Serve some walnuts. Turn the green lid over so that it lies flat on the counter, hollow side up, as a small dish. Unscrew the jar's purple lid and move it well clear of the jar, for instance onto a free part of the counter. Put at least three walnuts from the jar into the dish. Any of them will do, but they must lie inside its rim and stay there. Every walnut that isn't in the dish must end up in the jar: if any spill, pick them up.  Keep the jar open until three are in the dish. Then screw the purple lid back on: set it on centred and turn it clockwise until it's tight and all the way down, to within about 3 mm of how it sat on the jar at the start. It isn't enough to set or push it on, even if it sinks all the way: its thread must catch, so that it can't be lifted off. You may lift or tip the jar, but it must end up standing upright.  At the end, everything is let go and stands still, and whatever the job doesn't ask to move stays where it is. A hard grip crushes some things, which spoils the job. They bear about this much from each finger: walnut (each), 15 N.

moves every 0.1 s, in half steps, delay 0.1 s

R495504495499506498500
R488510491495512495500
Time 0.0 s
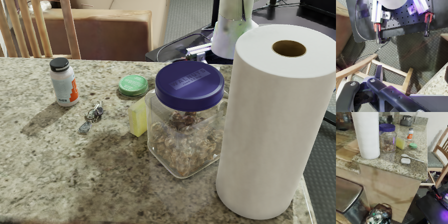C541 R522576469499595531551527418088e586507548

R472520479491528486500
R459530467484540480500
R441542453480556471500
R427548443478568464500
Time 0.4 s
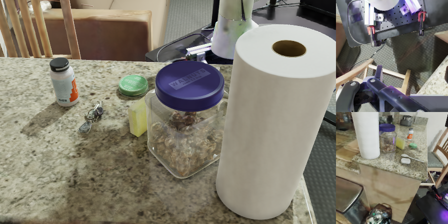C541 R519578467507596526542520412088e584505545

R421552436476574461500
R416552430477576459500
R417550428477578459500
R417548426477578459500
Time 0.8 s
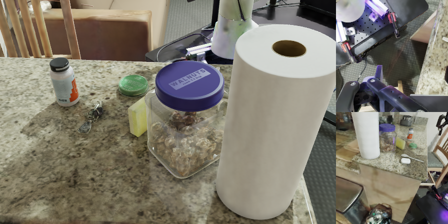C541 R508587459531595506511503401088e574500535

R417546428477578459500
R414546430477576459500
R414546432477576459500
R412548431477576459500
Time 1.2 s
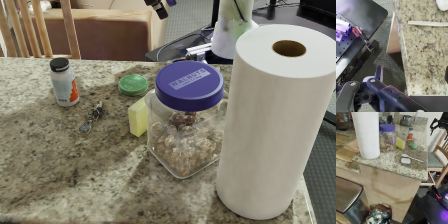C541 R497595449547585478472491404088e560497527

R411548433477578459500
R409550433479578460500
R410550437479576460500
R412550440479576460500
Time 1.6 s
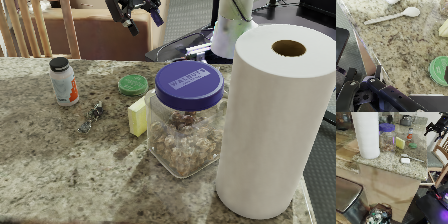C541 R485602439548570448436488424088e547497521

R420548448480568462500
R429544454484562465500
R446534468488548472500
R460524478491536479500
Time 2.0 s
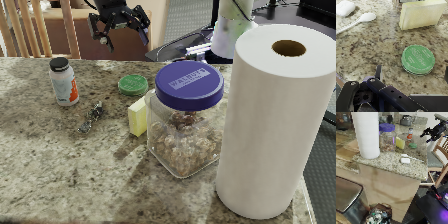C541 R474609431539555426413494450088e536499516

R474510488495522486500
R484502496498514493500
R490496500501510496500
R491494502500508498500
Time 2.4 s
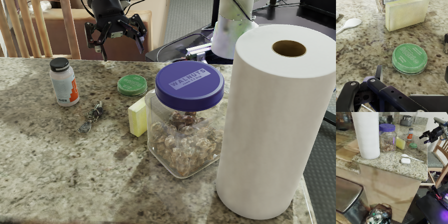C541 R471612428535550421409499459088e532500514

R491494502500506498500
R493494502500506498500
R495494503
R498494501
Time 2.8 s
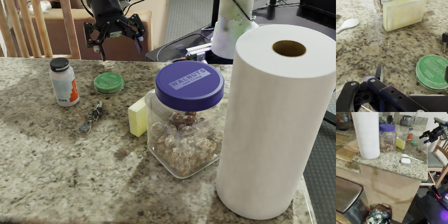C541 R470612428533550420408499461088e532500514

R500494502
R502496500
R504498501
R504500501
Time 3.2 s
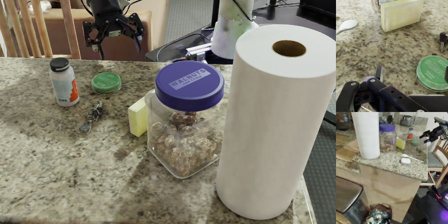C541 R469612428533550420407500462088e532500514

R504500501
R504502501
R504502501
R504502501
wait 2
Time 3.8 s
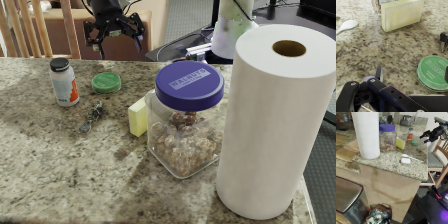C541 R469612429532550420407500462088e533500514

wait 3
R496500501
R489502502500504500500
R479504503500508500500
R470506503500512500500
R462510505500514500500
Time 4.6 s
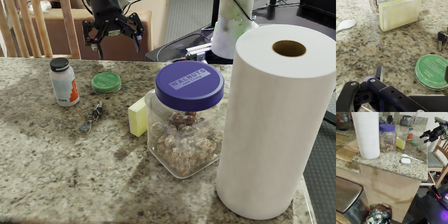C541 R468612429530550419406499465088e533500515

R455514506500518498500
R452518503500518498500
R452524501500518498500
R461532491500514498500
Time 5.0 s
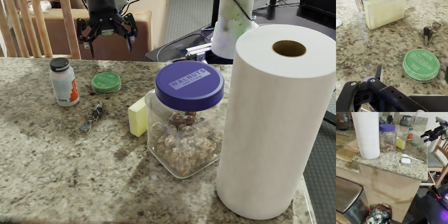C541 R462612430522551417404499474088e532500515

R470538480500510498500
R482542463
R490544448
R495542435
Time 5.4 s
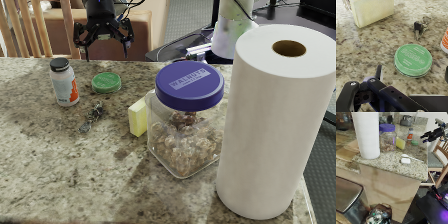C541 R459615428517550415402500481088e530501513

R497538429
R496534431
R495530435
R492524449
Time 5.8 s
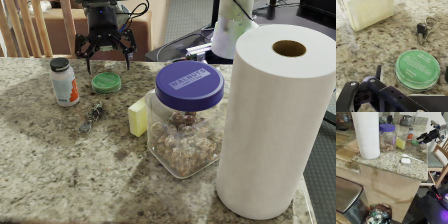C541 R461619420517550415402501481088e528502510

R490522458
R487518470
R485516478
R486514482
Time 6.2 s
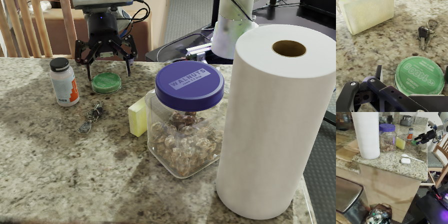C541 R462620416517551415402501480088e526503508

R487514485
R489514487
R492512490
R495506497
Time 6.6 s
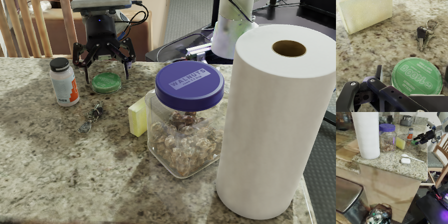C541 R460621414518551416402500479088e525504506

hold
R500496502
R501494502
R503494503
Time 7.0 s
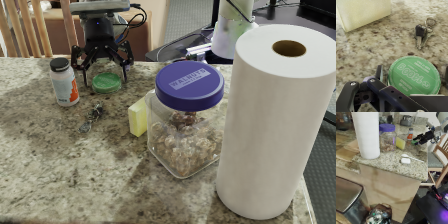C541 R459623414518551416402499479088e523505505

R504494501
R506494501
R506494501
R503494503
R503494503
R503496503
R505498503
R505498503
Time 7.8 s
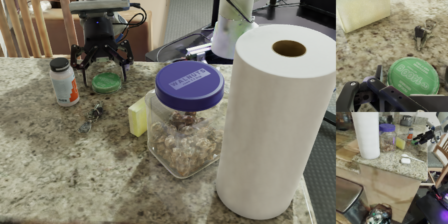C541 R459622414518551416402499479088e524505505

R505500503
R505500503
R503500503
hold
hold
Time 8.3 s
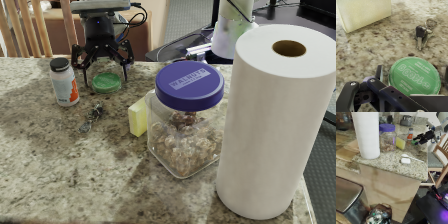C541 R460622414518551416402499479088e524505506

hold
hold
R500500500499500498460
R500500500499500498460
R500500500499500498460
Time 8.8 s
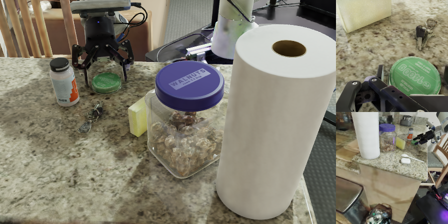C541 R460622414518551416402499479080e524505506

R500500500499500498460
R500500500500500498460
R500500500500500500460
R500500500500500500460
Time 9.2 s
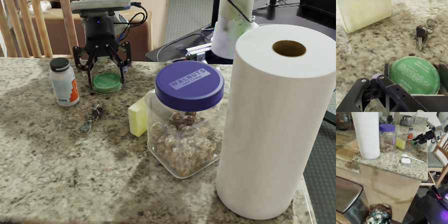C541 R460622414518550415402500479070e524505506

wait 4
R500492500
R500484500
R502468500499496506490
R504454501498494510490
R511446505493482529490
R518444511491470547490
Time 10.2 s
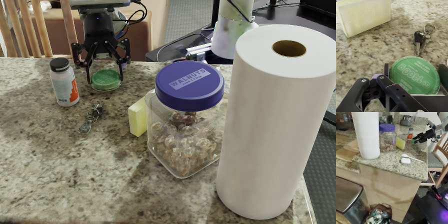C541 R460618414517549415402497478070e526504507

R529454517486454573490
R536466523483442588490
R539476526479434602490
R541482526478430608490
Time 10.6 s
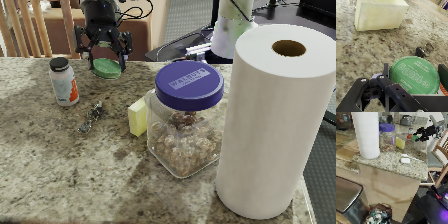C541 R462611414519549415416463460070e531501510

R541488526475428611490
R541490526475428613490
R539492526472426615490
R539494526472426615490
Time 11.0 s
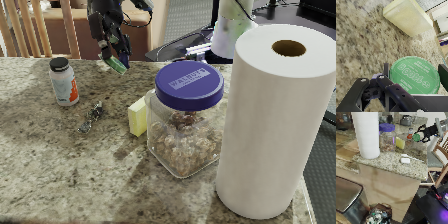C541 R468609417521549415466423447070e535500513

R537494525470426614490
R537496525470426614490
R537498525468428614490
R535500525468428614490
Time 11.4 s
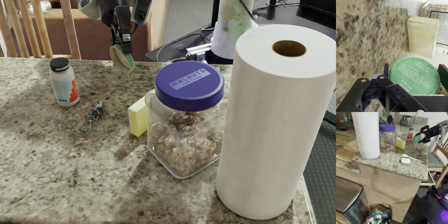C541 R473609419524549416532414459070e538499515

R535504525466428613490
R535506525466426615490
R533510524466428613490
R533512524467430609490
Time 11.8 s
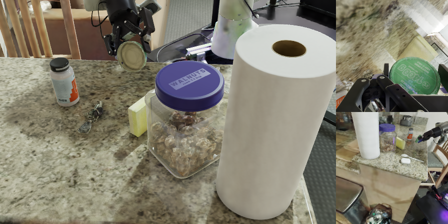C541 R478610422527548417582443493070e540498516

R527518523471438596490
R524522520474446582490
R517528516482460559490
R510532511488472542490
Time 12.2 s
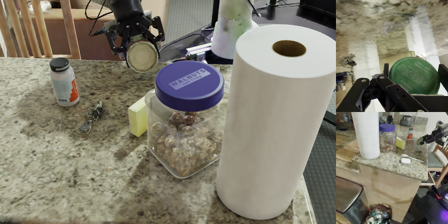C541 R483613424529549418596485525070e541498516

R502534507494484525490
R495534503496490516490
R492530500497494512490
R488524499498496510490
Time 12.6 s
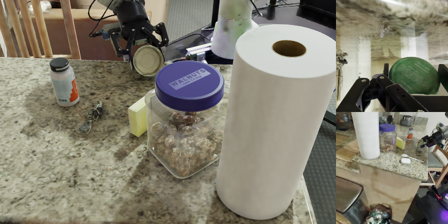C541 R485616425530549418594496533070e540498516

R486516497498498508490
R484510496498498508490
R484506496498498508490
R484506496498498508490
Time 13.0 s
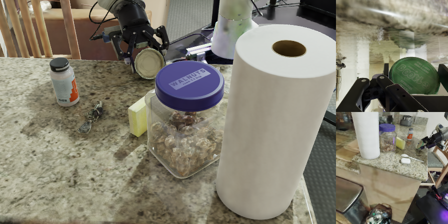C541 R485618426531549419594497534070e538499515

R484506496498498508490
R485504494498500508490
R485504494
R489504495
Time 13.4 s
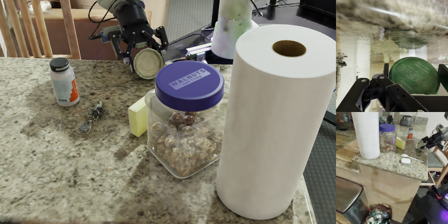C541 R485618426530549418594499534070e538499515

R493504496
R496504499
hold
hold
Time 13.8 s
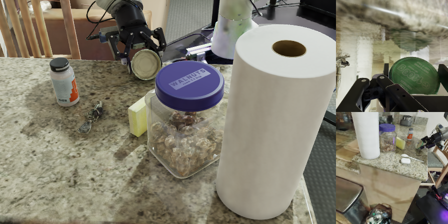C541 R483619425529549418594501534070e537499514

hold
hold
R502500499
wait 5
R502498500500500498518
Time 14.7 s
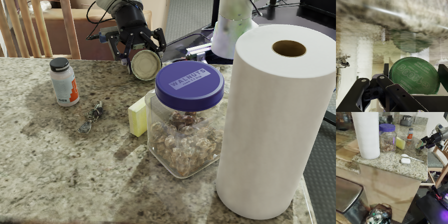C541 R483619425529550418594501534070e537499514

R502498500500500498518
R502498500500500498518
R502498500500500498511
hold
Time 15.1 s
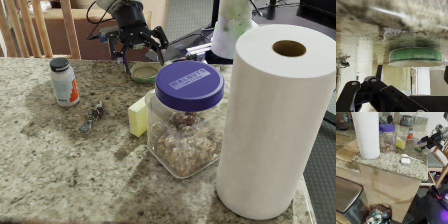C541 R483619425529550418594501534087e537499514

hold
hold
hold
hold
hold
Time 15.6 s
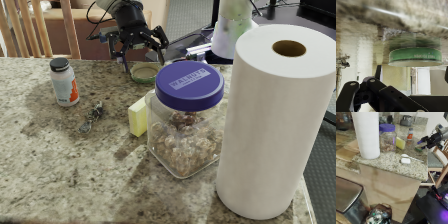C541 R483619425529550418594500534088e537499514

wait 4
R501490504
R498480508
R497456514502500500500
R495434519506500501500
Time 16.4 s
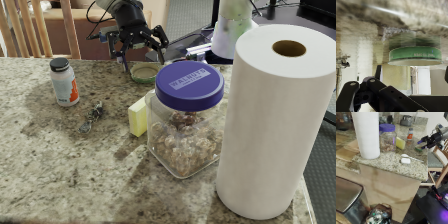C541 R483618425529550419594500534088e538499515

R498404510516502504500
R502380500525506506500
R510364474541510508500
R520358449555512511500
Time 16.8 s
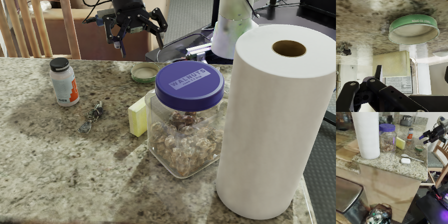C541 R483606426529557423594496533088e548497520

R531364423564516516500
R533376405568518518500
R534398387570520519500
R530418376570522519500
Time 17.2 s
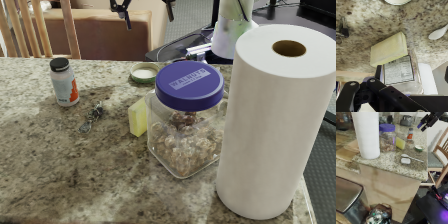C541 R489585415521581445596493526088e562497524

R528442361566522516500
R526458350563520511500
R520480342556518505500
R515494335551518502500
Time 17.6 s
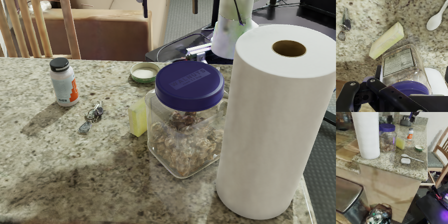C541 R499573397503597475599501513088e558498515

R513512336540516497500
R514524339530514495500
R511530363521510491500
R507530386514508491500
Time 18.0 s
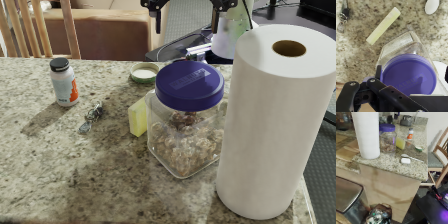C541 R504571376496600494600504506088e539503497

R501524418511504490500
R497516444508502492500
R495512468506502493500
R494510484505500495500
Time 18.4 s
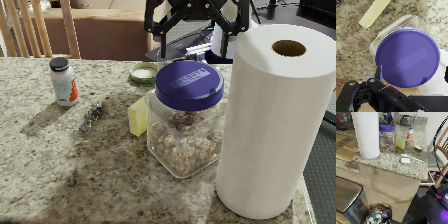C541 R506574364498600498600502504088e531512483

R493510494
R494512499
R494514501
R494516501
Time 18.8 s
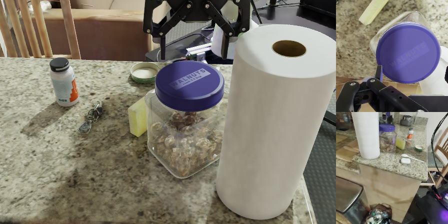C541 R506573363499600498600501503088e530513481

R494516499
R495512497
R496506499
R500500500
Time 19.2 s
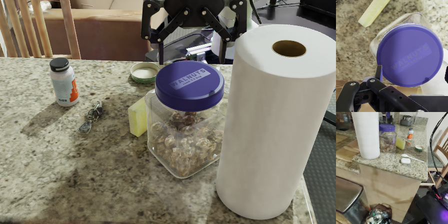C541 R505575363500600500600500503088e529515480

R500496502
R501494502
R499496504
R499498504
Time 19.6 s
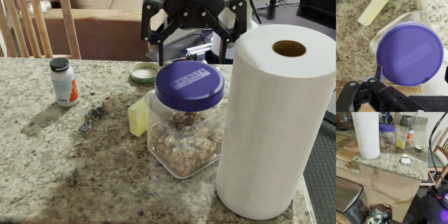C541 R506575362500600500600500503088e529515479

R499500506
R499500506
R499500506
R499500506
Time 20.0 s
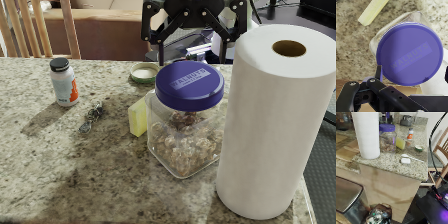C541 R506575362500600500600500504088e529515479

R499500504
R501500504
R501500504
R501500504
R501500504
R501502504
hold
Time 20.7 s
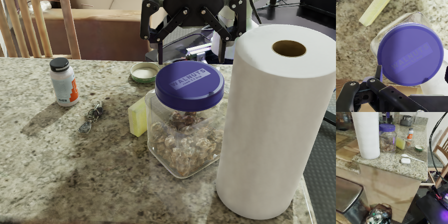C541 R505575363500600500600500504088e529515480

hold
hold
hold
hold
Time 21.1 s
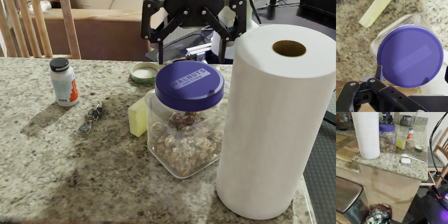C541 R505575363500600501600500504088e529515480

R500504498
R500510500
R500520502
R498528501
R498536500
R496542499
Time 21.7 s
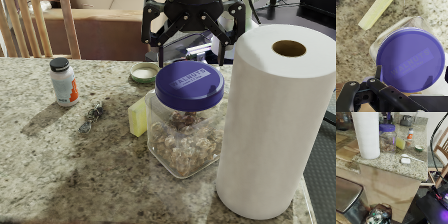C541 R505578364499600502600500504088e529514480

R499542498
R500538498
R501530496
R501524494
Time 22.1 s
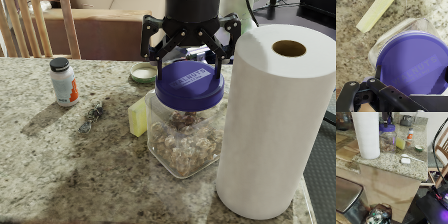C541 R505584365499600502600501504088e529514481

R503522495
R503524495
R503524495
R503524495
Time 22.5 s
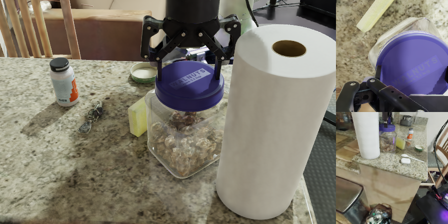C541 R505584365499600501600501504088e529513482

R503524495497494497500
R503524495499488498500
R503524497499472498500
R503524497500460498500
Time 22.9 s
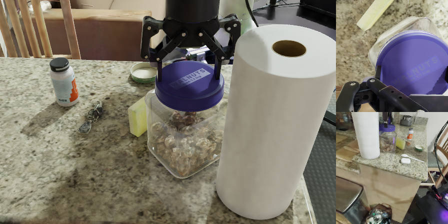C541 R505584364499600500600501508088e529513482

R503524497501444496500
R503524497501434496500
R503524497500426498500
R503524495500424498500
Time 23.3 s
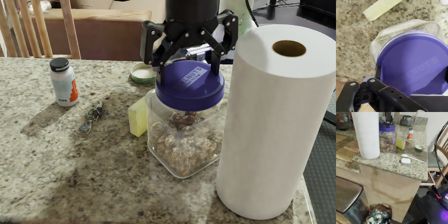C541 R505584365499600500594501535088e529513483

R504524493500422498500
R504524493500422498500
R502524492500422498500
R502524490500422498500
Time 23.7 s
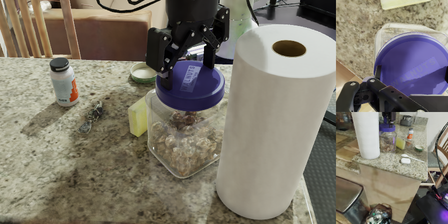C541 R505584365499600499573501568088e528513483

R502524490502420499500
R500524490502420499500
R500524490502420499500
R498524491502422499500
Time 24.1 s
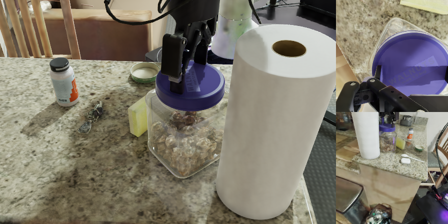C541 R505584365499600499540501591088e527513484

R496524493502422499500
R493524494503422497500
R491524496503428497500
R489524495503434497500
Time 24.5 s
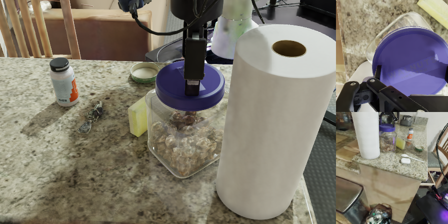C541 R506584365499600499502501600088e526513484

R491524494503450497500
R493524494503462497500
R493524494503478497500
R493524494503488497500
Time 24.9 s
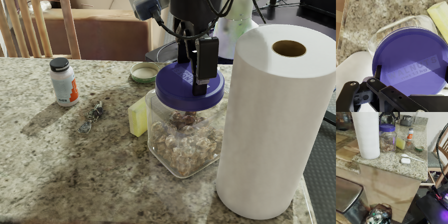C541 R506584365499600499476501597088e525514484

R494522492503494497500
R494522492
R496522493
R496522493
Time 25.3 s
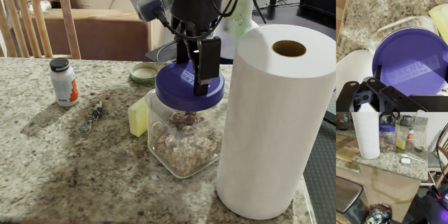C541 R506584365498600499473501596088e525514484

R496522493
R496522493
R496522493
R496522493
R496522493
R496522493
R495522495
R496522493503492497500
R495522495503486497500
R496522493503476497500
R496524493503468495500
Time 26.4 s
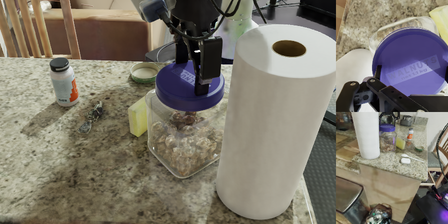C541 R506584365498600499469500595088e525514484

R496524493503468495500
R496524493503470495500
R496524493503480495500
R498524493503488495500
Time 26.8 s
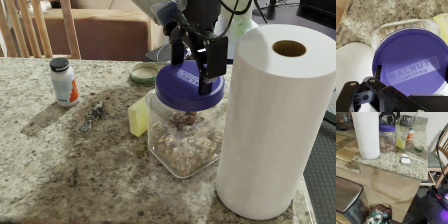C541 R506584365498600499455500589088e524514484

R498524493503494495500
R498524493503498495500
R498524493
R498524493
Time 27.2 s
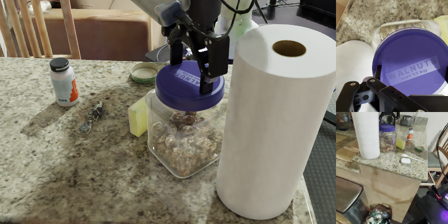C541 R506584365498600499452500588088e524514484

R498524493
R498524493
R498524493
R498524493
R498524493
R498524493
R498524493
R498520493
R498516493
R497504495
R497494495
R494478499503502495500
R492462500501504494500
R485450504498520489460
R482438506494536484460
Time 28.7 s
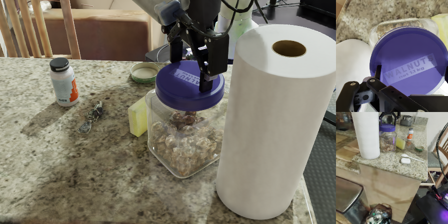C541 R505583366498600501452499588086e524514485

R480440514489562477460
R478442522486582472461
R477450525483598469471
R477460527481608469481
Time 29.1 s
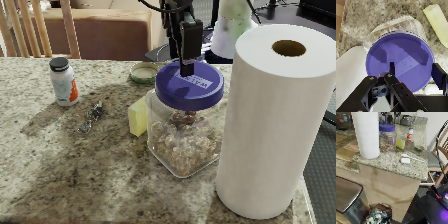C541 R502577368509600496480506598050e524512488

R481468528486612464491
R482474531491614461500
R486478525494612455500
R487480521498610450500
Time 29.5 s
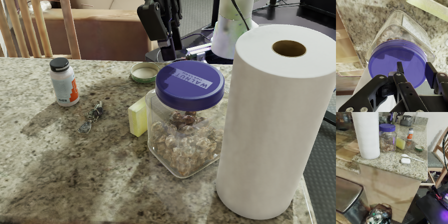C541 R498574373523595481535510593035e526506497

R487480519501606445500
R486480515502604441500
R487480513502602439500
R489480512503600437500
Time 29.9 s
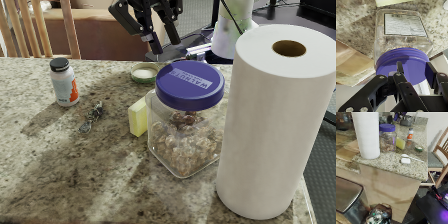C541 R496574377538586466578490562035e530503503

R491484510504592433500
R493486511507584430500
R496492509508572424500
R494496507507564419500
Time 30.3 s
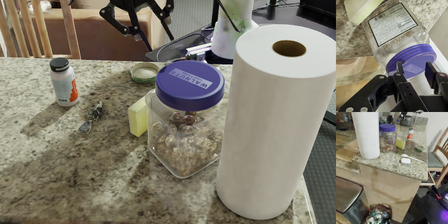C541 R493575380547571448588458521035e534501506

R497498503507556413500
R501496502504548408500
R504496499500542405500
R503496495498538405500
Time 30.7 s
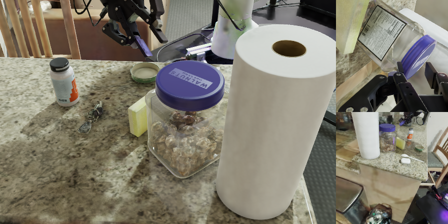C541 R491579383554552433565424494035e532501508

R508500485496530413500
R514500477495522420500
R520498468493514437500
R523494462489506450500
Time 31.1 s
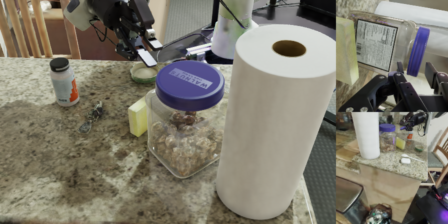C541 R491585384556529422528405485035e525503509

R519482463490500465500
R519474463492496475500
R514466466492496484500
R514460468492494490500
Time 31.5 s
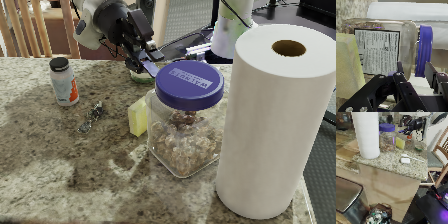C541 R492589383557519420512402486035e520506508

R511456472494494492500
R511456472494494492500
R510458474494494492500
R510458474494494492500
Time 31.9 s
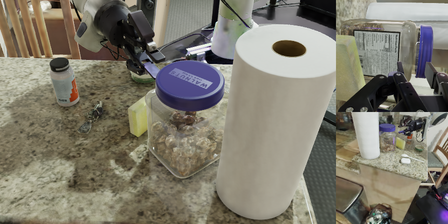C541 R493589382557518420511402486035e519506508

R506462475495496495500
R503474480497496495500
R498486489
R497498495
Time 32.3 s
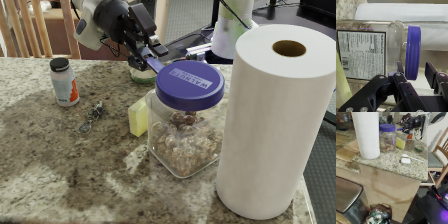C541 R494583379559515421509401488035e519506508

R496506501
R497506503
R499506504
R499502504
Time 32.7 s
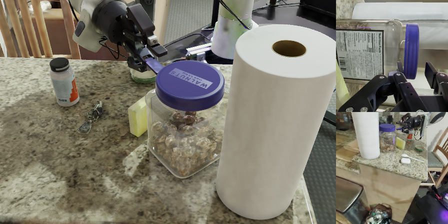C541 R494583378559513421507401489035e518507507

R501500504
R501500504
R501502506
R501502506
R501500504
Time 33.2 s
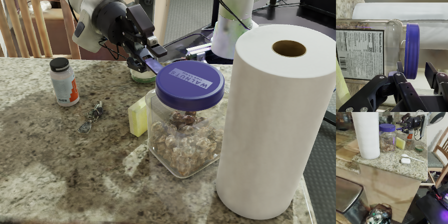C541 R494584378559514421508401489035e517507507

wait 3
R504502501
R507504498
R510504494
R513504491
R516504485
R519504482
R517504479
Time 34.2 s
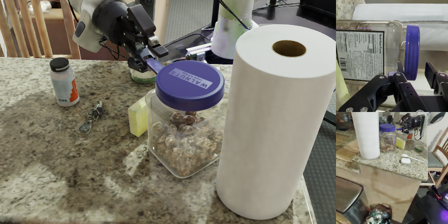C541 R495583378560514421508401489035e518507507

R516504477
R512504476
R508504475
R506506477500506502500
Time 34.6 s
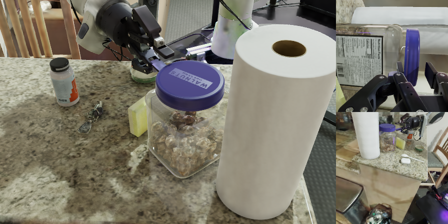C541 R497583377561514422508401489035e518507507

R504506476500506502500
R499506477500508502500
R497506479500508502500
R497506479500508502500
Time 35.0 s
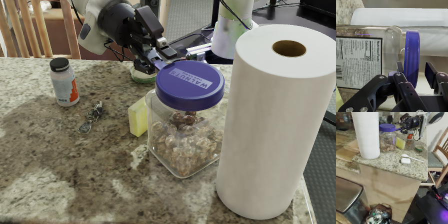C541 R498583377562514423509401489035e518507506

R496506481500508500500
R496506481500508500500
R500506484
R500506490500502500465
R501506496500502500465
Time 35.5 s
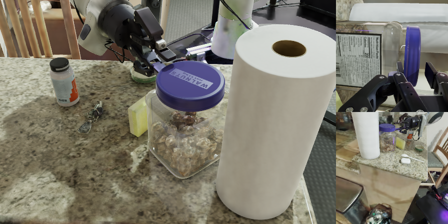C541 R498583375559514421509401489034e518507506

R500504498500500500468
R500504500498500500478
R500502500500500500479
R500502500500500500479
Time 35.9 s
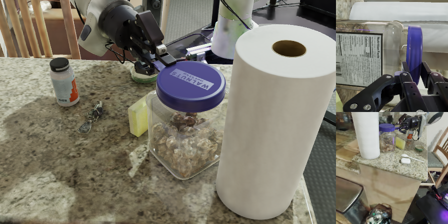C541 R498584374559514420509401489021e518507506

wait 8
R501500502
R501496502
R500488502
R501480502
R501468502
R501454502
R500444502
R500434502
R500434502
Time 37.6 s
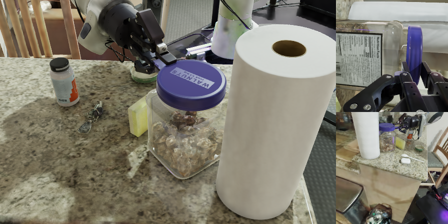C541 R498583374559515420510401489021e519507506

R500436502
R501444502
R501450504499500494490
R499456504498498493490
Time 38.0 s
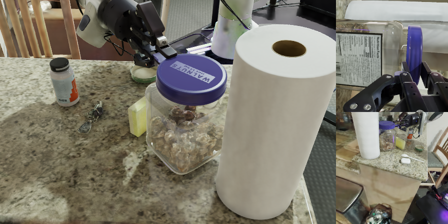C541 R498579374558516420512401488021e522505506

R499458504498498493490
R499460504498498493490
R499460504498498493490
R499462504498498493490
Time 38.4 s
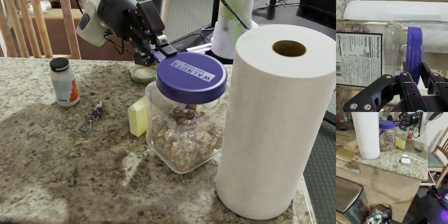C541 R498578374559516421511401488021e522505506

R499470504
R501482504
R501494502
hold
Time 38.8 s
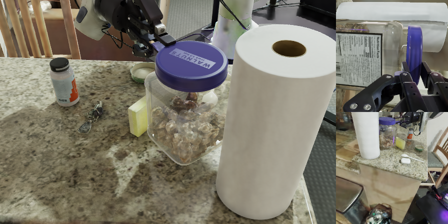C541 R497574374559514421509401489021e524504507

R502506500
R502506500
R502506500
R502506500
R502506500
R502504500
hold
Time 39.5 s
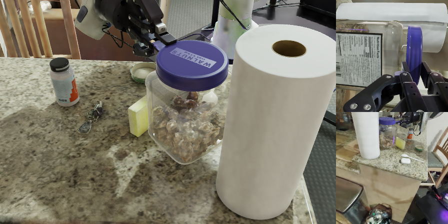C541 R498574374559514421508401489021e524504507

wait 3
R498504500
R498508500
R498518500
R498526500
R498536500
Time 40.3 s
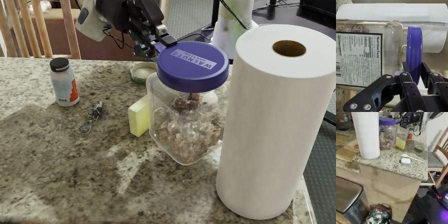C541 R498575374560514421508401489021e523505507

R497542497
R497544497
R495544497
R495538495501502506490
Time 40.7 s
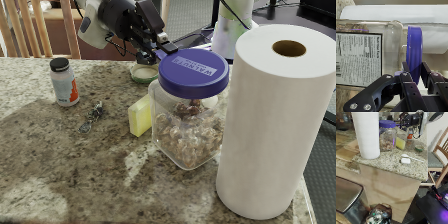C541 R498579375560512421506401490021e521506507

R495534495502502507490
R495528495502502507490
R497524495502502507490
R497520495502502507490
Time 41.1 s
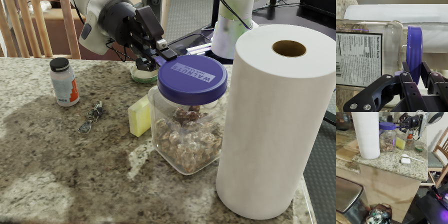C541 R498582375560511421505401490021e518507506

R497518495502502507490
R497516495502502507515
R497516495502502507515
R499514496502500507515
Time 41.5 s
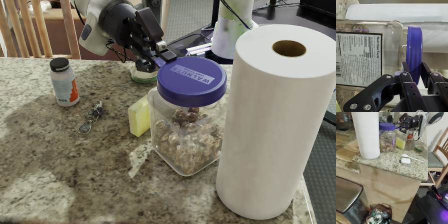C541 R498582375560512421506401490025e518507506

R497512495503500505507
R497510497
R496508499
R496504499
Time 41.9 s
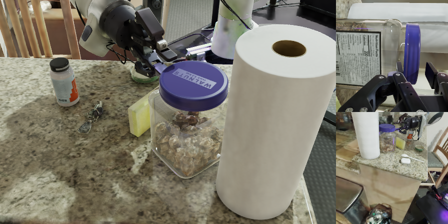C541 R498583374559513420508401490036e518507506

hold
hold
hold
hold
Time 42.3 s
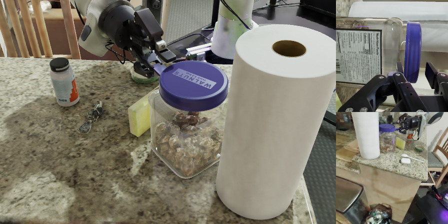C541 R498584374559514420508401489036e518507506

R499502504
R499502506
R493500511
R490500514
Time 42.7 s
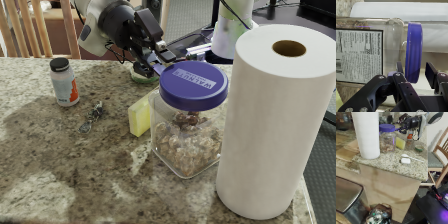C541 R497584374559514421509401489036e518507506

R487498519
R489496522
R490492522
R495488521
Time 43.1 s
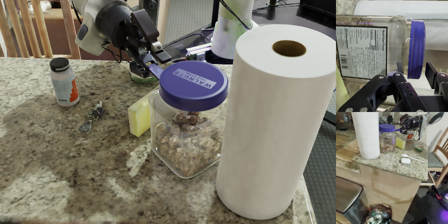C541 R495585376558515420510401488036e518507506

R500486518
R502486517
R504486515
R505486514
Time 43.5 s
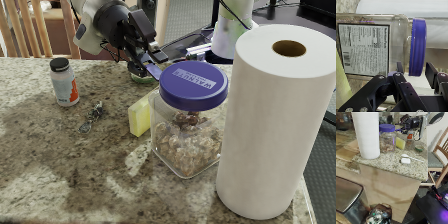C541 R494585376558516420510401488036e518507506

R505486514
R505484514
R503488513
R504492509
R505496505
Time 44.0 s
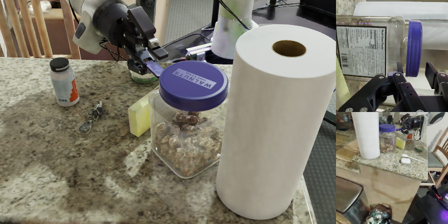C541 R494584378559514421509401489036e518507507

R505498503
R506500501
R506500501
R503502503
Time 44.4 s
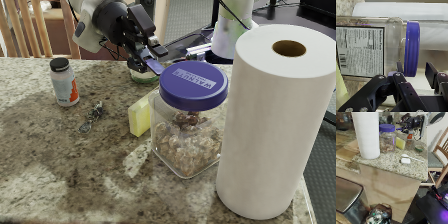C541 R494583378560513421509401490036e518507507

R501504502
R501504502
hold
hold
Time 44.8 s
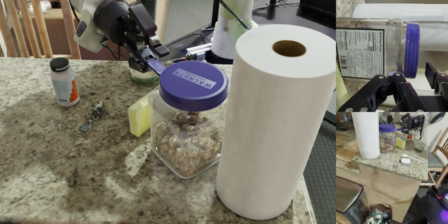C541 R495583378560514421508401489036e518507507

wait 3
R504504499
R510506502
R511506497
R512504493
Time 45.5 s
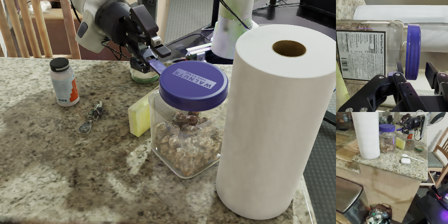C541 R496584379560514421508401489036e519507507

R510502486
R508500483
R507500479
R506502477
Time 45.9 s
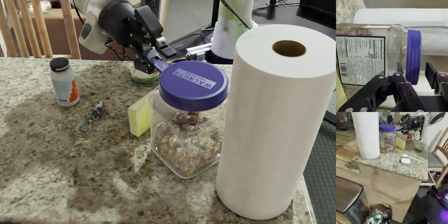C541 R498584378561514422508401489036e519507507

R506502477
R504504476
R502504476
R501504478
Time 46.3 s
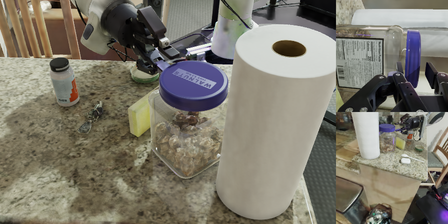C541 R499584377561514422508401489036e519506507

R499504479
R496504483
R496504483
R496504485
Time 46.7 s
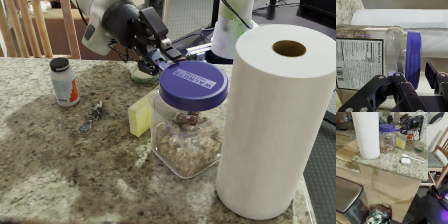C541 R500584376561514422508401489036e519506506

R496504485
R497504487
R496504491498502501464
R498502493498502501464
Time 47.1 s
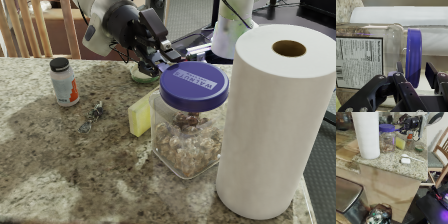C541 R500584375560514421508401488035e520506506

R497502497498500501468
R496502499498500501478
R498502500500500502479
R498502500500500502479
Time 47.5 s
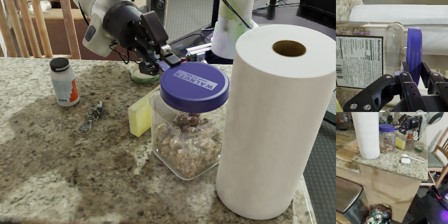C541 R500584374559514420508401489021e520507506

R498502501500500500480
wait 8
R498500500
R500496500
R500488500
R500480500
R500468500
R502454500
R504444501
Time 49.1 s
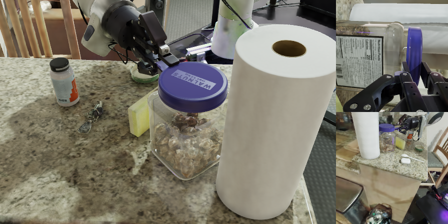C541 R499584374558514420509401489021e520506506

R506436501
R508438502
R510444502
R509454504
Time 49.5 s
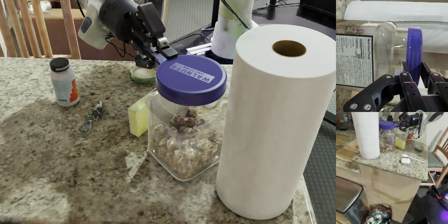C541 R498580374558515420510401489021e522505506

R511462505
R511468505499498494490
R511470505499498494490
R511470505499498494490
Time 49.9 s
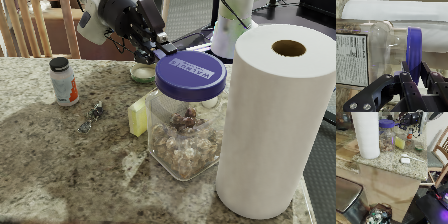C541 R498578374558516420511401489021e524505506

R512470503499498494490
R509474504
R505482503
R503490503
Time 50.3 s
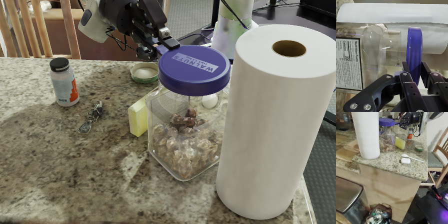C541 R499575374559514420509401489021e525504506

hold
R501504502
R501506502
R502506500
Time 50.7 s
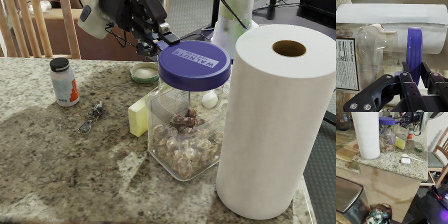C541 R499574374559514420509401489021e526504507

R502506500
R502504500
hold
hold
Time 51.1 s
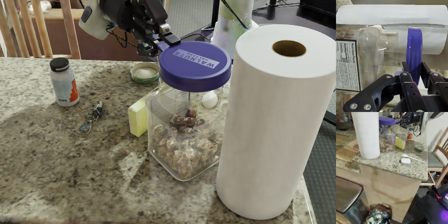C541 R499574375559514420508401489021e526504507

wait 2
R490500506
R482500516498502501490
R460498538498506501490
R443498558498510501490
R421496582500514502490
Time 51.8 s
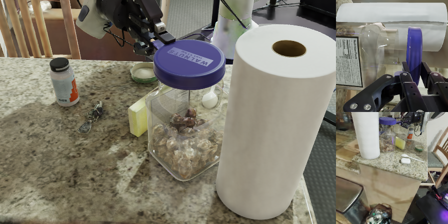C541 R496574377558513419507401489021e526503508

R408494599499518504490
R403494610501520504490
R405496613501520504490
R409502612501518506490
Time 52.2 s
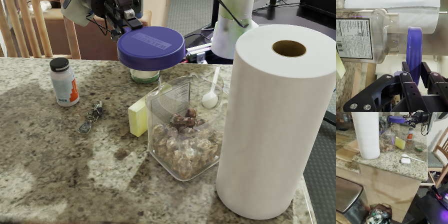C541 R481574390550512414505401489021e526502512

R412510610501516506490
R414520609503516505490
R414526609503514505490
R412530608503514505490
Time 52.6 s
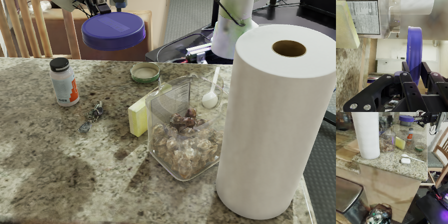C541 R465574407539511409504401489021e527502516

R411530606503512505490
R411538604501512504490
R408546599501510502490
R408558593500508502490
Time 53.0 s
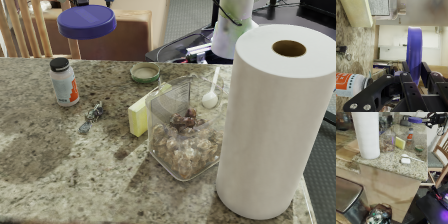C541 R451578423529512405503401488021e524502520

R407568588500506502490
R408582583500504502490
R408592581500504502490
R409598579499504504490
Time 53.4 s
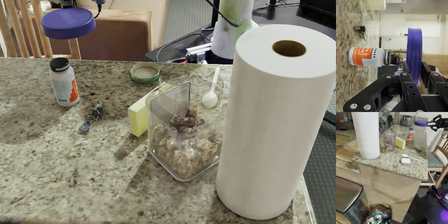C541 R438586438522512403502401488021e516506524

R407602578499502504490
R414602574500502502490
R420604567500500502490
R436602552
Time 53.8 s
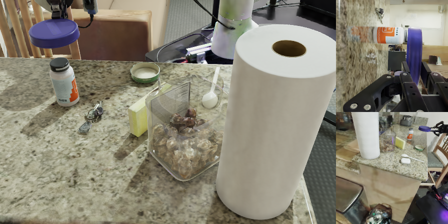C541 R425599450516512402502401489021e504514529

R450602537501496502490
R469596519503494503490
R482590508503494503490
R489578502503492505490
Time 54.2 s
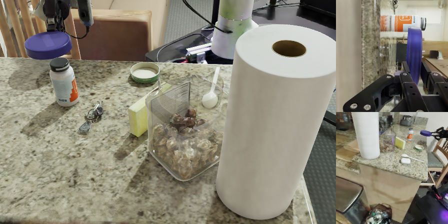C541 R418611456514510401501401490021e495522533

R494568499505492505490
R494556499507492504490
R496546499507494504490
R496536499507494504490
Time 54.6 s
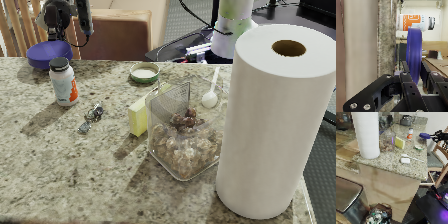C541 R418618457514509401501400491021e491526534

R498532500507494504490
R498530500507494504490
R498530500507494504490
R498530500507494504490
R498530500507494504490
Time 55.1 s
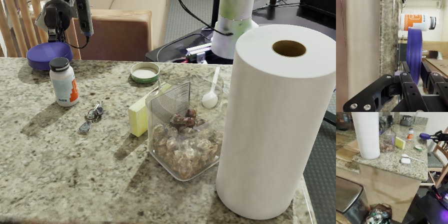C541 R417618457514509401501400491021e491527534

R499526498507494504490
R499520496506496501490
R499512496
R499506498
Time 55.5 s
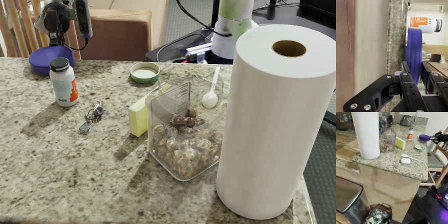C541 R418622457517511402503401489021e489529533

hold
hold
hold
hold
R500500502502502500520
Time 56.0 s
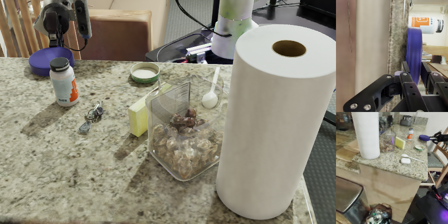C541 R417622456517512402503401489021e489529533

R500500502502502500520
R500500502502502500520
R504496501500500500511
R504494499
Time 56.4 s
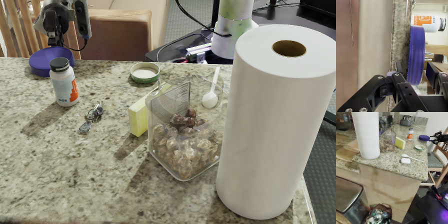C541 R417623457516513402503401488040e489529533

R504494499
R504494499
R504494499
R504494499
R504494499
R506494499
R506496499
R504496507
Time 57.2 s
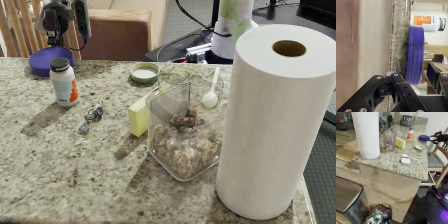C541 R417622457516513402504401487041e489529533

R503496515
R501480529502498500500
R498466543503496505500
R499432545509490514484
R502404542515486522484
R517376514521476540487
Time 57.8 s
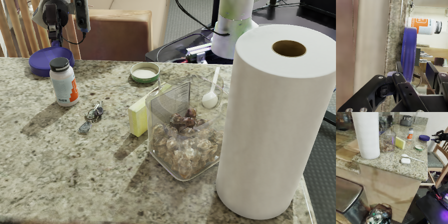C541 R417618461519516403508401485033e492525533

R530358489524466553500
R554356457525454568500
R570364433524446578500
R586382418517438582500
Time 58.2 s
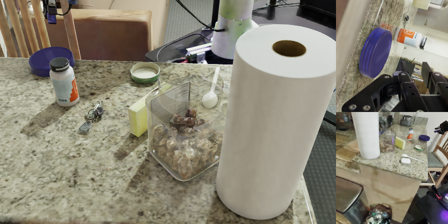C541 R421598459529533410537410478025e504514529

R591400413512432585500
R598424411505424581500
R600442409500416578500
R601458405495408573500
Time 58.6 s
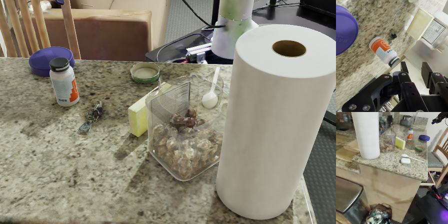C541 R439579443542556429579439498025e519504520

R600466401492400568500
R599468396489396563500
R598468394486394556500
R598470392482396547500
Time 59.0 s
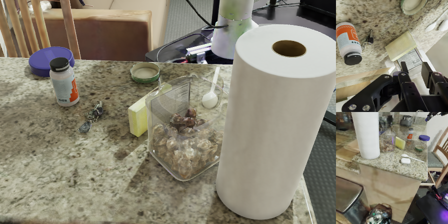C541 R455575428551570449586465537025e525502515

R596472392481398537500
R595478389478402523500
R592486384474404512500
R589492380474404504500
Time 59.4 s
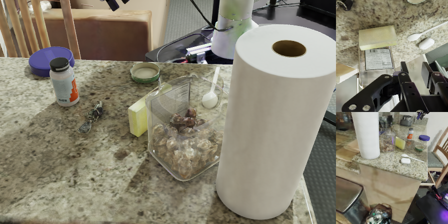C541 R475571412556579473561484578025e526503508

R585496377475404500500
R579498377476412496500
R573500378479420495500
R560506387482436491500
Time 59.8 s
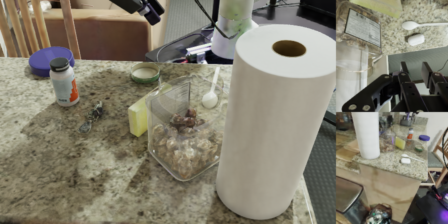C541 R494571396560580494519493598025e519509498

R552512397484450490500
R536516412488466489500
R524518426491476487500
R510514443493484488500
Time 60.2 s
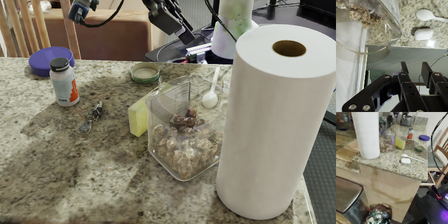C541 R507573383561579506494497600025e514518486

R500510457494490490500
R491506471494494492500
R484500480496496493500
R482498488496498493500
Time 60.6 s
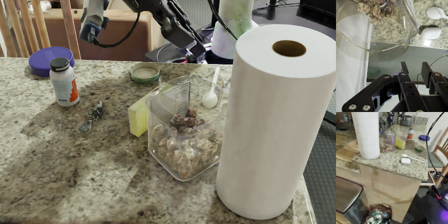C541 R510575378562578509489498599025e513523481

R482498489495498495500
R484500490495498495500
R484500490495498495500
R486500490497498495500
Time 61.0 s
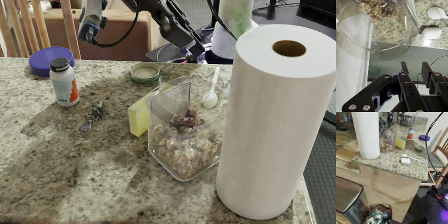C541 R509575377562578508489498599025e512524480

R487500493
R493500494
R497498495
hold
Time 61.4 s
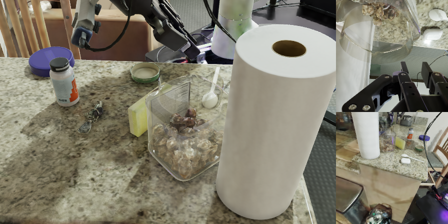C541 R508575376564576508488500599025e510527478

R504496501
R503498503
R503500503
R501502504
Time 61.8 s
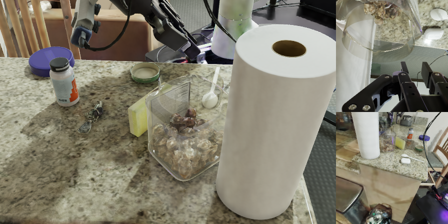C541 R508575376564576508488500599025e510527478

R499500504
R499500504
R499500504
R499500504
R498502501
R494502501
R492510498
R489518495
R491532494
R494544492
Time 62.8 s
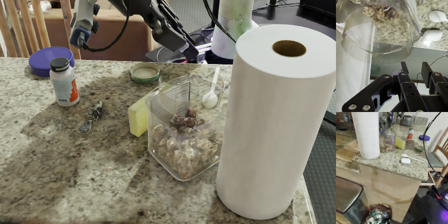C541 R507575376563577508488499599025e510527478

R496554491
R499558487
R499552485
R499542487
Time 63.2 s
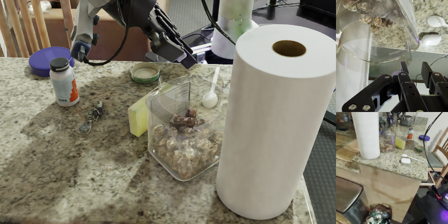C541 R506581376564577510487498599025e510528478

R499530487
R499520487
R499516487494502499500
R497514489494502499500
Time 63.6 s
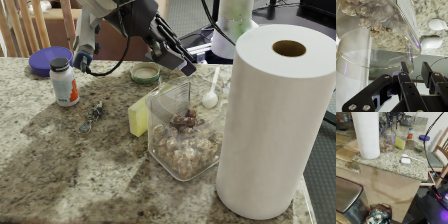C541 R506584376564576510487498599025e509529478

R498514489
R500510492
R499506496
hold
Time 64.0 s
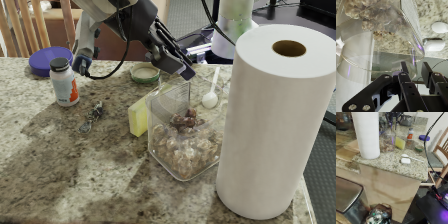C541 R506585375564577508488499599025e509529478

hold
R502496499
R504496499
R506496499
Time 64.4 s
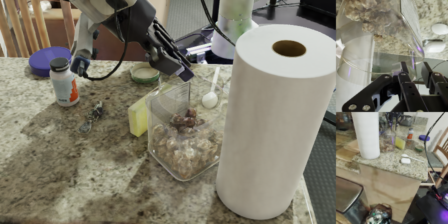C541 R505586375564577508488500599025e509529478

R504496499
R502498499
R502498500
hold
R500498500500500500476
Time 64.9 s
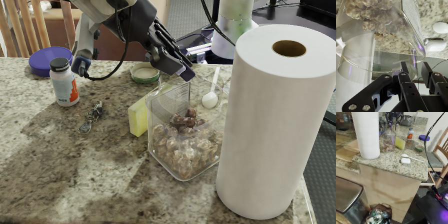C541 R506585375564576508488500599025e509529478

R500498500500500500476
R500500500500500500479
R500500500500500500489
R500500502502500500494
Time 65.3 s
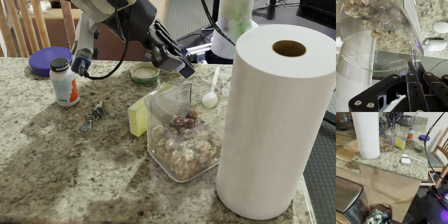C541 R506585375564576507488501599007e509529478

R500500502502500500494
R500500502502500500494
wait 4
R499498504
R497494503
R494486507
R492478508
R487456511
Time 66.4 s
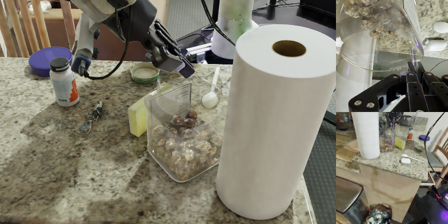C541 R506585375565576507488500599007e509529478

R485438513
R484410508
R486392505
R497386505500508502494
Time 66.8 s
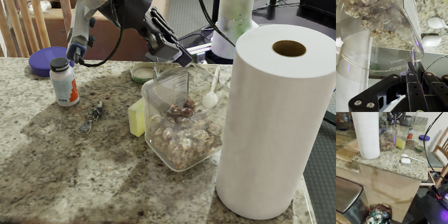C541 R504579377565576509488499599007e509528478

R505388503501516502494
R518404512503530503494
R527416523508540502494
R534436539512554503494
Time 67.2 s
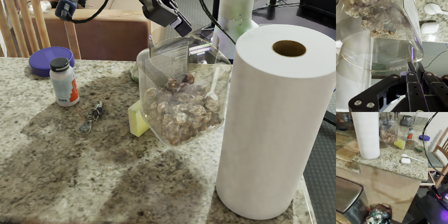C541 R505563378565576503499497600007e512523482

R538454548513564505494
R542468557515570508494
R544478564518572511494
R544484566518574511494
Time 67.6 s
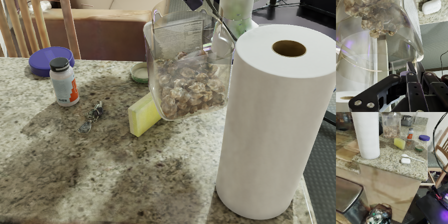C541 R510556383564576490528489595007e522510494

R542484566518576512494
R534486562516578510494
R528484556517578508494
R516486545516576504494
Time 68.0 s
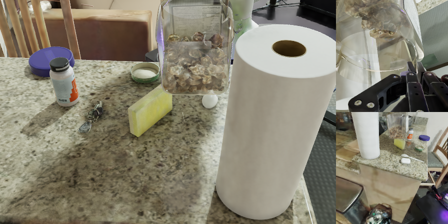C541 R516554389559578479555480581007e538501505

R506488534517574498494
R497490522516574492494
R490490514515572487494
R486490507514572485494
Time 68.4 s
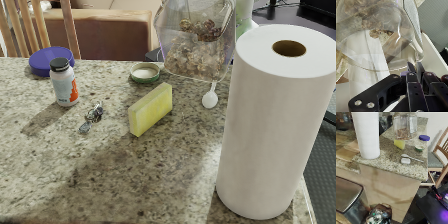C541 R518554395552580469579470554007e554498512

R485488503514570483494
R485486501514570483494
R487484501514570483494
R489482502514570483494
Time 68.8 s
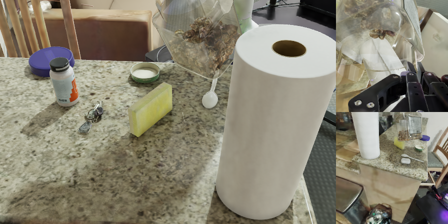C541 R516555396548579461588457521007e560497515

R489480503514570483494
R489480503514570483494
R486482505514570483494
R479488509511568478494
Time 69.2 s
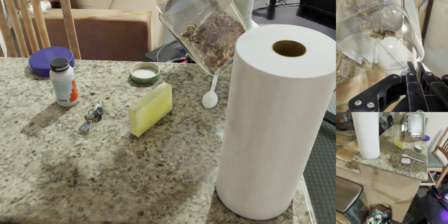C541 R514555397542578454584447487007e567498517

R470494513508568475494
R456502522501566469494
R446510528496564466494
R436514534492562463494
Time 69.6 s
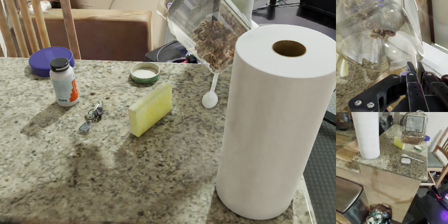C541 R510557399537576446567438459007e572499518

R431518537491562463494
R431518537489562460494
R434516535489562460494
R438520534489556460494
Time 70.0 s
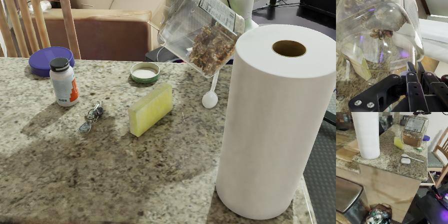C541 R499564406533566433537425445007e574499519

R443522533489550462494
R449532533486538464494
R451538531484530463494
R456548528482518463494
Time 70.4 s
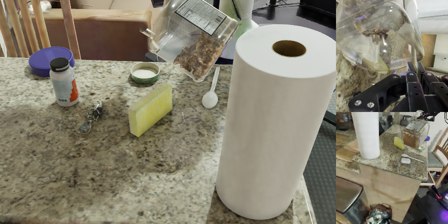C541 R491571413528557423509418443007e572499520

R457556527480510464494
R462554520477502468494
R466546514476500470494
R472526506479498476494
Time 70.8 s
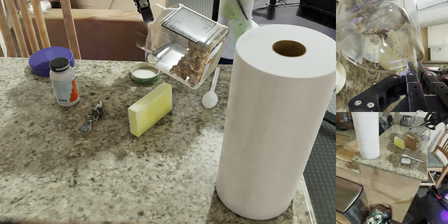C541 R486583419530547417491415448007e563497519

R480510499481498483494
R488490491486496490494
R493474486489496495494
R494464484490496498494
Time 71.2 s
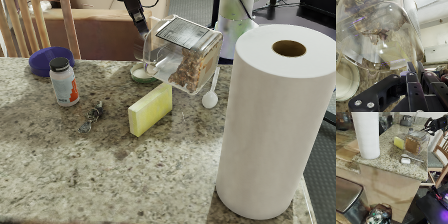C541 R483590422534541415483414452007e553497518

R494460484490496498494
R494462484490496498494
R494464484490498498494
R493470488492498498494
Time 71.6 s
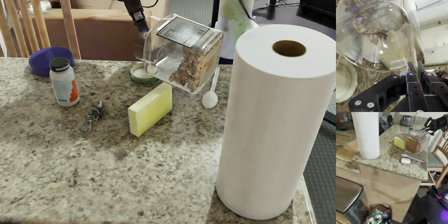C541 R483589421535539415484413453007e552497518

R494482492
R497492497
hold
hold
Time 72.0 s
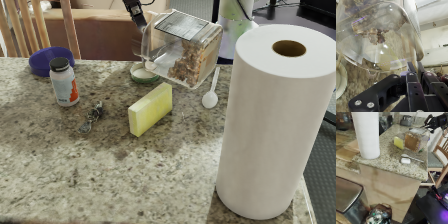C541 R482585420535537414484412456007e552497518

hold
hold
hold
hold
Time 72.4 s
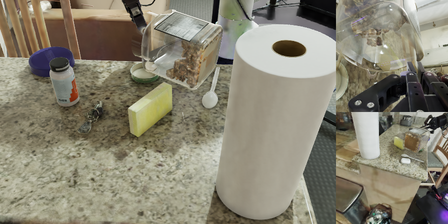C541 R482586420536536414483412456007e551497517

hold
R502502500500500498494
R502506499499500496494
R505516497494500490494
R505526497491500486494
R505536497489500479494
R504544499485500476494
R497544503482500471494
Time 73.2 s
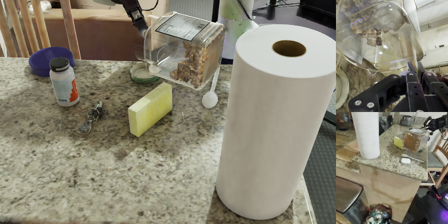C541 R483588419538530413476412459007e546497517

R492542506479500468494
R481536512475500465494
R470528515474500461494
R463524516471500458494
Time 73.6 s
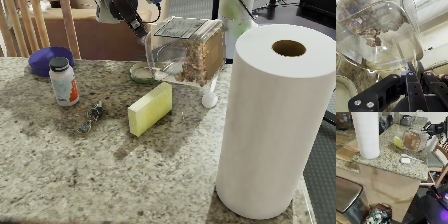C541 R483593420542515410461414467007e533500516

R459522517472500456494
R459524515470500456494
R462528513472498454494
R467528510473498457494
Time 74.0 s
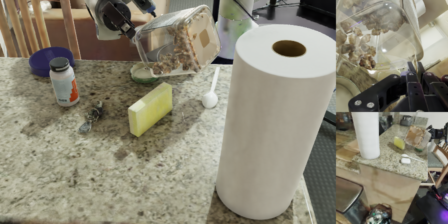C541 R477595424541493409442421480007e517506516

R471526509477496459494
R480522505483496467494
R487516503488496474494
R496510499494496484494
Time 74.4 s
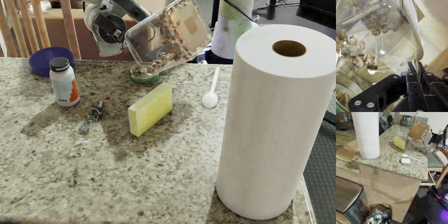C541 R472598426538475411429430489007e503515517

R503504497498496489494
R510498492502496499494
R516496492507496504494
R526490486515496516494
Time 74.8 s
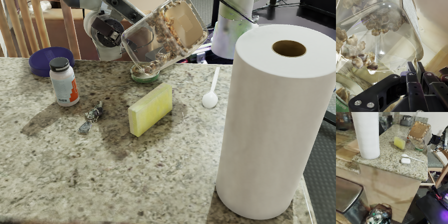C541 R471599426538471412427432491007e500517517

R538488480522496528494
R552486473531498541494
R567486471539498553494
R578482474542498557494
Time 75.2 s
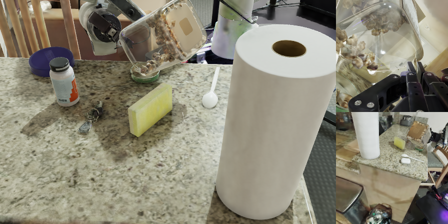C541 R470596424540480411434426488007e506513517

R581482480545498560494
R575478489545498562494
R566476498545500562494
R554476505542500557494
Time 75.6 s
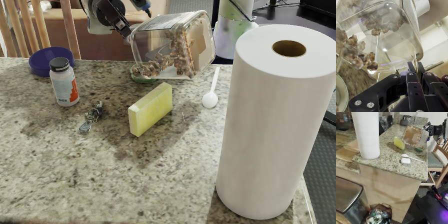C541 R476590419542506410456414474007e524503516

R545478509539502553494
R536488513533502541494
R530498513527502531494
R525510514520502519494
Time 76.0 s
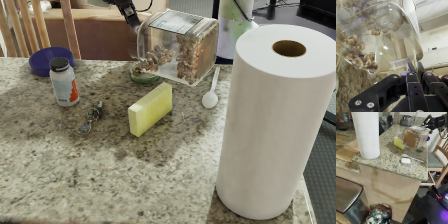C541 R480584418539528412478410462007e543498517

R519520515516504512494
R515526514513504507494
R512526511511502505494
R510524509509502504494
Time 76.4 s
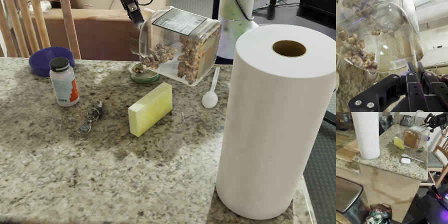C541 R481583419537532413482411459007e549497518

R511522507509502504494
R511516507509500504494
R511510505507500504494
R508502502
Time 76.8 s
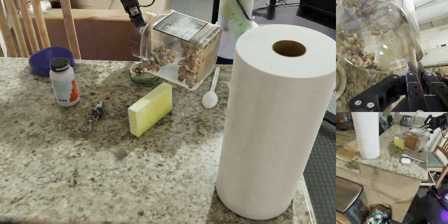C541 R482586419536535414483412456007e550497518

hold
hold
hold
hold
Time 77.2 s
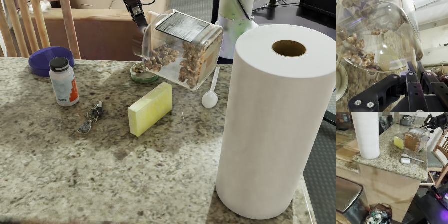C541 R483585420535537414483412455007e552497518

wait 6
R503494497501500504494
R508488492506500510494
R523472483513500524494
R539454476520500536494
R555432470527500550494
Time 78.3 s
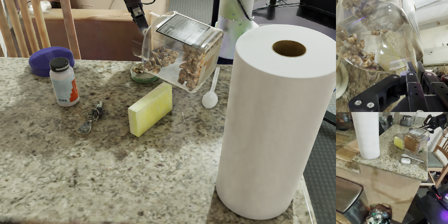C541 R484585418533542416488413452007e556497518

R565420470533500557494
R563422478533502559494
R555430486531504557494
R538450497522504544494
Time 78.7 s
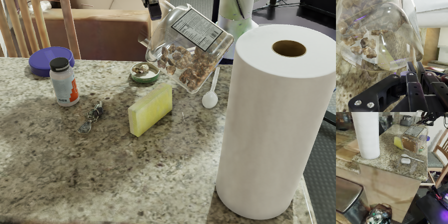C541 R492576412521562424510422439007e574499521

R522468503516504535494
R506488510509502521494
R498498510505502512494
R489508510500500502494
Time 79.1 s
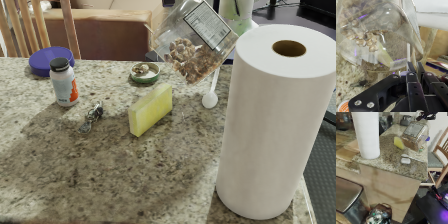C541 R497570411510571430522430432007e587504523

R486512507497500495494
R481518510489500485494
R475522510483500475494
R472532512474498465494
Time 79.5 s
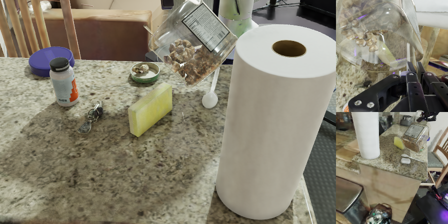C541 R496572412510570430518429432007e586503523

R470540511467496457494
R469548511462494452494
R465552510461494449494
R463550508462494452494
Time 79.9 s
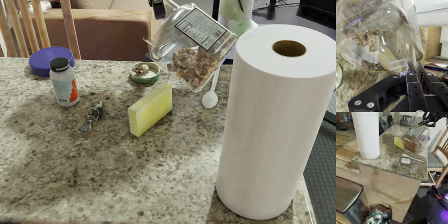C541 R492579416523558422501419441007e575500522

R462548505464496454494
R465540502466496461494
R466530498467498465494
R466520496468498470494
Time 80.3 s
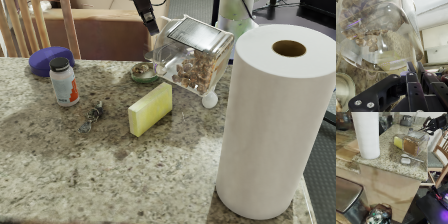C541 R488591419536539415480414452007e554497519

R466514498470498472494
R463510501470498470494
R460506503469500468494
R455502506466500463494
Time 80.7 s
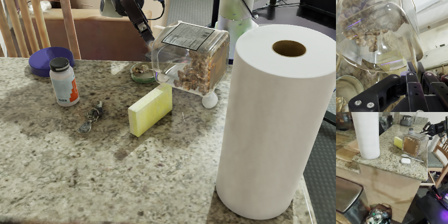C541 R486595420540527413468414459007e541498516

R451500509462502460494
R448498512461502458494
R445500514459502455494
R445500514459502455494
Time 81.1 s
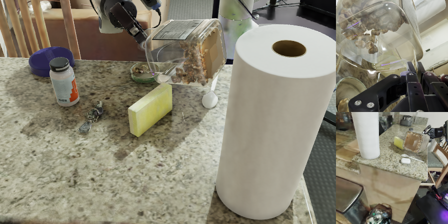C541 R482597422543508410451418469007e525502515

R445502514461502456494
R448502512463504458494
R452502513466504461494
R458498510473502469494
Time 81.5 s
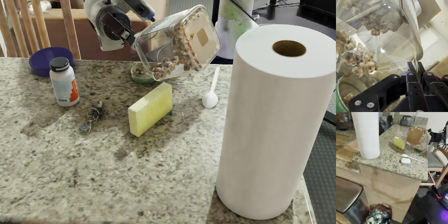C541 R477599425542486410435427481007e510510515

R465496508477502476494
R472492506485502484494
R479488503488502491494
R485484501494502499494
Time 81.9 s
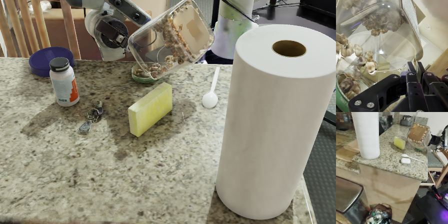C541 R474601425540475412427433486007e501516515

R492480500497502505494
R503476495504502515494
R513472489512502528494
R527468482521502542494
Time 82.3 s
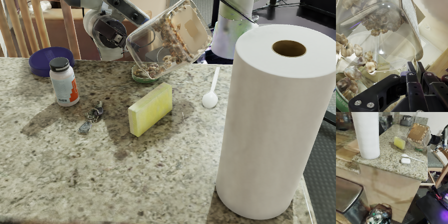C541 R473600425540476412428432486007e502516515

R544464480527502552494
R554458480531500559494
R559456485532500561494
R553450492532502561494
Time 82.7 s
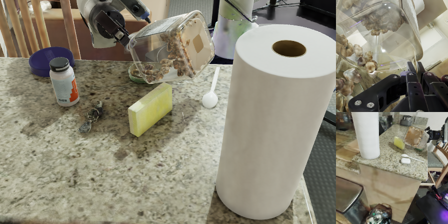C541 R475597421544497410445420476007e515508514

R548448499531502561494
R540450506528502556494
R533452510527502550494
R526462510522502538494
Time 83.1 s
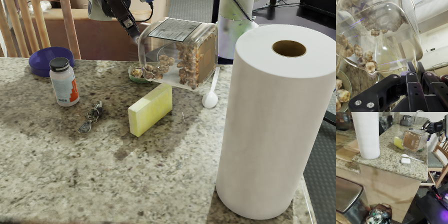C541 R479590418541523412470412463007e536499516

R520472511516502529494
R516484510508502516494
R510496509504502509494
R508502508
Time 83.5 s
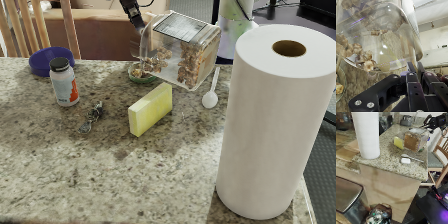C541 R482585419537535414482412456007e549497518

R505504505
R505502503
R505500503
R503498503
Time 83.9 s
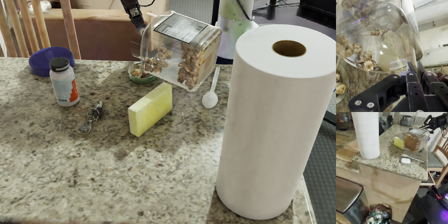C541 R482586419536536414482412456007e550497518

R504498501
R504496501
hold
hold
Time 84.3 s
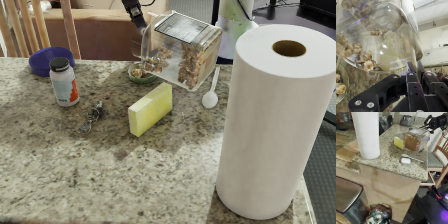C541 R482586420536537414483412455007e550497519

hold
hold
hold
hold
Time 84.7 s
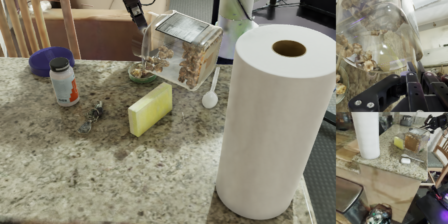C541 R483586420536537414484412455007e551497519

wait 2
R501490494503500503494
R507478489504500507494
R518450476512500517494
R529422466518500527494
R544398455522496536494
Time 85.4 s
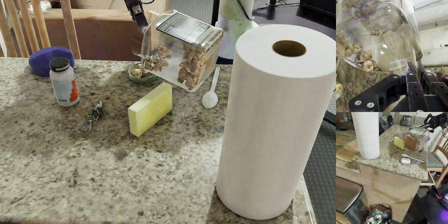C541 R483584418534540415488412454007e555497519

R555382452525492543494
R563390453522482546494
R562406457520472546494
R559430461516462545494
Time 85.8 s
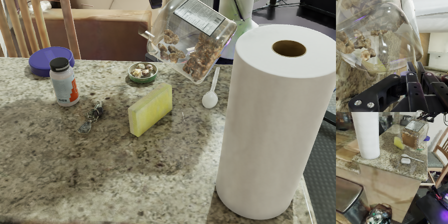C541 R493568410529555422512417446007e570498523

R553446459514454543494
R551454459513448540494
R554456457511442540494
R553456459507438539494
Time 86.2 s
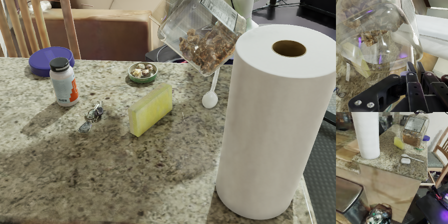C541 R503560405530568433543428446007e576500524

R549458458505436538494
R538466464502434535494
R526472469498434533494
R511482478491432527494
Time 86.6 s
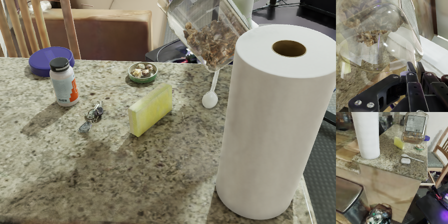C541 R513555400532576444571442461007e575499524

R502488484488430524494
R495492486485428521494
R492492490483426521494
R492492490483426521494
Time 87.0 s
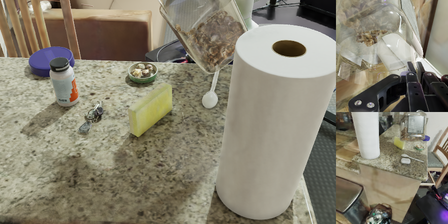C541 R516554398538578451587452491007e570498522

R492490492483426521494
R492490492483426521494
R492490492483428521494
R492490492483428521494
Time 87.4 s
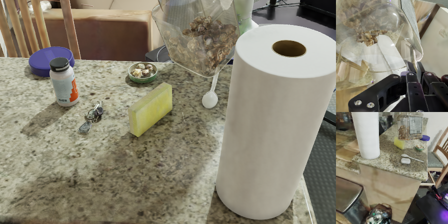C541 R517553398545579459589465530007e562497519

R490492491481426520494
R485494484481426518494
R478498478480426514494
R467504467482424508494
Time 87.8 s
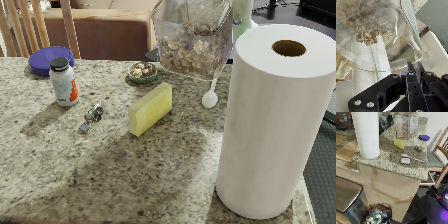C541 R519553397548581466578478558007e556497516

R457510457483424502494
R447516448482422498494
R441520438483422494494
R440524434483422492494
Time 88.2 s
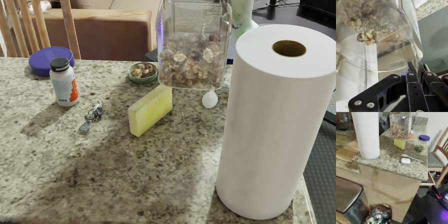C541 R516555393555581478553487584007e544499508

R438524432483422492494
R438524432483424492494
R438524434483426492494
R442534441485436492494
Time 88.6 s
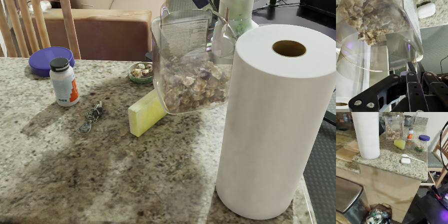C541 R511559386561579494518493598007e526508494

R445546448485446492494
R454564462489462493494
R461576476493474494494
R468580488495484495494
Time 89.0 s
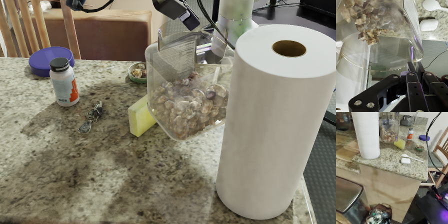C541 R507566379563578505494498600007e516521481

R474580496497490495494
R478574497497494497494
R482572498
R483562502
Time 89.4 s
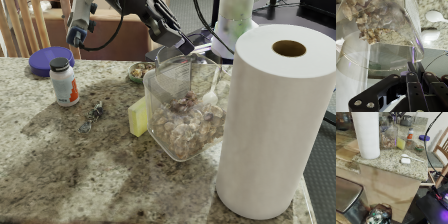C541 R506576377564576508489499599007e513525478

R485554504
R482542508
R480534507
R479526509
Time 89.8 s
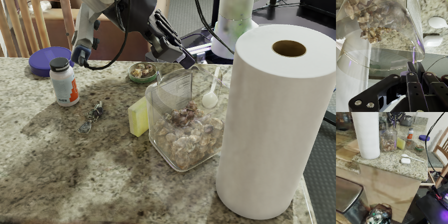C541 R506582377565576508489499599006e513526477

R480520507
R482516508
R482516508
R482516508
R482516508
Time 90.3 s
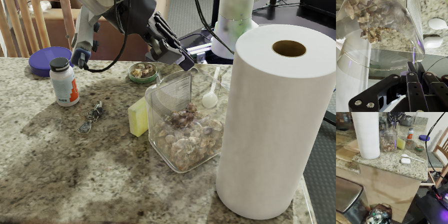C541 R506583377565576508488499599006e512526478

R484516508
R488514505
R493512504
R500510502
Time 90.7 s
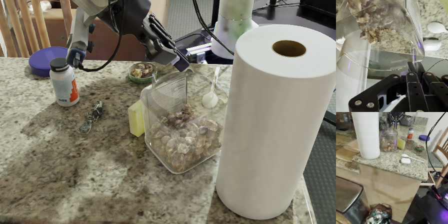C541 R504584378565576507488501599006e512526478

R500508500
R502508500
R500508500
R500506498
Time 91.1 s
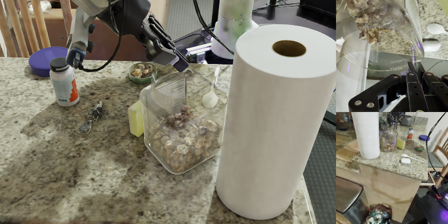C541 R504584378564576508488501599007e512526479

R500504498
R500504498
R500504498
hold
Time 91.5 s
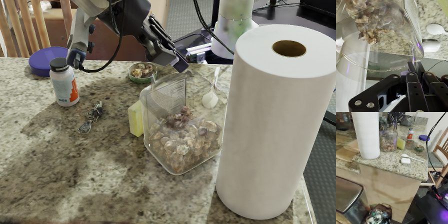C541 R504585378564576508487500599007e512526479

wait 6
R500504498500500500518
R500504498500500500518
R500502498500500500517
R502492499500500498507
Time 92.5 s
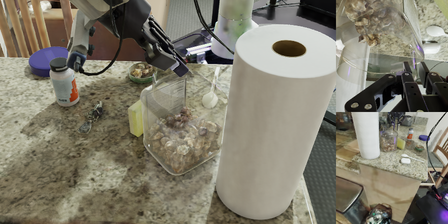C541 R503586378564577508488500599021e512526479

R500486498
R500484498
R500484498
R500486498
R502488499
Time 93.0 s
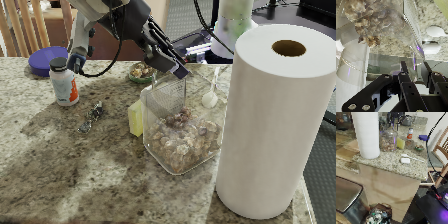C541 R503586378564577508488500599025e512526478

R504492501
R505494503
R505488503
R504482501
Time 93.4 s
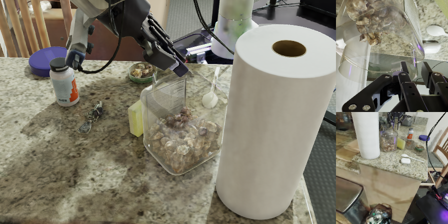C541 R503585378564577508488500599025e512526478

R500464502500502500500
R495450505500504500500
R476438523502514500511
R459432542503522503511
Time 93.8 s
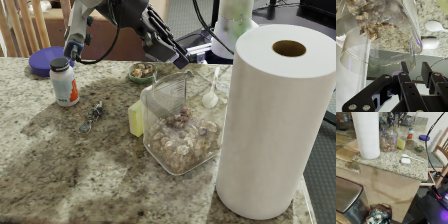C541 R503580378564577508489500599026e512525479

R428442575509542504509
R405454603514558503500
R391476626519576498500
R385494635521590497500
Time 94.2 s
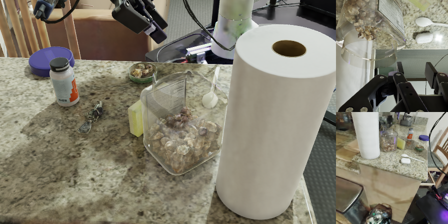C541 R492570386564577498509495599036e512520486

R387512635526602494500
R391524634529608493500
R396530633530610489500
R399534630528612486500
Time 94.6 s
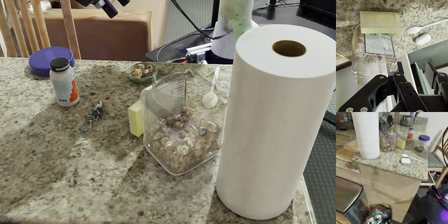C541 R472569405562576478554480582036e516510501

R401540626524610477500
R402546624520606470500
R400556622515602463500
R399564620511600455500
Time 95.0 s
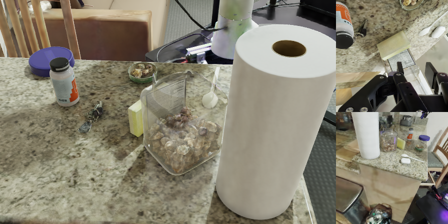C541 R454572424554572456583462540036e520505510

R398570617508598450500
R397574613506596448500
R396582607502592441500
R398592599497590436500
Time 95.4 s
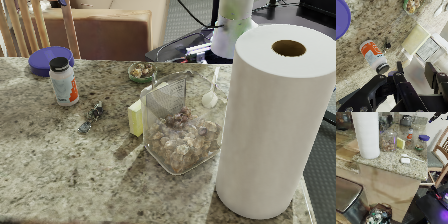C541 R438580442545561434579439497036e518505517

R402608589489584425500
R407622587484580420500
R419636573480570423500
R434640562475560426500
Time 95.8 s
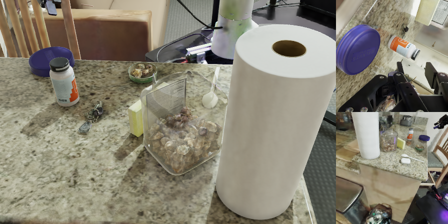C541 R423594456531542415545414475036e508511522

R456634537476546439500
R475624519477532451500
R492598500483520467500
R500574490489512479500
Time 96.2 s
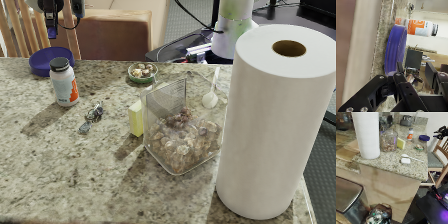C541 R416614463519523404511403479036e495521526

R501544486493506488500
R501522488498504493500
R497510495
R498506501
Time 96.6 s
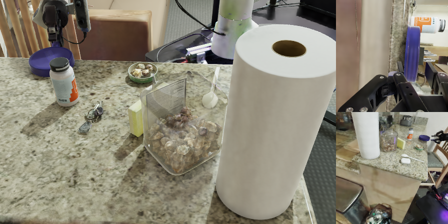C541 R416621460518517403504401483036e491526526

R497506503
R499508504
R499508504
R499508504
R499508504
R499508504
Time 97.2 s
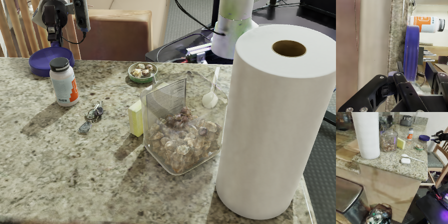C541 R416621460517517403503401483036e491526526

R499508504
R500508502
R502506500
hold
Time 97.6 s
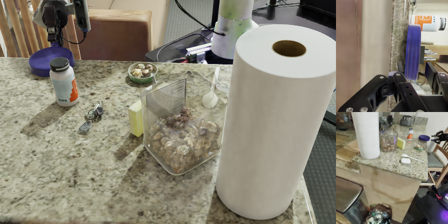C541 R416621461517517403503402483036e490527527

hold
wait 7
R501496496
R501496494
R503498486
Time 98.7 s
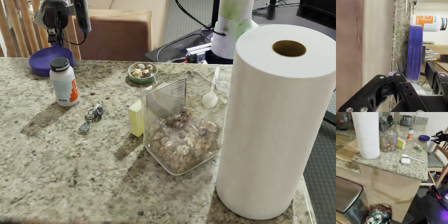C541 R416622460517518403502402483036e490527527

R502498482
R503498478
R504498476
R505498481
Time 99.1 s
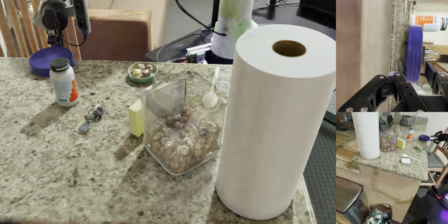C541 R416622458517517403502401483036e490527526

R504498484
R503498488
R502498492
R503498495
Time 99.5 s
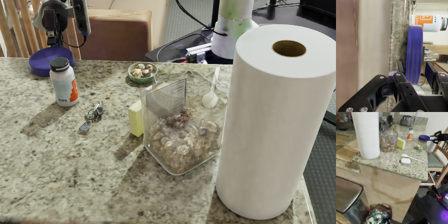C541 R416622456517517403502401483036e490527526

R503500495
R503500497
hold
hold
hold
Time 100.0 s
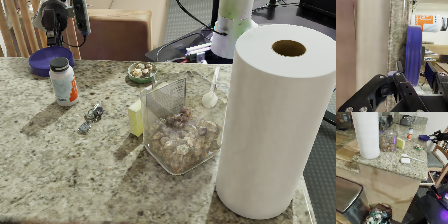C541 R417622455517517403503402483036e491526525

hold
hold
hold
hold
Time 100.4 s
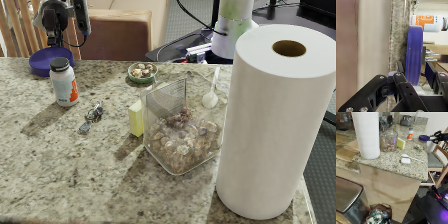C541 R417622456516518403503402482036e491526525

hold
R500500500498500501465
R500500500498500501465
R500500502498500501468
R500500502498498500478
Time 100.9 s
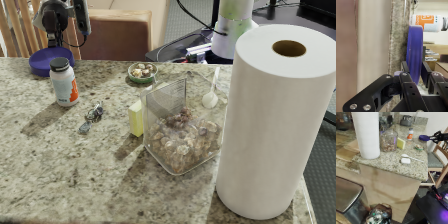C541 R417622456516518403503402482022e491526525

R500494502498498500479
R500488502498498500479
R502472500
R502454499
R510422492500498500490
R518398486502496499490
R530372476505496497490
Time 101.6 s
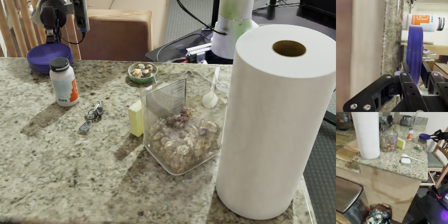C541 R416617455516518403505402483021e494523525

R542358469505494497490
R557356460507494498490
R567362454509494496490
R579376445511492497490
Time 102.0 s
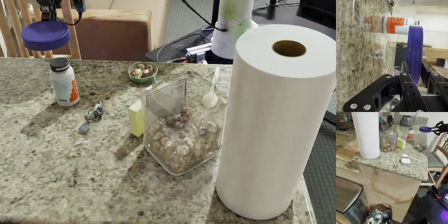C541 R420597450518519404507402482021e504514523

R587390437511492497490
R593406430513492497490
R595416424515494497490
R593424422517496498490
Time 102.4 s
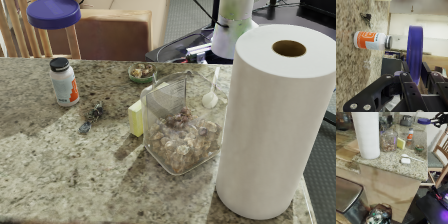C541 R431579440523522405509402480021e518505521

R594428420516496500490
R594440416516498500490
R597454414515498499490
R600472409515498499490
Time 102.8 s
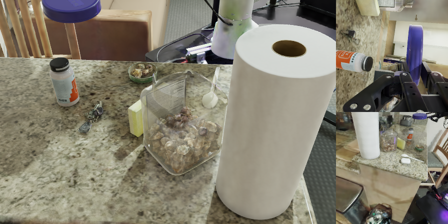C541 R446569427527528408511404474021e532500518

R601486405513498499490
R602496403513498499490
R602500403513500499490
R602500403512500501490
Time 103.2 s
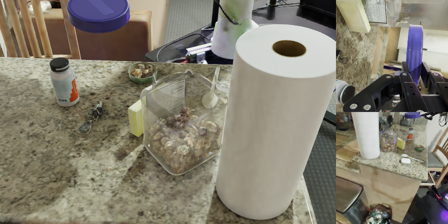C541 R462566412530532410513405470021e542498517

R602498401510500500490
R600494403510498500490
R598494402510498500490
R588496410510498500490
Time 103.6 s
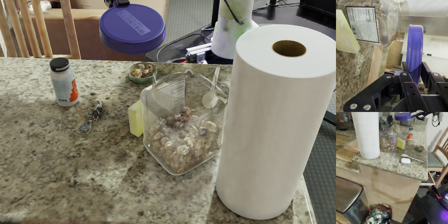C541 R478567396532537413515407467021e548497516

R580498416509500498490
R564500429509500498490
R552502438507502498490
R540502446
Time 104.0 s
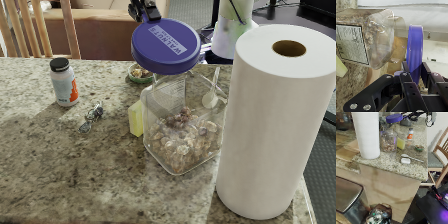C541 R492568384534540415517409463021e551497514

R533504448502502499490
R526504453
R523506454503500497490
R516504461
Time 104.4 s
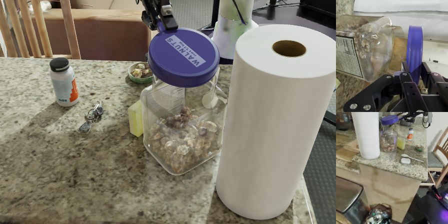C541 R499570379534542416518409462021e552497513

R508500465
R501496469
R494492472
R494488476
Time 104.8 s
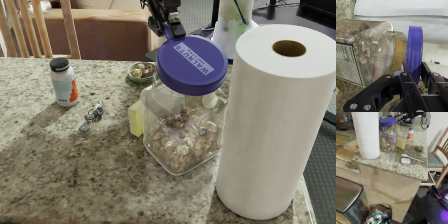C541 R501571377534543416518410461021e552497513

R492488475
R494486476
R494486476
R493488478
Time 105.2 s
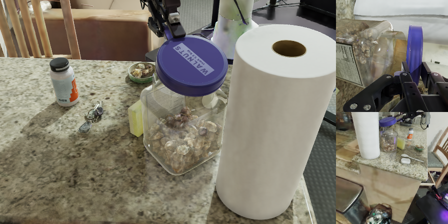C541 R501571376534542416518409461021e551498512

R494492484
R496498491
R497502497
hold
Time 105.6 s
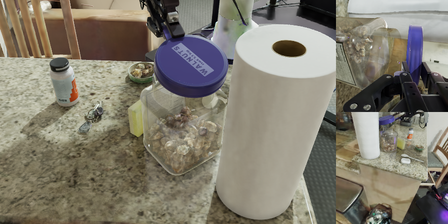C541 R500570374534542416516409462021e550498511

R499500504
R499500506
R501500506
R501500506
R501500504
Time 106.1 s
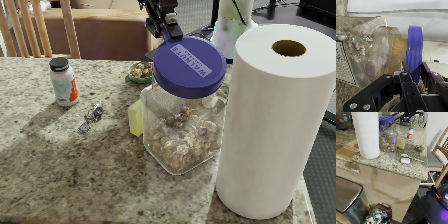C541 R500570373534542416516409462021e549498511

R503500505
R503500505
R503500505
R503502505
R503504505
R502510507
R501516506
R500524508
R500530510
R497532514498500500490
R496532517
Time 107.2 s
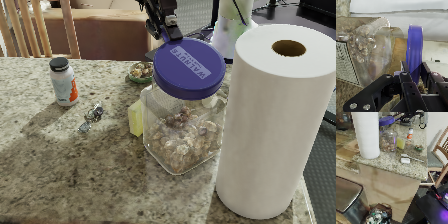C541 R500572374534542416515409461021e549498511

R494524517
R494516517494500499490
R495508513492498498490
R497504512492498498490
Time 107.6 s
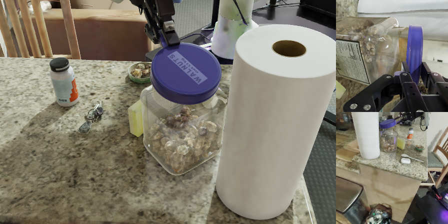C541 R498575377534543416515410460021e549498511

R500502510492498498490
R502500509492498498490
R502500507492498498490
R502498507492498498490
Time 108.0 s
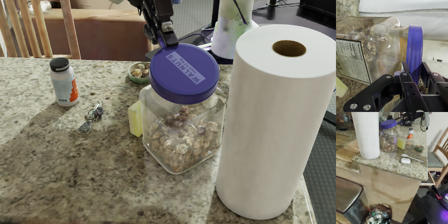C541 R498575377534543416515410460021e549498511

R502500507490498498490
R502502507489498495490
R502510509485498494490
R500516508483498494490
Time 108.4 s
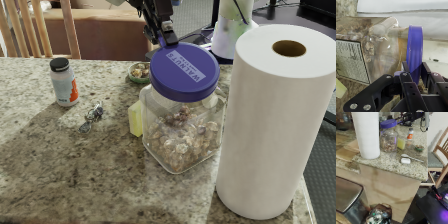C541 R498575378534540415515408463021e549498511

R498524508480498491490
R499530506478498490490
R497532503478498490490
R498534501478500490490
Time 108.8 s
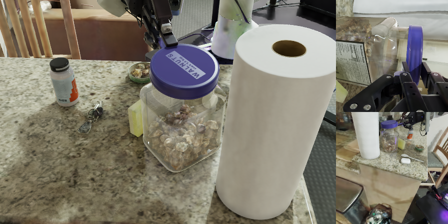C541 R498578380536530411511405472021e546498511

R498528500483500492490
R499524498487500495490
R499514498491498496490
R501506496495498497490
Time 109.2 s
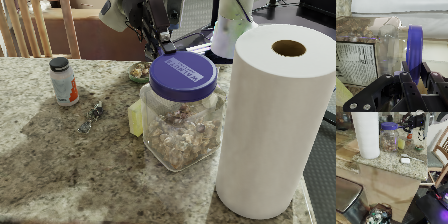C541 R497582380537521409508402480021e542499509

R501504496
R501502496
R501502496
R501502496
R501502496
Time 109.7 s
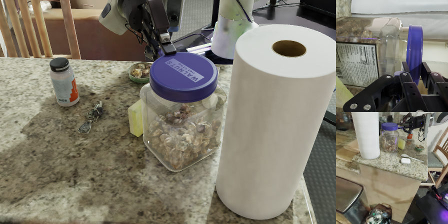C541 R498582380537520409507402481021e541499509

R499502496
R501502496
R501502496
R501500496
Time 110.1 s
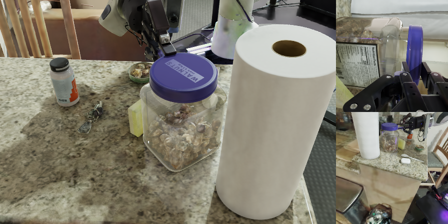C541 R497582380537519409507402482021e540499509

R501498496
R499496496
R499496496
R499498496
hold
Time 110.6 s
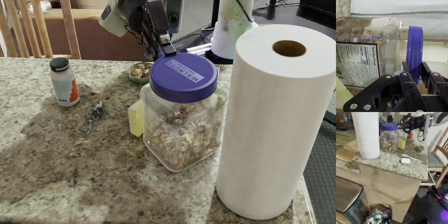C541 R497582380537519409507402482021e540499509

hold
hold
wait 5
R500500500501502502514
R500500500501502502513
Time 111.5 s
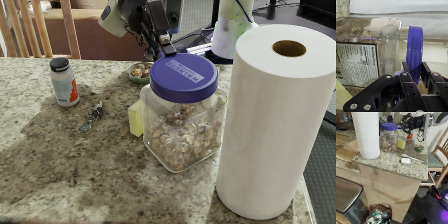C541 R498582380538519409507402483021e540499508

R500502500501502502513
R500502502502502500505
hold
hold
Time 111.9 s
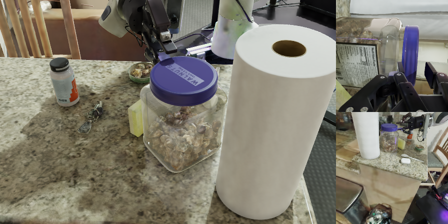C541 R498582379538519409507402482035e540499508

hold
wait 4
R501498506
R497498512
R495496521500498502500
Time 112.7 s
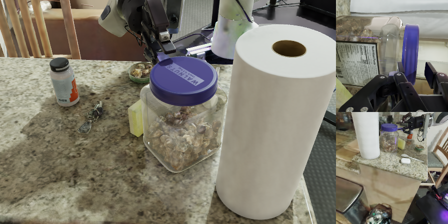C541 R497582379537519409507402482034e540499509

R493494529501494504500
R495486536504484515500
R499480539506472524500
R505464530511456538500
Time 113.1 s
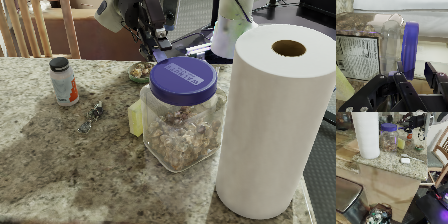C541 R496582382538523410512403481034e541499509

R505452520513444548500
R506450508515436555540
R506454499519432558540
R506468491520430560540
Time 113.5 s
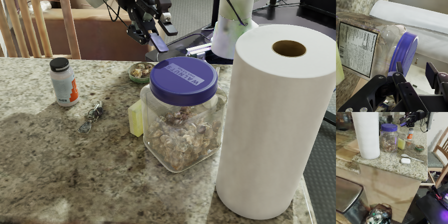C541 R497575385551541424543412481042e542499510

R509482482520430560540
R509496471521428559531
R506508466523428557522
R500514465523428557513
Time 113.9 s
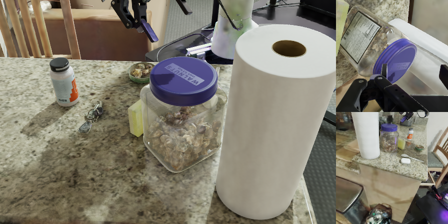C541 R500570383553567447576435493079e540500508

R496516464523430557500
R495518462523430557500
R495520462525430559500
R493526459525428559500
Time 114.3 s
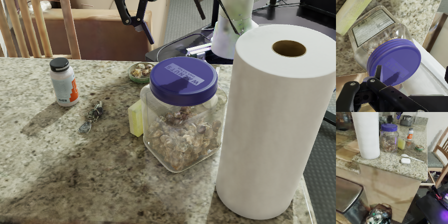C541 R502570378539588472592464517088e535503500

R492532457525428559500
R490534458522434553500
R487536460521442548500
R482534471518454535500
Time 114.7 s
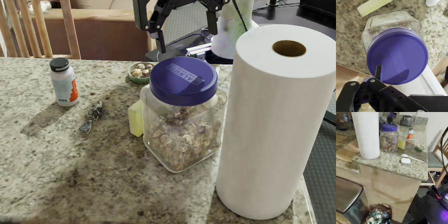C541 R506573370511599491588494548088e534507491

R478530482516466527500
R472524495515478514500
R468520503513486507500
R469516507510492502500
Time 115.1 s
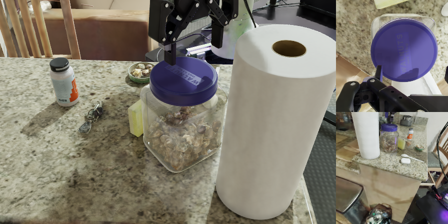C541 R507574366501600495582502558088e534509487

R471516509510494500500
R474516512510494500500
R474518512510494500500
R480516507508496500500
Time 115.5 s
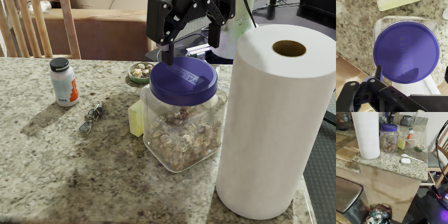C541 R505575367500600497581502559088e533510485

R485512503
R491506502
hold
R501496502
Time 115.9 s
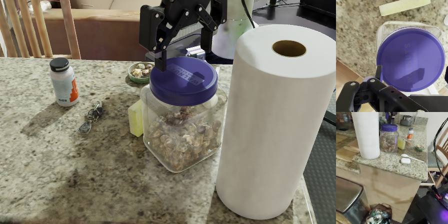C541 R503577367500600500580500560088e531511484

R503494503
R503496503
R503498503
R501500504
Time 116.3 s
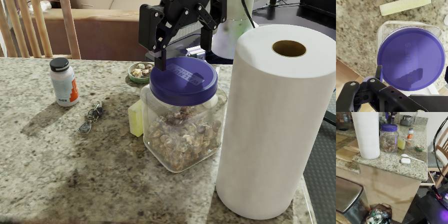C541 R503576367500600500580500560088e531511483

R501500504
R501500504
R501500504
R501500504
R499506504
R499512504
R500524502
R500536500
R500544498
R499550494
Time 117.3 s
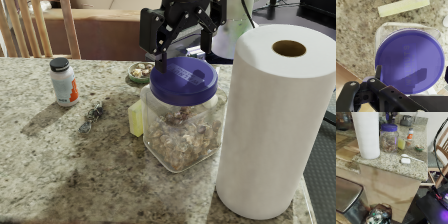C541 R503579368500600502580499561088e531511483

R498548491
R497544489
R497534489494502501500
R497526487494502501500
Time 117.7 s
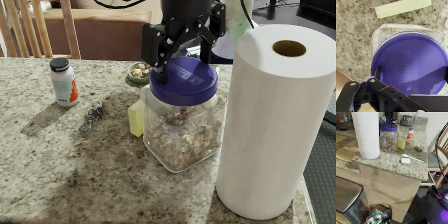C541 R503584368500600502579498561088e531511484

R498526489
R500524492
R500524492496508499500
R500524492496514499500
R500524492496528499500
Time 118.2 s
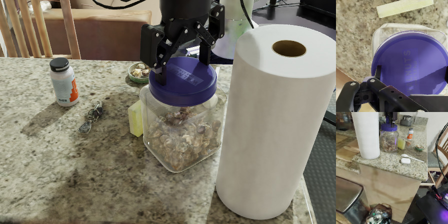C541 R503584368500600501580499560088e531511484

R500524492496540501500
R500524492496554501500
R502524492496564499500
R501524494496572499500
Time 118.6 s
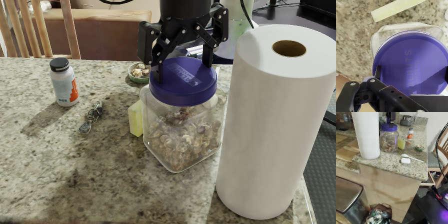C541 R503584368500600501591500541088e531511484

R501524494496576499500
R503524495498576500500
R503524495498578500500
R503524495498578500500
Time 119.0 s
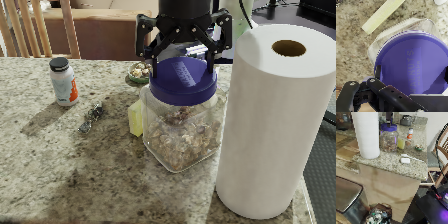C541 R502584368499600501600500510088e532511484

R503524495496578499500
R503524495496578499500
R503524495496578499500
R503524495498576500500
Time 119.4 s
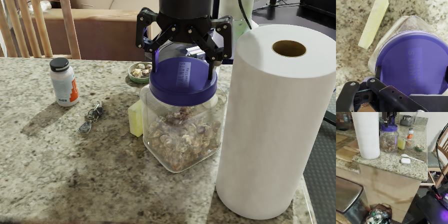C541 R502584368500600501596501472088e533511484

R503524495498574500500
R503524495498570500500
R503524495498566500500
R503524495496562499500
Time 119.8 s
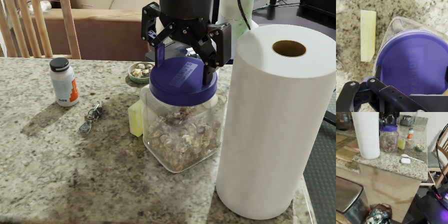C541 R502584368499600501580501440088e533511483

R503524495496558499500
R505524497498554500500
R505524497498552500500
R507524498499548498500
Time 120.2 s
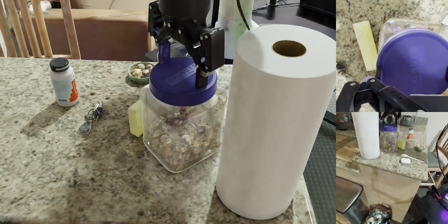C541 R502584368499600501561501421088e534511483

R507524498499544498500
R507524498499534498500
R507524498499528498500
R507524496499518498500
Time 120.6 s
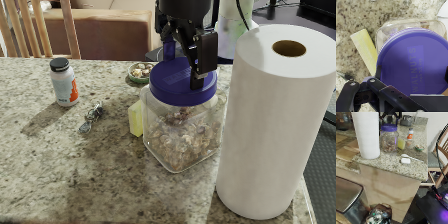C541 R502584368499600501545501411088e534511483

R505524495498512500500
R505524497498510500500
R505524497498508500500
R505524497499506498500
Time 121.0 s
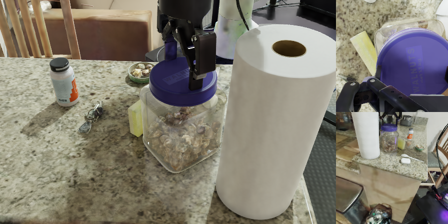C541 R502584368499600501541501409088e535511483

R505524497
R505524497
R505524497
R507524498
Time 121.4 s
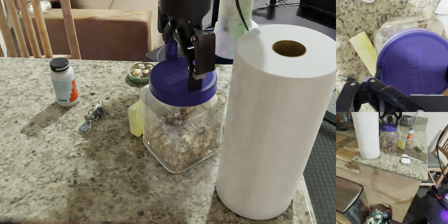C541 R502584368499600500540501408088e535510483

R507524498
R507524498
R507524498
R507524498
R507516498
R507510498
R507484498
R507458498
R507426498
R507396498
R507394496
R509404496
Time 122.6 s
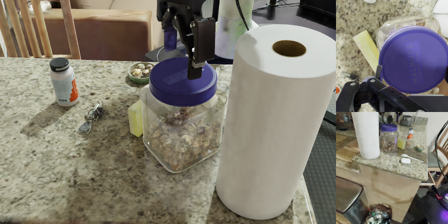C541 R502577368499600500539501408088e535510484

R510436494
R508464494
R508482494
R508488494
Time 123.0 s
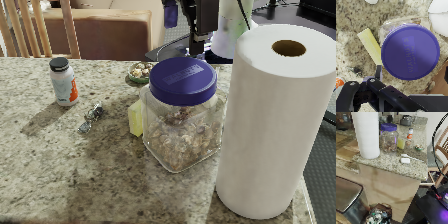C541 R502568368498600499539500408088e536510484

R506488493
R506488493
R504488491
R502490490
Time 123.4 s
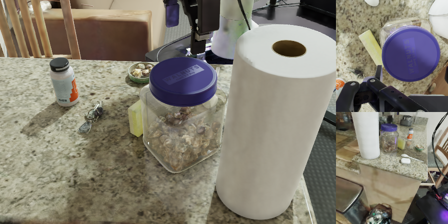C541 R503568368499600500539501408088e536510483

R499494494
R499498496
hold
hold
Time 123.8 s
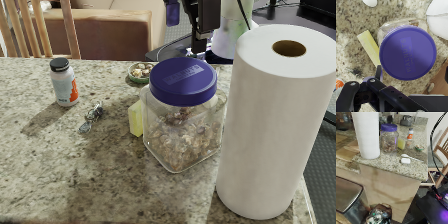C541 R503567367500600500539500408088e535511482

hold
hold
hold
hold
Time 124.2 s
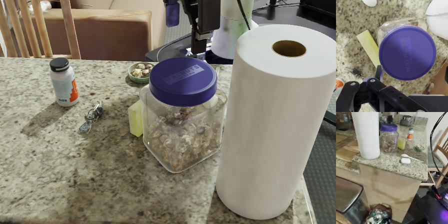C541 R503567367500600500539500408088e535512481

hold
hold
hold
hold
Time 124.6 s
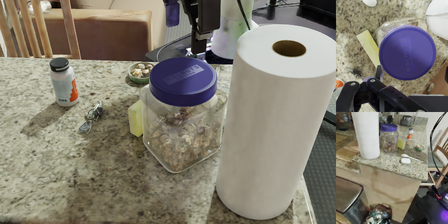C541 R503567367500600500539500408088e535512481

hold
hold
hold
hold
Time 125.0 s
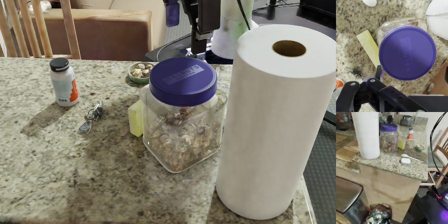C541 R503567367500600500539500408088e535512481

done
